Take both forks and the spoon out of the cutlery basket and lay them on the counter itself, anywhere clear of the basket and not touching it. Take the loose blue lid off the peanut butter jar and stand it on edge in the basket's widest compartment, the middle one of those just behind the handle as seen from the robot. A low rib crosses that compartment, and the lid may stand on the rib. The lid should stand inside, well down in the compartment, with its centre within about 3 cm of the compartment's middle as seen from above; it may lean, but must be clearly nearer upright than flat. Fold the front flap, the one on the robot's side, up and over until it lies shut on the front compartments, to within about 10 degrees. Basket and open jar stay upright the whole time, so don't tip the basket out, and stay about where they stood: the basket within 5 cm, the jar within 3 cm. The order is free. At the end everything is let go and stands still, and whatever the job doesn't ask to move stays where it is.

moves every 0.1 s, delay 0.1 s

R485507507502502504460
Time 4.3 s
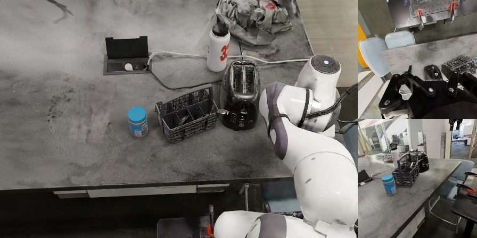C555 R593751418501599511401500511087e562662297

R469513513503504507460
R447522523505507513460
R433529529507510516460
R425533532507511518467
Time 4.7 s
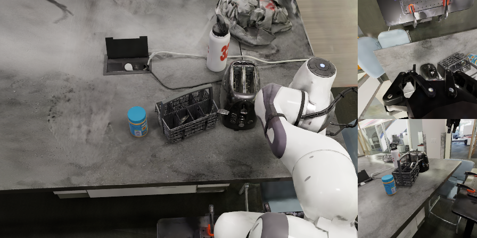C555 R581755424492598516402489515057e563661299

R423534532507512519477
R422534532507512519486
R423534532507512519500
R424534532507512519500
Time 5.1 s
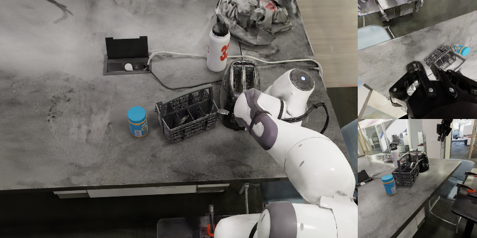C555 R557765433475593527408468523033e568658308

R425535533506513519500
R435532530505511517500
R445530528505509514500
R454526527504507512500
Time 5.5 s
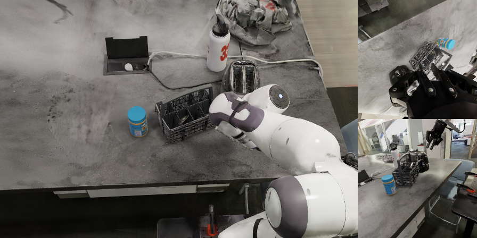C555 R535774441461584536419449531033e571656323

R458522528505507510500
R461519530505506509500
R462518531506506508500
R475513527505504505500
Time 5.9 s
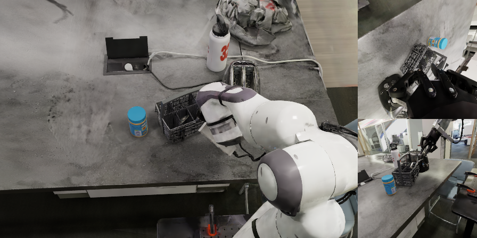C555 R521780445453578542429438534033e567656337

R487508522504502502500
R495502517
R499498512
R499496509
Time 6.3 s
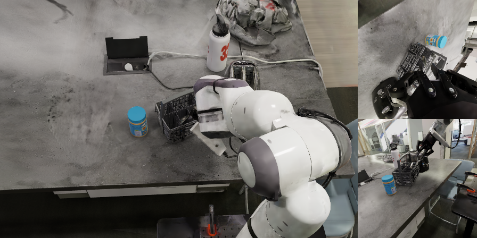C555 R518783449454577545430438535033e560656344

R499496507
R499497505
R499499503
hold
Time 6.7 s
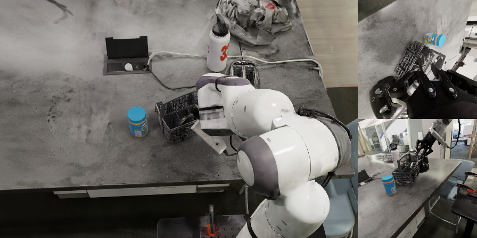C555 R518782451452575546431436533033e560656344

hold
hold
hold
hold
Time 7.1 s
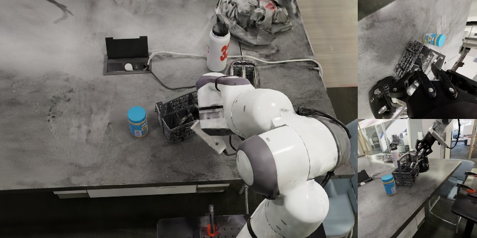C555 R518782451452575546431436533033e559656345

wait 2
R492511506499503499500
R485523513499506499500
R479533518499507498500
R477541522498506496500
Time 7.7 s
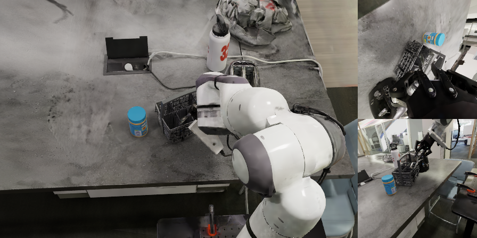C555 R515785453453574548434435536033e555657348

R480541522498504496500
R483539522498502496500
R490528516499501497466
R496517510499500497466
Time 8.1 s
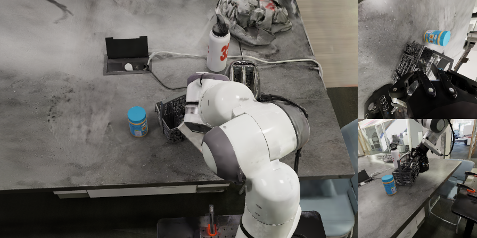C555 R509795458456576548433437539032e543661356

R499508505500500498468
R499502501500500499478
R499500499500500500487
R500501497500500500493
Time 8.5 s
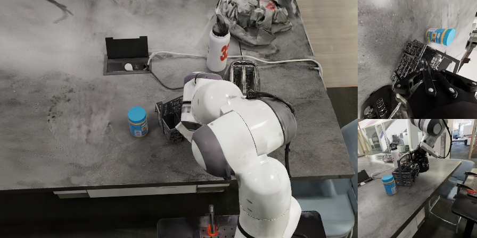C555 R509797460457576549433437539007e539663358

R500501497499500500493
R500501497499500500493
R501501497
R501501497
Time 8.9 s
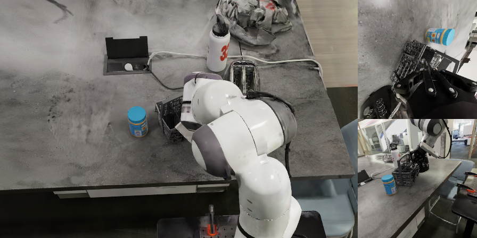C555 R509797460457576549433437539007e539663359

R501501497
R501501497
R503484498
R504466498
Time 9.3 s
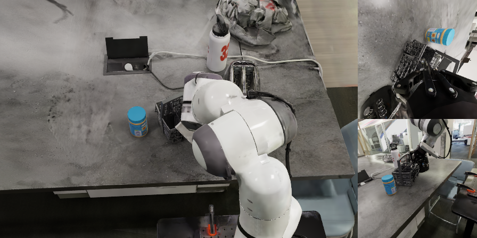C555 R509797460457576548433437539007e541662358

R506440499
R507419500
R505429499501502503493
R505431495502502504493
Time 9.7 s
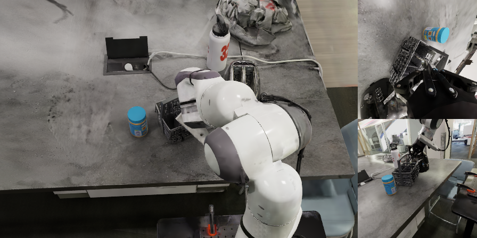C555 R510781463459578547430440539007e548659351

R506436492500502504493
R506455492499501503493
R503471491499502503493
R502486491499502503493
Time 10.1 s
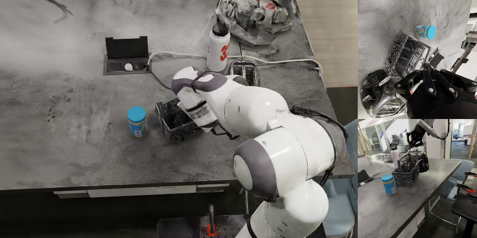C555 R511766463458577548431438538007e559656343

R502497492
R501500495
R501500497
R501499498
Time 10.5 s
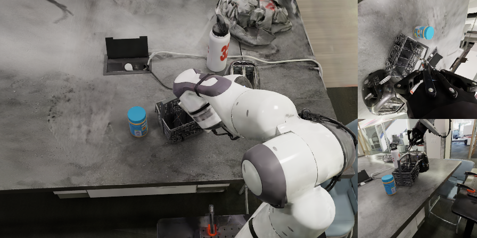C555 R512765461458577548432438539007e562655340

R500499498
R500499499
hold
hold
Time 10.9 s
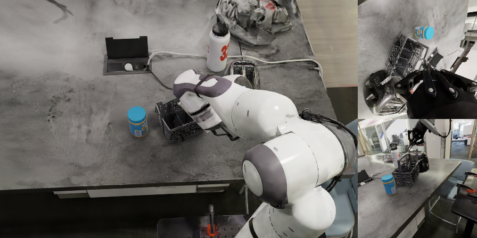C555 R512765461458577548433438540007e562655340

hold
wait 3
R501504492495504502493
R501508484489508504493
R501513472482513507493
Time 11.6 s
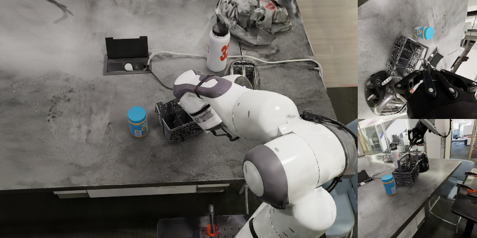C555 R512766460459578547435439544007e563655339

R500516463477516509493
R499518457473518511493
R500518454472519512493
R500519455471520512493
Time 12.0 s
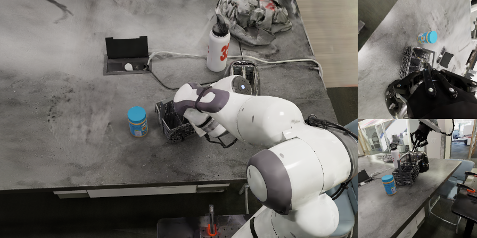C555 R512772449459584535450447568007e564655336

R499520457471520512493
R497524462471521512493
R496528466471521511493
R493534472471521511493
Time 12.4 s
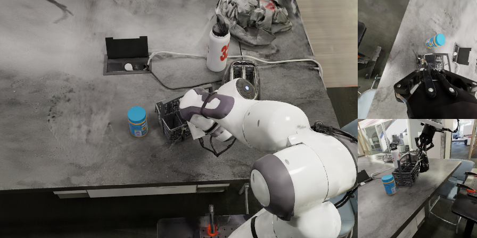C555 R513778438455587520471464589007e565655335

R491539478470521512493
R489547486470521512493
R489552493470521512493
R488554500470522512493
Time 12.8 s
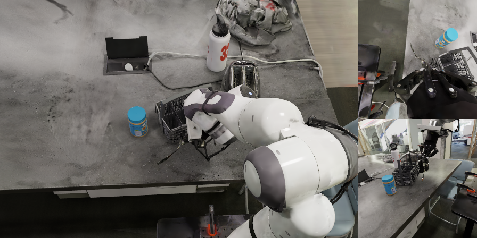C555 R511789429448585506493489599007e560656341

R486556504470522511493
R486557506470522511493
R485558507470522512493
R485557508471521512493
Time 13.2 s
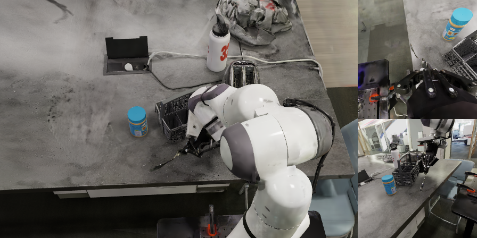C555 R508804426440580494514518597007e551660356

R486556509473520511493
R488550510480515509493
R489545511486511507493
R489539511491507505493
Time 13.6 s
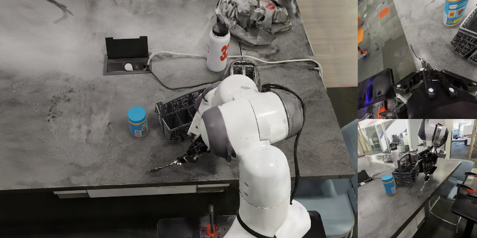C555 R507818425433573487527540588007e543668371

R489535510495505504493
R489524510497503504493
R490516509499502504493
R491509509500501504521
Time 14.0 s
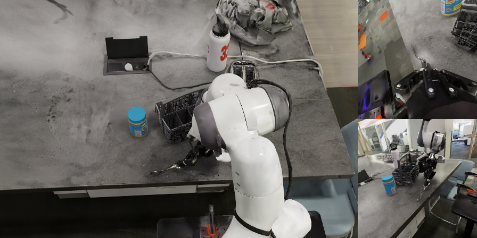C555 R506825426432572485529544585007e540674378

R493506509501501504521
R494506508501501504521
R494505507501501504512
R495505505500501503500
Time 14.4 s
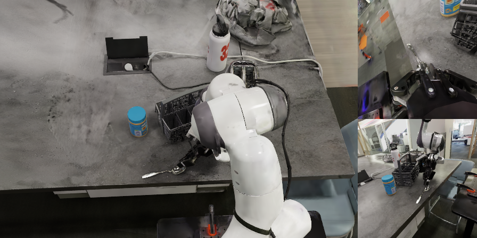C555 R505826427431571486529544585028e540675379

R497504504
R498503502
hold
hold
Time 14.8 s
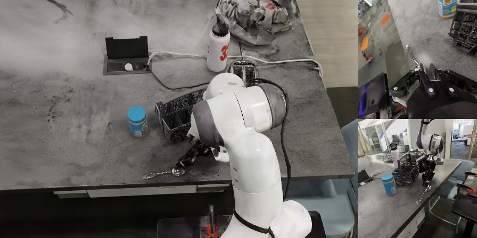C555 R504827428430570486528545585027e540676381

R500498499
R500498499
R500498499
R505481500501500498500
R509465501502499495500
R515442505504498490516
R520423507504497484516
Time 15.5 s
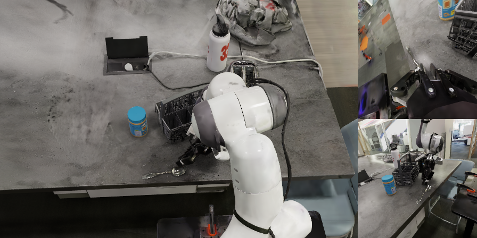C555 R505823430431571486528543586029e542673377

R520410509506497480514
R517405510507498478505
R519408514509498477500
R523414518509498475500
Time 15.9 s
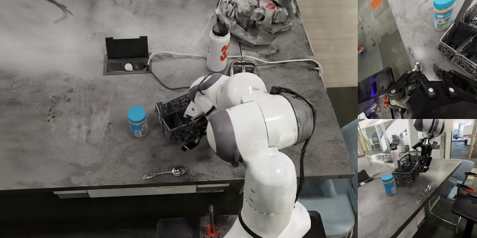C555 R511798436448585487530532590043e550662360

R533432532510497473500
R540448545511497471500
R545471559511497471500
R548490568510497471500
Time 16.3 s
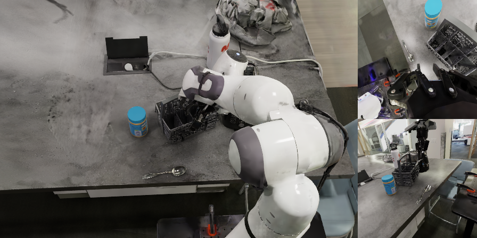C555 R523778449477597497530510595043e556658350

R546502566508497474500
R542509563507497476500
R527510546504498483500
R513507531503500489500
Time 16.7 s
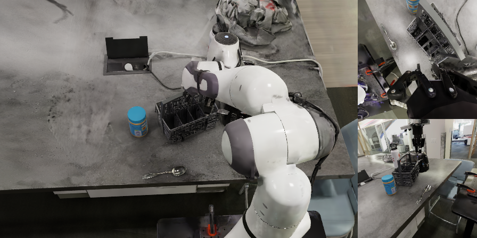C555 R534779462496600502528500596043e554659355

R504503518502500494500
R501499512502501496500
R500497508502501498500
R500496507
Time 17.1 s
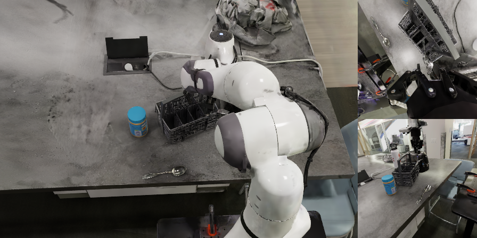C555 R535781466499600502528498596043e551661359

R500498505
R500499503
R499501502
hold
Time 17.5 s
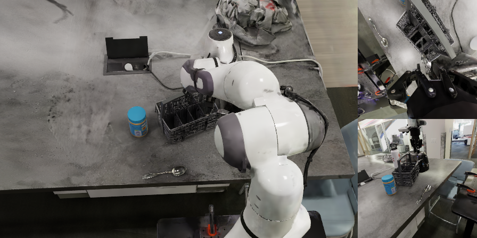C555 R535780467500600503528497596043e551661359

hold
hold
hold
hold
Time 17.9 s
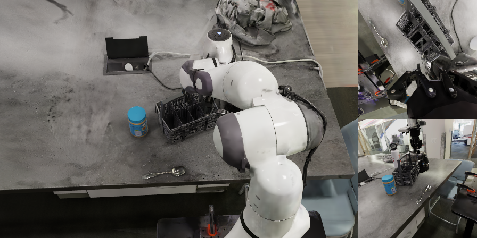C555 R535780467501600503529497596043e550661360

hold
R500509501498502503500
R501518502496505507500
R500527503495506508500
R501533504495505508500
R500535504497502506500
R498534504498500504500
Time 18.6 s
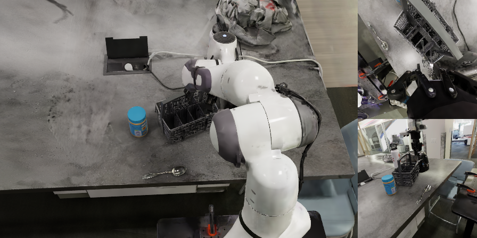C555 R536788467495600499536503593043e549663364

R495531502499499503500
R494528502500499503500
R494519502500498503500
R496511501500498503500
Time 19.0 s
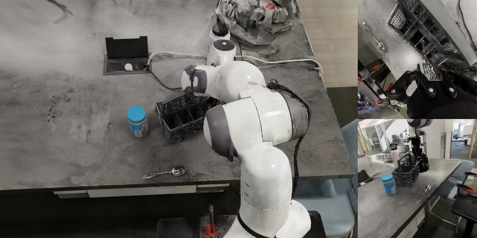C555 R536797468495600499536503593043e546666369

R497504500500498503460
R497500501500499504460
R497499501500499504460
R497499500500499504468
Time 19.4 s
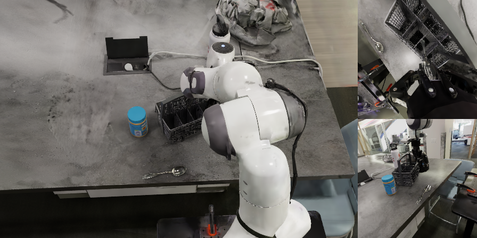C555 R535798468495600499536503593024e545667370

R498500499500499503476
R497500499500499502476
R497500498500499501476
R497500497
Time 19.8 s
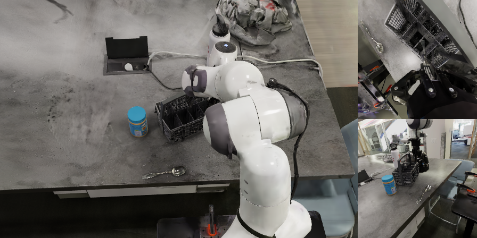C555 R535798468493600499535504594024e546667370

R497500497
R498500497
R500500497
R502482495
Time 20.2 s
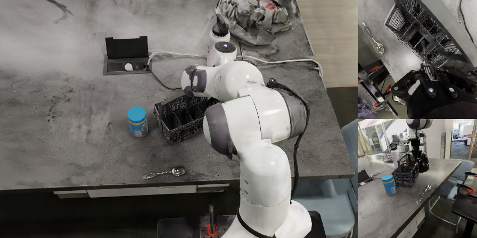C555 R535798468493600499534504594024e546667370

R503465492
R504439488
R507418483
R509411481
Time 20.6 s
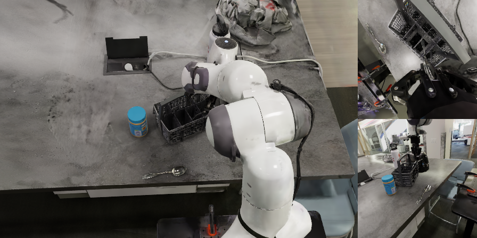C555 R534788468491600500533503594024e549664364

R510413480
R509441484498503498490
R508467489498503498490
R508489494498503497490
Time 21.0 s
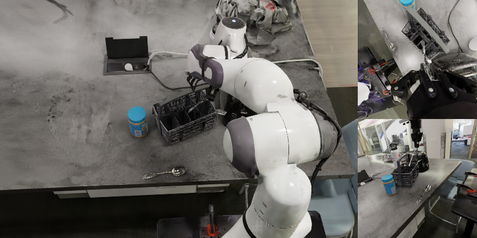C555 R534766464489599500532503595024e556658353

R508500497498503496490
R508503497497503495490
R508502498498503495490
R506501499498502496490
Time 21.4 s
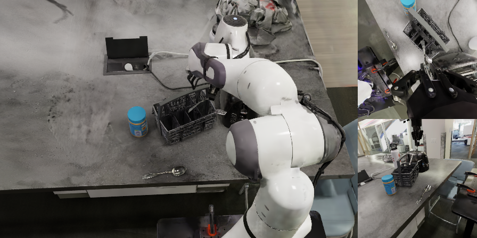C555 R535766463490600499533504594024e556658352

R504499501
R502499502
R501498503
R500498503
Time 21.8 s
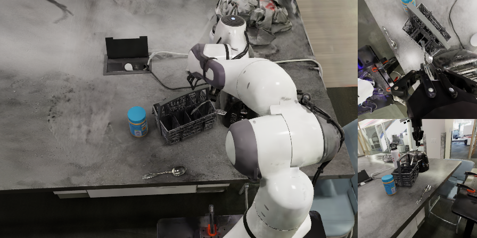C555 R537766463493600498535504594024e556658352

R500499502
hold
hold
hold
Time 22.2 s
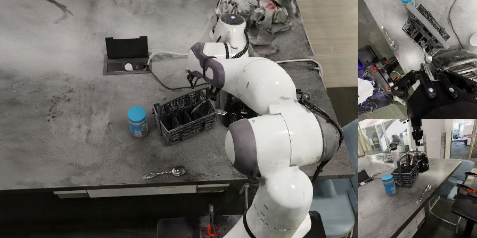C555 R537766463493600498535504594024e556658352

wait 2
R514505493502499505490
R529510486503498510490
R549518475505496517490
R563523466508494523490
R570528462510494527490
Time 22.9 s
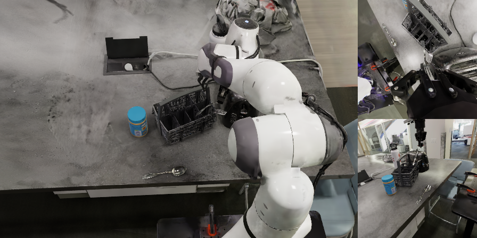C555 R548771460483599498532508594024e559658351

R569532461512494529490
R562542468513494529490
R556551476513493528490
R548563486511493527490
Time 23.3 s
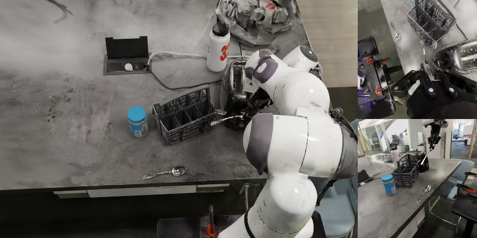C555 R569781449454589505524507597024e565659354

R545574496510493525490
R543583505509493524490
R543590511509493523490
R539588514507493521490
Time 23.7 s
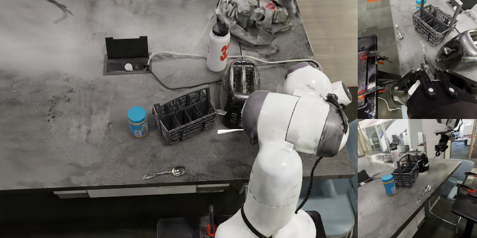C555 R581799446431572509517504599024e569670374

R535584514507494519490
R525569513505496514490
R517553512504498510490
R509539511504499506490
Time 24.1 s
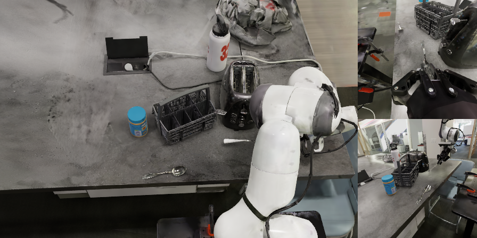C555 R589821447420560507510503599024e577689394

R505530510503500503490
R504519509503501502490
R504511506503502501490
R504505505503503501520
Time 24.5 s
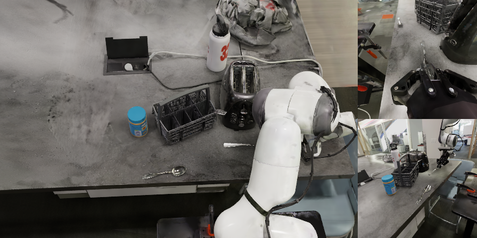C555 R589828449419558505508502600024e580697399

R505503503503503501520
R505503502502503501520
R505503502502503501514
R505503501502503501505
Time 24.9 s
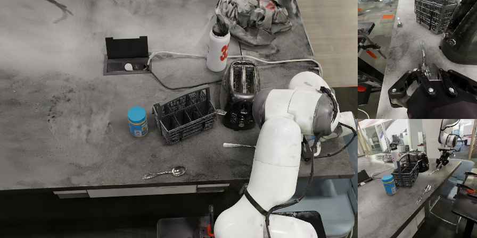C555 R589828449419558506509501600044e581698399

R504503501
R502503501
R499503501
R498502501
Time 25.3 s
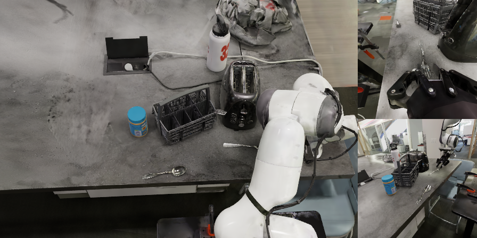C555 R590828449418556509511500599044e583698398

R499502501
hold
hold
R506485499498501495500
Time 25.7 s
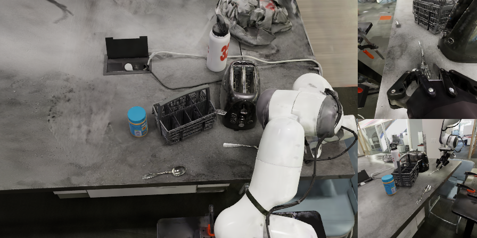C555 R590829450418557509511500599044e582697398

R510469498497503491500
R507448494494505484500
R500430488490508477500
R487423482488510473500
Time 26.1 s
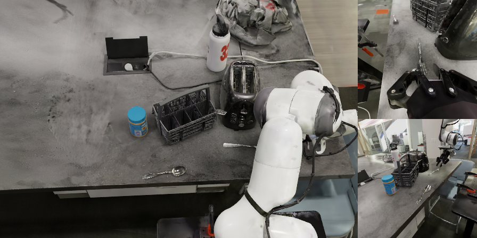C555 R595822452427568509514501599044e577689393

R475422478488512471500
R464429476489512472500
R459436476489513473500
R452445483490513473500
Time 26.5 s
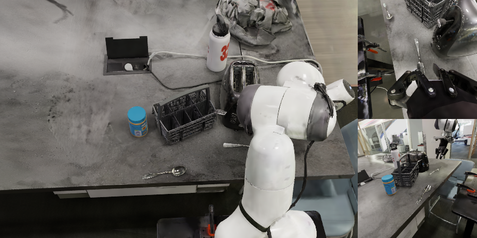C555 R591802451454589505525507597044e564670375

R447452491490513474500
R438462505491513474500
R433471515491513475500
R431481525492512475500
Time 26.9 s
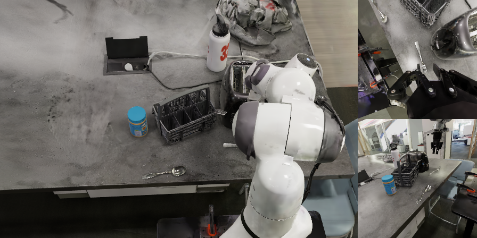C555 R574789454482598500538507592044e559660359

R432488532491511475500
R436492539491511475500
R440495542489511474500
R450497540489510475500
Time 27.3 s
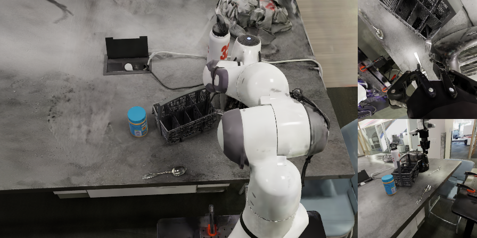C555 R551785464504600495548503588044e549663362

R458498538489509476500
R478500526492506483500
R495500516494504488500
R507499506496503493500
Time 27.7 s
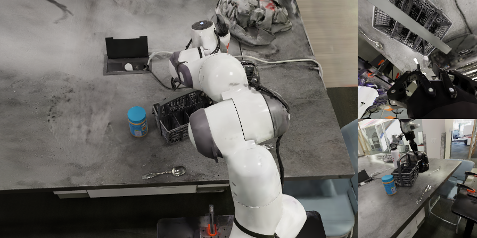C555 R537786473519597488553500585044e537670371

R512495499496503495500
R511493496496502497500
R510493495497502497500
R507495496497501498500
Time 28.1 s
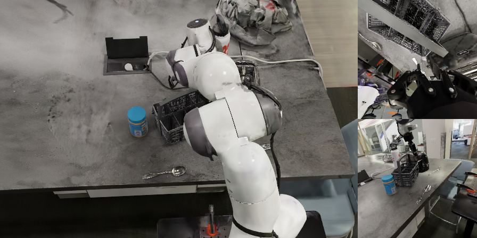C555 R539785474522597486554500584044e535672374

R504498497
R501500497
hold
hold
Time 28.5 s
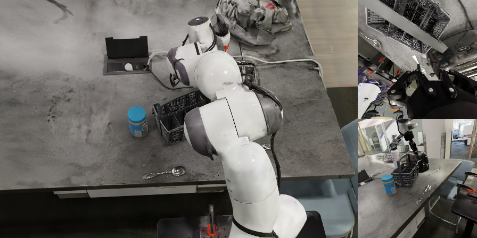C555 R540784473523596484554501584044e535672374

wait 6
R502514498500502500500
R506529495500504500500
R508540493500505501500
R509547493501505502500
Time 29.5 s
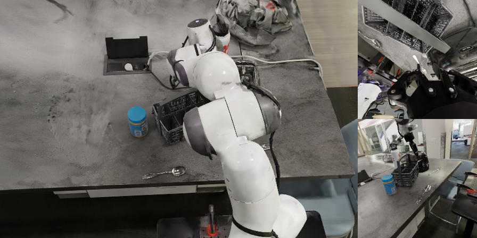C555 R542789472525595483556501583044e534674375

R508545494501504503500
R506540494501503503500
R503526496502502503500
R499515498502501503500
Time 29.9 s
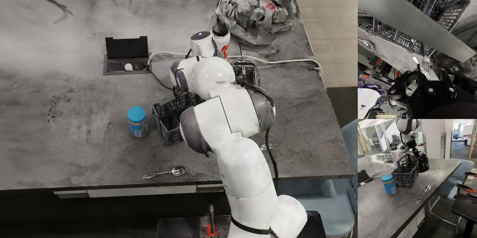C555 R545801470525595481558501581044e533677378

R497507500502501504460
R496503500502501504460
R497502500502501504460
R497502500502501504467
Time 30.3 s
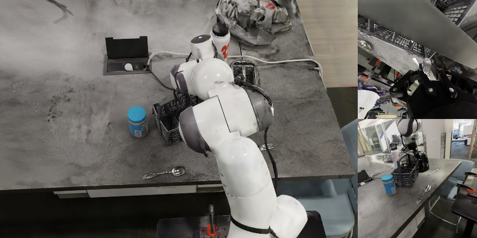C555 R545802470525595481558501581023e532678379

R498502499502501503477
R498502499501500503477
R498502499501500503477
R498501499
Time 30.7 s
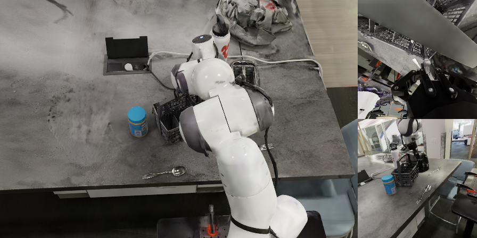C555 R545802470523596482559501581023e533677379

R498501499
R498501499
R498501499
R501484497
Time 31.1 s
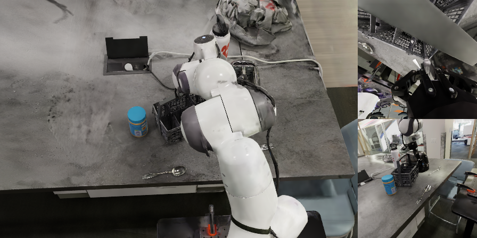C555 R545802470521596483559501580023e534676378

R503466496
R507440493
R511417490
R516408488
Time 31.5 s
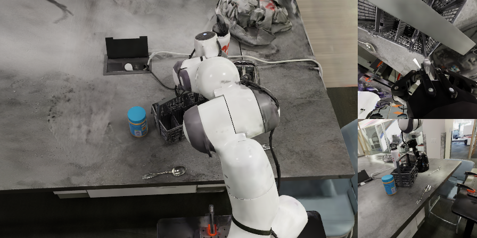C555 R544793471519597484559502581023e537673375

R517408487498500497490
R515435489498500496490
R512461492498501495490
R510482494498501494490
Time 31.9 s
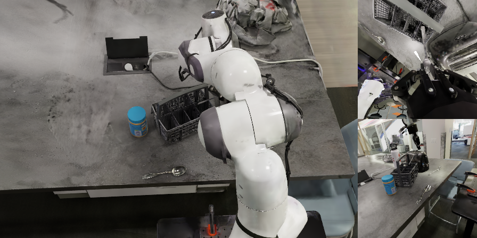C555 R546772469516598485558503581023e543666367

R510493495497501493490
R510495496497501493490
R510495497497501493490
R509495499498502495490
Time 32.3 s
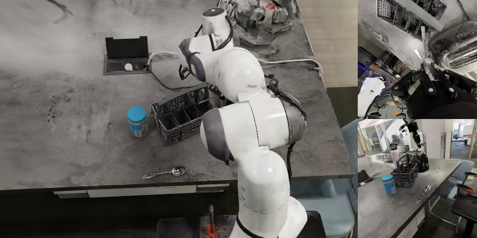C555 R547771467519597484557503582023e544665366

R506495502499502496490
R503496503
R501498503
R500499502
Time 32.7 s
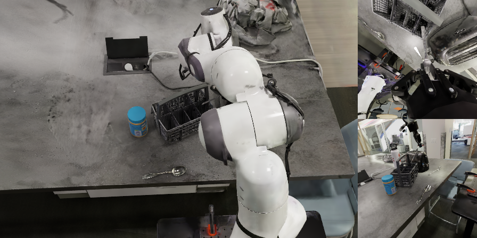C555 R549770467522596482559501581023e543665366

hold
hold
hold
hold
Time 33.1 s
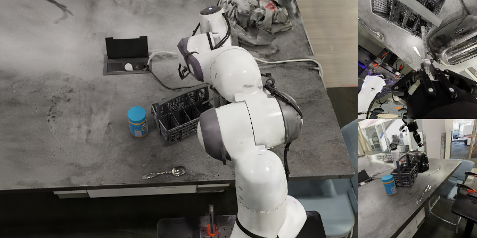C555 R548770467522596482559501581023e543665365

R485502488502499504490
R471504477504498507490
R450507460507497511490
R435508446510497516490
R425509436512496519490
R423509431513496521490
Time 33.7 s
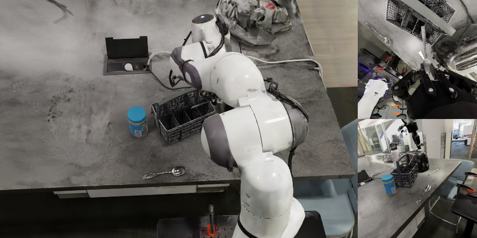C555 R533773459515598488557501582023e547661358

R424516433513496522490
R425523436513496522490
R428536446513497522490
R430546454513497522490
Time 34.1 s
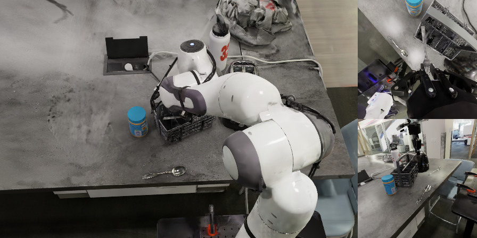C555 R511779443497600500552501585023e553657348

R440551467511498520490
R450552478510497517490
R461550489510497514490
R468548497510497511490
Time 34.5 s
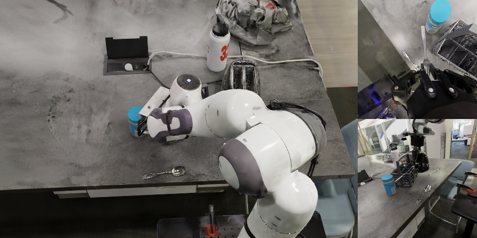C555 R490796433475596509550505587023e546659349

R474546501510497509490
R477543503509498507490
R478541506509498507490
R479541509509498506490
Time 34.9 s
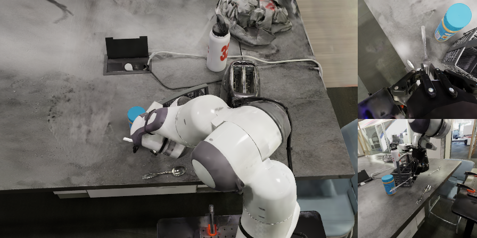C555 R481807431466593513547505588023e534663354

R479542510509499506490
R480545510509499506490
R488543510508500503490
R495541509506500501490
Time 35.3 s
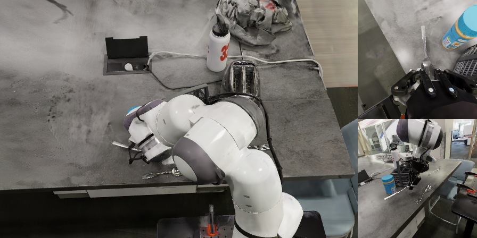C555 R472818431456588519545503589023e525670362

R502538508504500499490
R507535506503500498490
R511525505502501497490
R513516504502501497490
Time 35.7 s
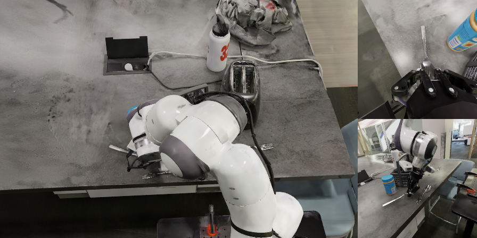C555 R469827432455587520544502590023e519677367

R513508503501501497521
R513503501501501497521
R514502500501501497521
R515502499501501497515
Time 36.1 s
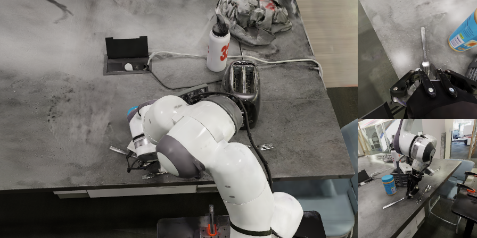C555 R468829433455587521544502590037e517679368

R515503498501501497506
R514503497501501497500
R510502497
R506500498
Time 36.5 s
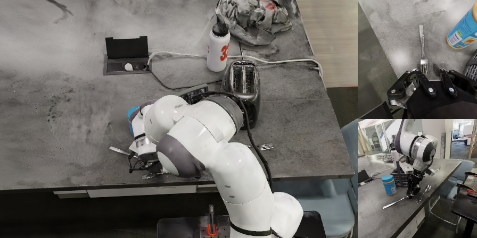C555 R472830433456587522545500589043e518679369

R502499499
R500498499
R499498499
R498498499
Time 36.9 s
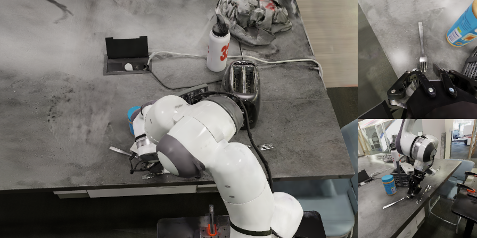C555 R473830433457588522545499589043e518678368

R501481498500503501500
R503465497500507501500
R502452499500516501540
R501445500500524502540
R497450502500530503540
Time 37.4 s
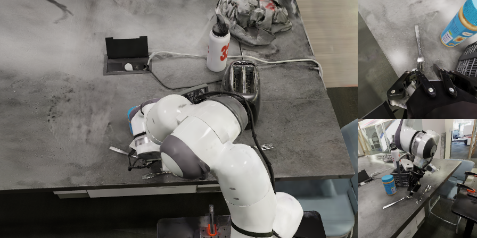C555 R474821434461588528555497583054e520674365

R495460503500533504533
R493469506500534503524
R491474512500534502515
R489476518502534502506
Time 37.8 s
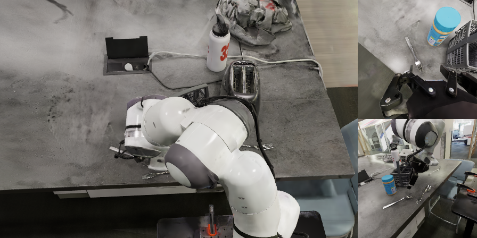C555 R474809434471587539579499561088e521671357

R488476523503535502500
R485476530506534502500
R482475535509534502500
R477471545514532502500
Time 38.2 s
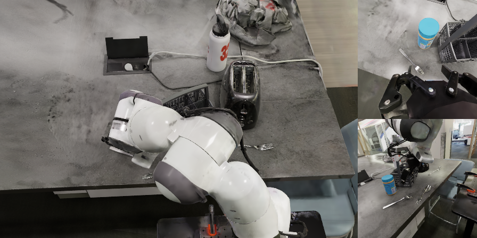C555 R472801438483585549595501532087e513674350

R473468553519531501500
R472469555520527500500
R472471553520523500500e450553492
R478481541516516500500e465541499
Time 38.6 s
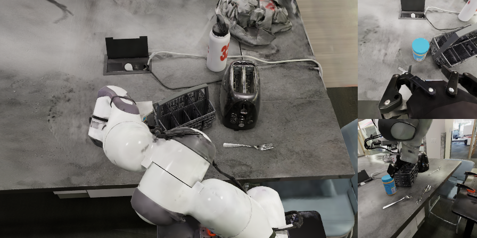C555 R466792449497578563600500505087e501682343

R485488530512510500500
R489494519507505500500
R492495514504503501500
R492493512503501501500
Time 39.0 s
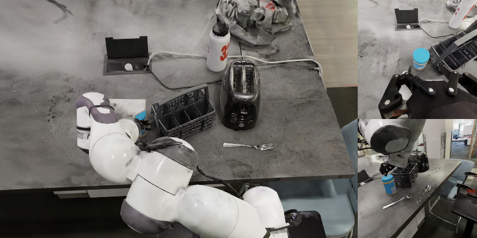C555 R465791454503572569600498497087e495689343

R492492511503501501500
R493494508
R494498504
R496501501
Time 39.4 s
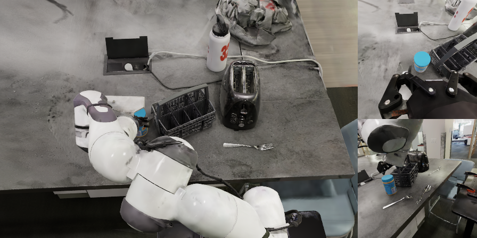C555 R463788456503571570600500496087e495690344

R499503500
R500502499
hold
hold
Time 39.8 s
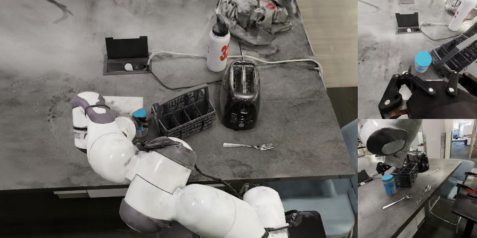C555 R462789456503571571600499496087e494691344

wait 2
R500509508
R501520517
R501531526
R500540532
R499539532
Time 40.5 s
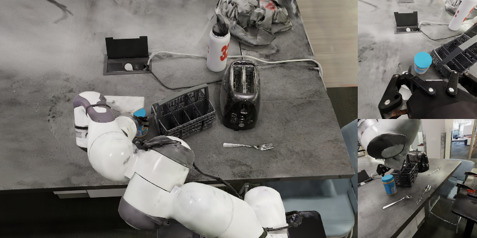C555 R463794461504571570600499495087e492695347

R497534529
R495528525
R493523522
R492516516
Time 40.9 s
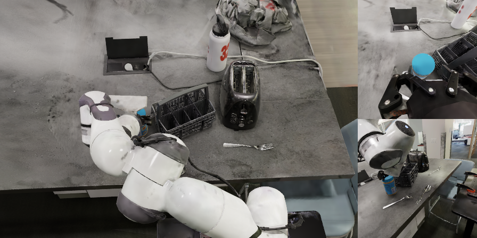C555 R465803468505571570600498495087e490702353

R492510510
R493506506
R493504503
R494503502499498502460
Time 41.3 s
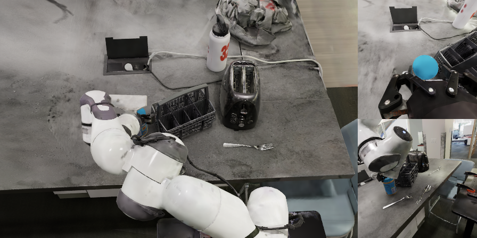C555 R464805470505570571600498495086e490705355

R495504501499498502460
R497504501499499502460
R499503501499499501460
R499503500499499501460
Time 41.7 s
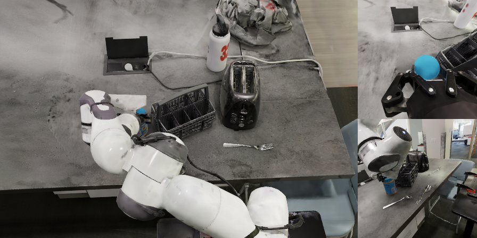C555 R463805471504570571600499496072e490705356

R499503500499499501460
R499503499499499500460
R500503499
R500503499
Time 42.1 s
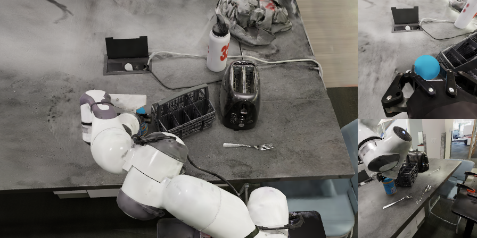C555 R463805471503570571600499496072e490705356

R500503499
R500503499
R500499498
R500495498
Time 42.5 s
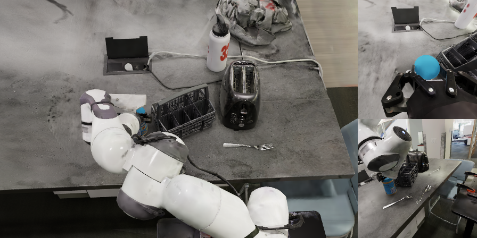C555 R463805471503571571600499496072e490705356

R500488498
R500481498
R500467498
R501454498
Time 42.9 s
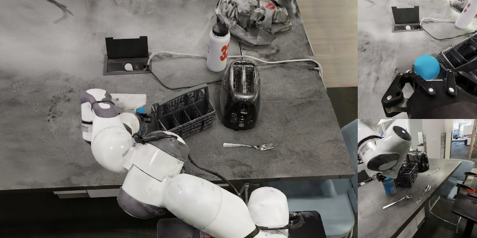C555 R462804471503571570600500497072e491703357

R501457497
R502466496
R503479495
R505489493
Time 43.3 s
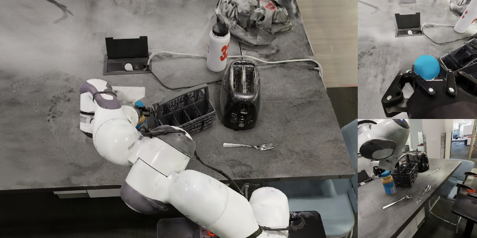C555 R461795473501571571600502498072e493698357

R506494492
R507495492
R506494494
R504494496
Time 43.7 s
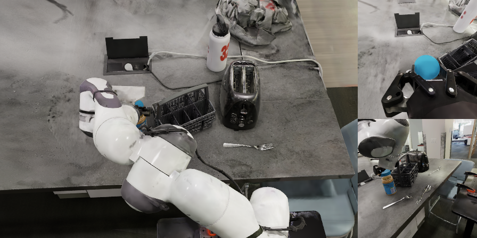C555 R462795471503571570600500496072e494697357

R502494498
R501496498
R501498498
R500500499
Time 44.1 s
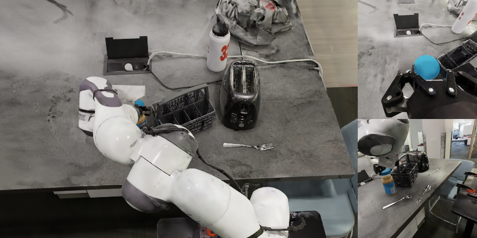C555 R463793471503571570600499496072e494697357

hold
hold
hold
hold
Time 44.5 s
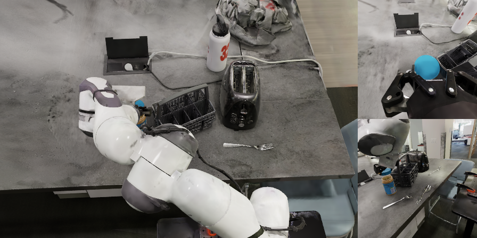C555 R463793470503571570600499497072e494696357

hold
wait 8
R506494485498494501490
R512488470494488500490
R523478445490480499490
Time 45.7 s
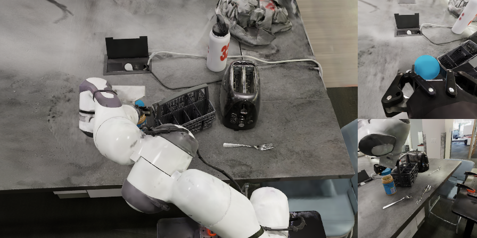C555 R463793469501572570600498500072e497692355

R531469426485473499490
R545474419484469500490
R557483418484466502490
R569503432488468503490
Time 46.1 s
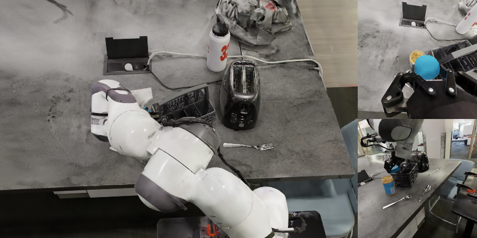C555 R473788454490579560597494523072e510676350

R577521445491471503490
R580536457495475503490
R578545463497477503490
R573550476501480504490
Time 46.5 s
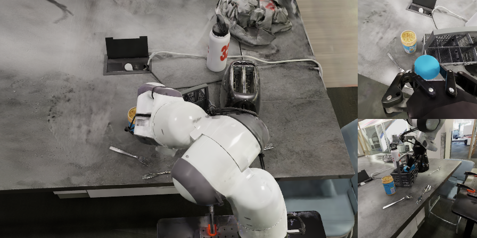C555 R497796443475583551588498547072e527664348

R569551488504483505490
R560551507510487507490
R555554524514491508490
R543551531513495506490
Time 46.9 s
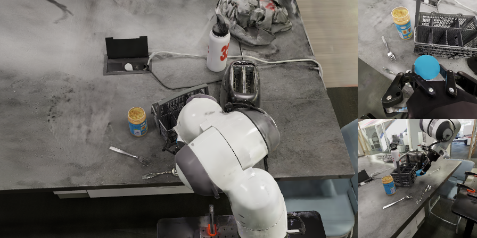C555 R514811441459576550580504560072e527666353

R533549533511498502490
R518545528507499498490
R505542525505499497490e463545531
R500529521504500496490e476532521
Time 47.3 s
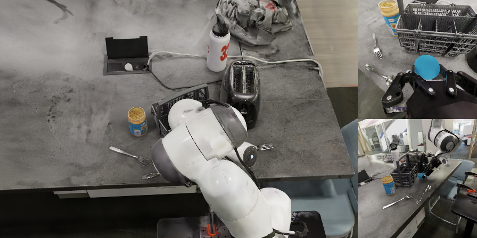C555 R521825447455571554579504561072e514678363

R501517518503500497490
R504506515503501498490
R505499513504501499490
R506497512503502499490
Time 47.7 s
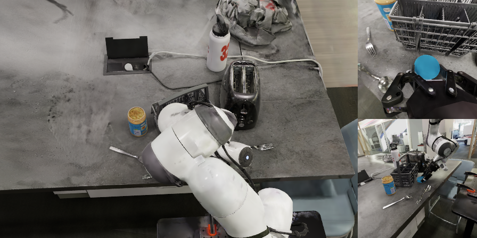C555 R520829449455572554578502562072e510683366

R506498510503502499490
R505498508503501499490
R503499505
R501500502
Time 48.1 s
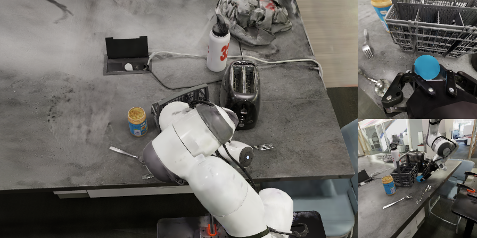C555 R521828451456570556579501561072e511683366

hold
hold
hold
hold
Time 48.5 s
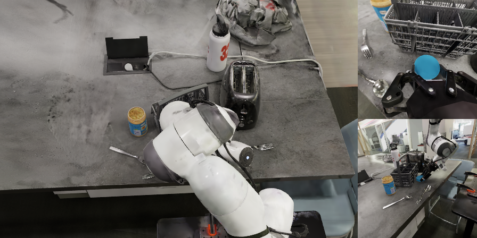C555 R521828452456570556579500561072e511683367

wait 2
R499502504
R497504509501501500490
R496505511
R496506511
R498505509
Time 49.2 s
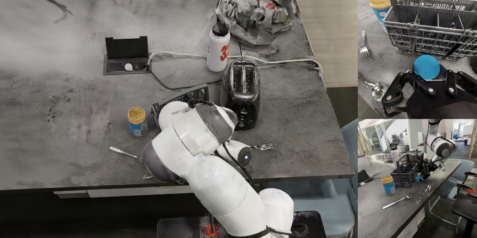C555 R520828454456569558579499561072e510684367

R499504508
R500500506
R500497506
R500494505
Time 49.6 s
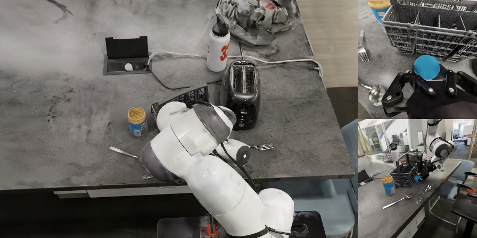C555 R519828455456569558579499561072e509685368

R500492504
R500489503
R500487501
R500488501
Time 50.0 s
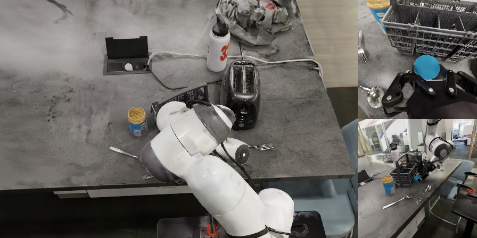C555 R519828456457569558579498561072e510685367

R499489500
R499491499e509490497
R499492498e508491497
R499493498
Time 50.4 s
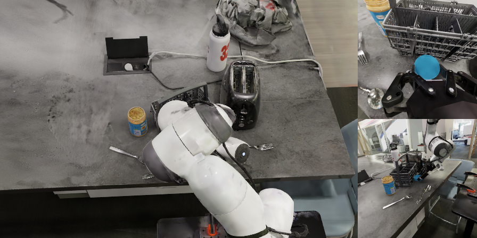C555 R519827457457569559580498560072e510684367

R499493498
R499493498
R500494499
R500496499
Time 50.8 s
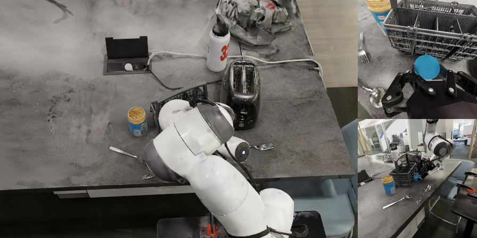C555 R519826457457570557579498561072e511683367

R501498499
R501500498
R501501498
hold
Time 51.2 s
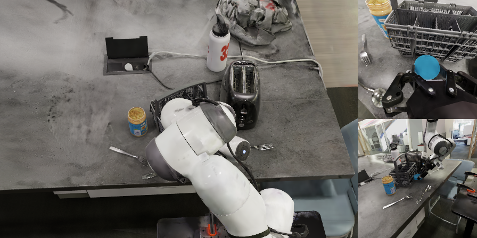C555 R519825456457570557580499561072e512682367

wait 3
R501500499
R502499497
R503498494
R504498492
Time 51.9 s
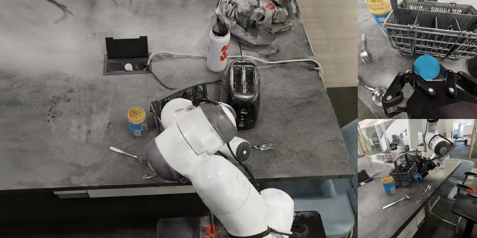C555 R520825455457570557580500560072e512681367

R504498490
R503498490
R501501492
R499504494
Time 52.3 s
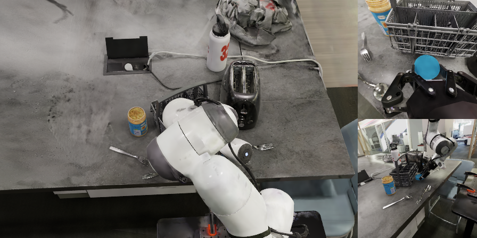C555 R522826453458571557581501559072e513681366

R497507499502498500490
R496511502502498499490
R496511503502498499490
R497511503502498499490
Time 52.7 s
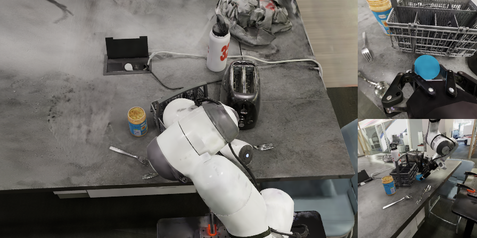C555 R521826452457570557580501559072e513681366

R498511503502498499490
R498510503
R499510503
R499510504
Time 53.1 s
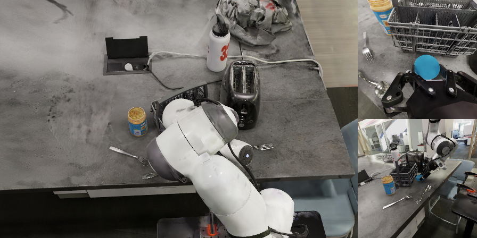C555 R521826452456570556580502560072e512682367

R500509504
R500507503
R500504503
hold
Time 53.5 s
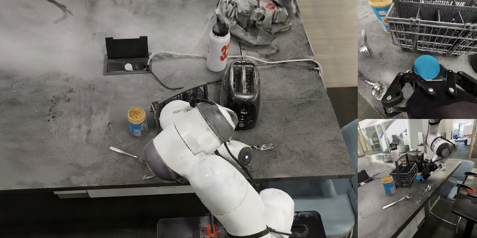C555 R521829453457570557579500561072e511684368

hold
R500497500
R500497499
R500498499
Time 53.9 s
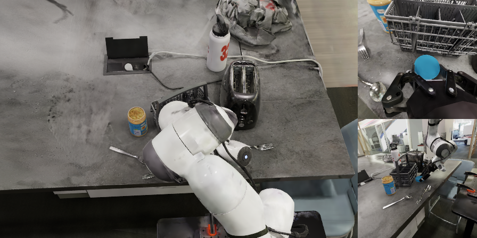C555 R521829453457570557579499561072e510684368

R500498499
R500498499
R500498499
R500498499
R499498499
R499498498
R500498498
R500498498
R500499498
R501499498
hold
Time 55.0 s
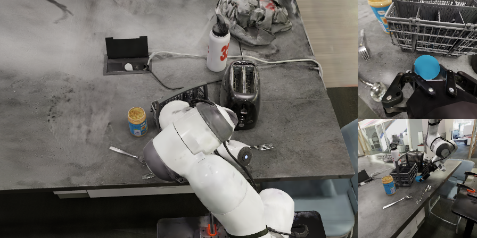C555 R521829453457570557579500561072e511684368

hold
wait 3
R498501507501500500490
R497502513502499500490
R495501516503499501490
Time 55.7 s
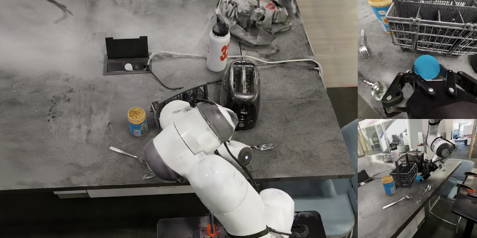C555 R521828453456569557579499561072e511684368

R495502517505499502490
R496502514507499503490
R497502510509500504490
R498502506511500505490
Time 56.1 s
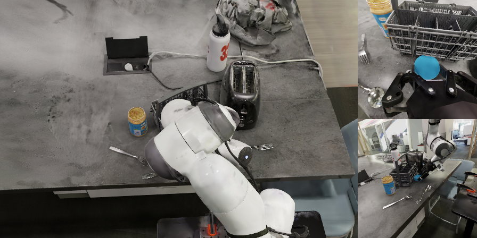C555 R519826457454563562579498561072e511684369

R500500502512500505490e501508511
R502497497511499505490e505504511
R504494494510499505490
R507488489505500503490
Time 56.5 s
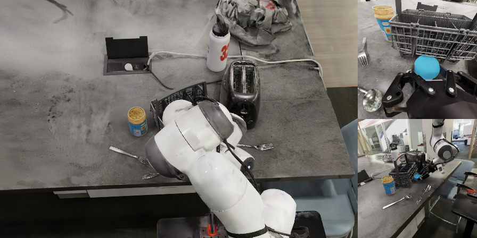C555 R520825457451555568579495561072e512685371

R508483484501500501490
R507474480496500499490e532462482
R507467477493499497490e543452474
R507457477490499496490
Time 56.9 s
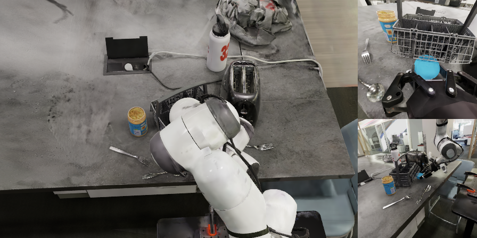C555 R523822453452556568579495561072e518679368

R505449478489499495490
R499443487488500496490
R492439494488500496490
R484443509486500497490
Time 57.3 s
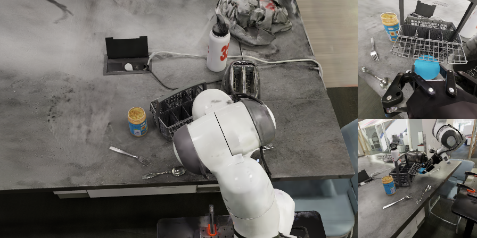C555 R526808449456566561579495562072e534666359

R480447522486501496490
R477458535485501494490
R475468543485502492490
R478473536485502493490
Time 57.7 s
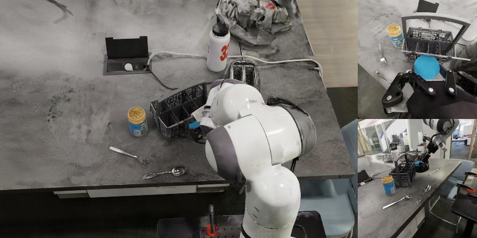C555 R521793455457575550577502564072e546659353

R483475527486502493490
R490474518487502495490
R493471513488503497490
R491464513487502498490
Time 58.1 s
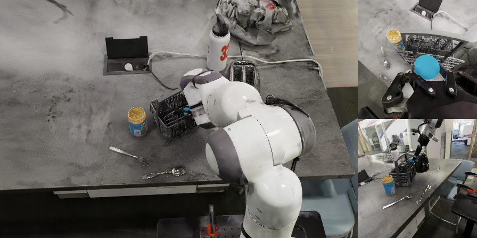C555 R518786462462584539576505565072e548659352

R491469510490502499490
R487464511487502499490
R482462516483501496490
R479458523480500492490
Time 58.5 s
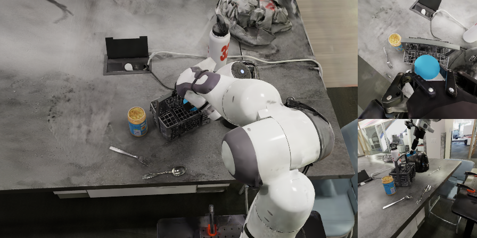C555 R516775466464588530576509565072e553658350

R475463538478500485490
R473472551477500477490
R472490560478499469490e396552565
R470507566479499463490e394571580
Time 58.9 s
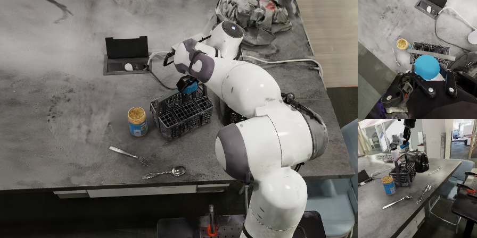C555 R511759475469595511574516566072e545662356

R469530561479498461490
R471544557479498462490
R477559546481498466490
R478564538485497471490e459611580
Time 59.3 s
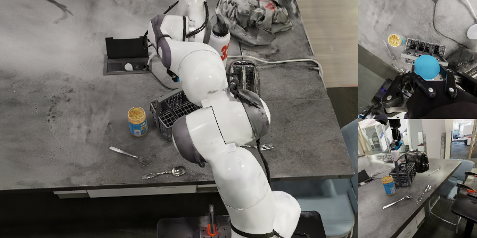C555 R508769485498599488576509565072e526679375

R475555531490496477490
R474547520492496482490
R480535507494499486490
R487527501495500490490
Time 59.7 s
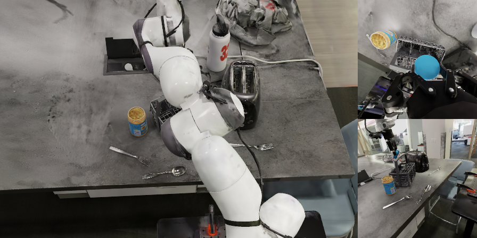C555 R505780493513597481573503568072e520697389

R491520499497501492490
R491515496497502494490
R490514494497502494490
R490516493497502494490
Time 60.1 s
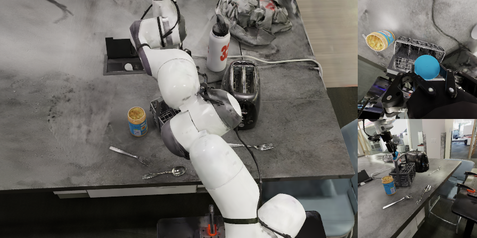C555 R505781494515597480574503568072e519702392

R490516495498501494490
R492513498499500496490
R495507500
R498501501
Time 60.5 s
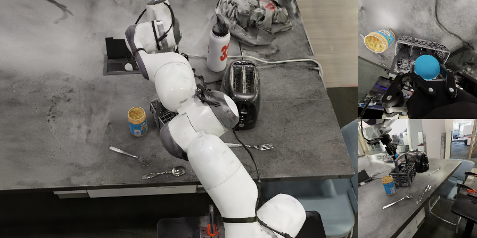C555 R502786492520595477574501567072e518706393

R500496501
R501494501
R502496500
R502497499
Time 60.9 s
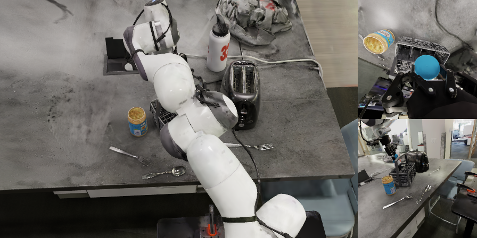C555 R502786493520595478574500567072e518707393

R501499498
R499499497
R499499497
R499499497
R499499497
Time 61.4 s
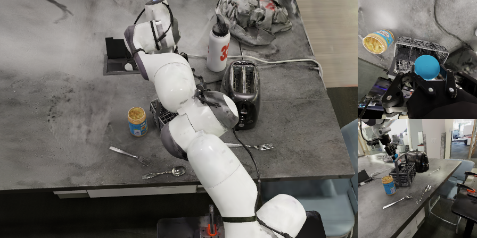C555 R503785493520595478574500567072e519707393

R499500497
R499501497
R499501498
hold
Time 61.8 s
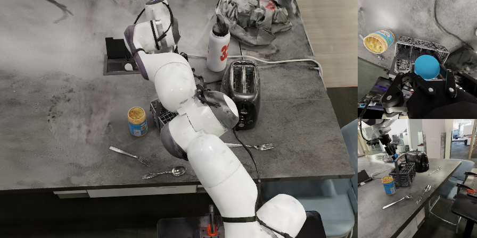C555 R502785493520595478574500567072e518706393

hold
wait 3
R500515499498504498490
R500530498495507496490
R501542496494509494490
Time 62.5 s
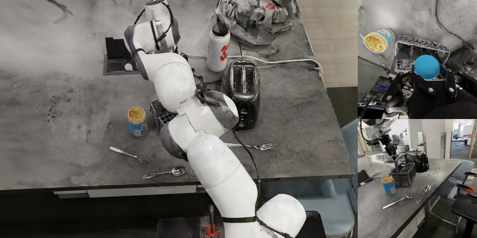C555 R503788490520594474576502565072e519709394

R501549498494510493490
R502547500495508494490
R502541500496506495490
R502534500497504496490
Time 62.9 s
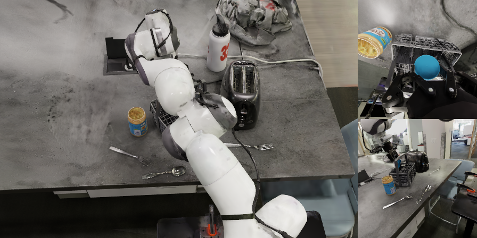C555 R504799488523592467579502561072e519716397

R501529499497503496490
R499520500498502497490
R498513502e503522506
R497508504501502499515
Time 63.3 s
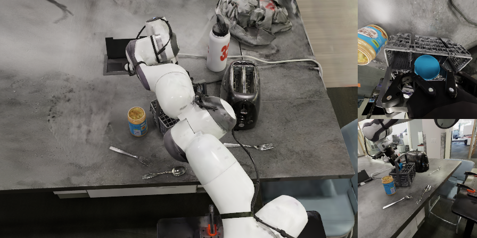C555 R505805487525590464580502560072e520721399

R498505505501502499515
R499504504501501498515
R499505504501501497511
R499505504
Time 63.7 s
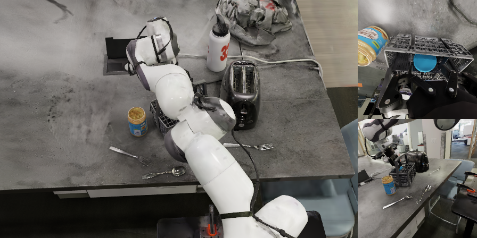C555 R505805487524590464581502559087e520722399

R498504504
R497501504
R498498503
R499496502
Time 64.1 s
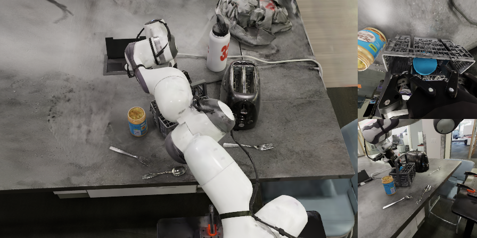C555 R504807488526590465581499559087e520725400

R501497501
R501498501
hold
R497487502501500503500
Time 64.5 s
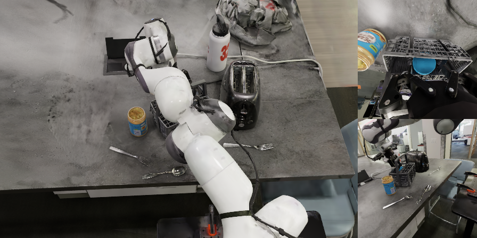C555 R505806488526590465581499559087e520725400

R494474505504500504500
R492459508506500506500
R490448510508500507500
R489448509508499507500
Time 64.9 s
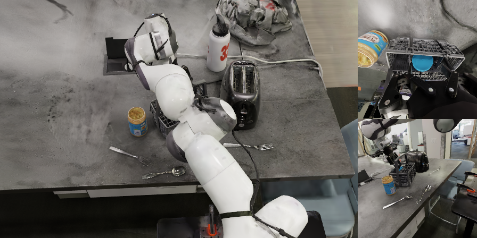C555 R503798491523592469581499558087e521721399

R490452506507499507500
R493471502505499505500
R496487499503498504500
R499499497501498503500
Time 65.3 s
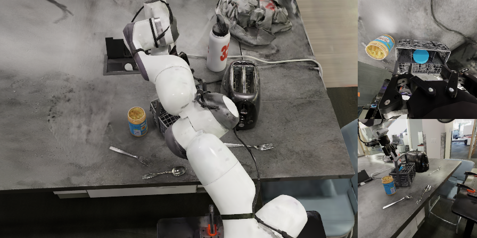C555 R501785494519595475582499557087e520714397

R500505497
R500505497
R500503498501498502500
R500502496
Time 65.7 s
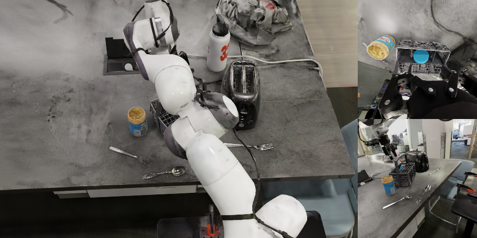C555 R500786494518595476581499559087e520712396

R503502495
R506503495
R507504496
R506504499
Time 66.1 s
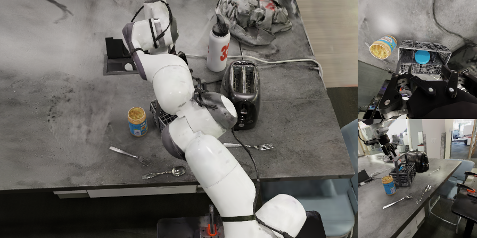C555 R500785493517596476581501559087e519710395

R503503500
hold
hold
hold
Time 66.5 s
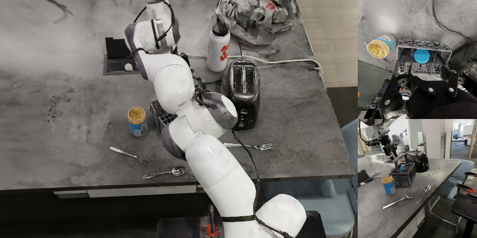C555 R501786493517595475581501559087e519710395

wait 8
R502501501
R502501501
R502501501
hold
hold
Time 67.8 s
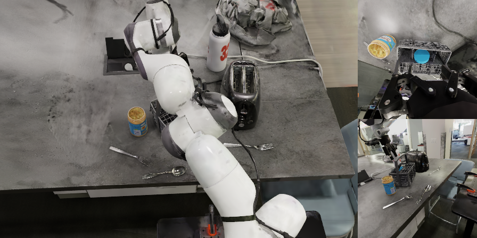C555 R501786493517595476581500559087e519710395

hold
hold
hold
hold
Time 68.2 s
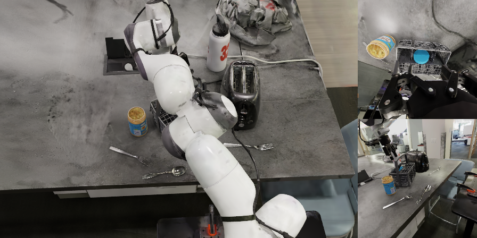C555 R501786493518595476581500559087e519710395

hold
hold
hold
hold
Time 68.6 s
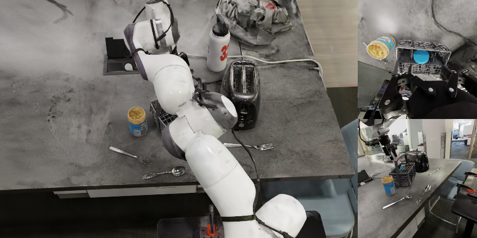C555 R501786493518595476581500559087e519710395

done
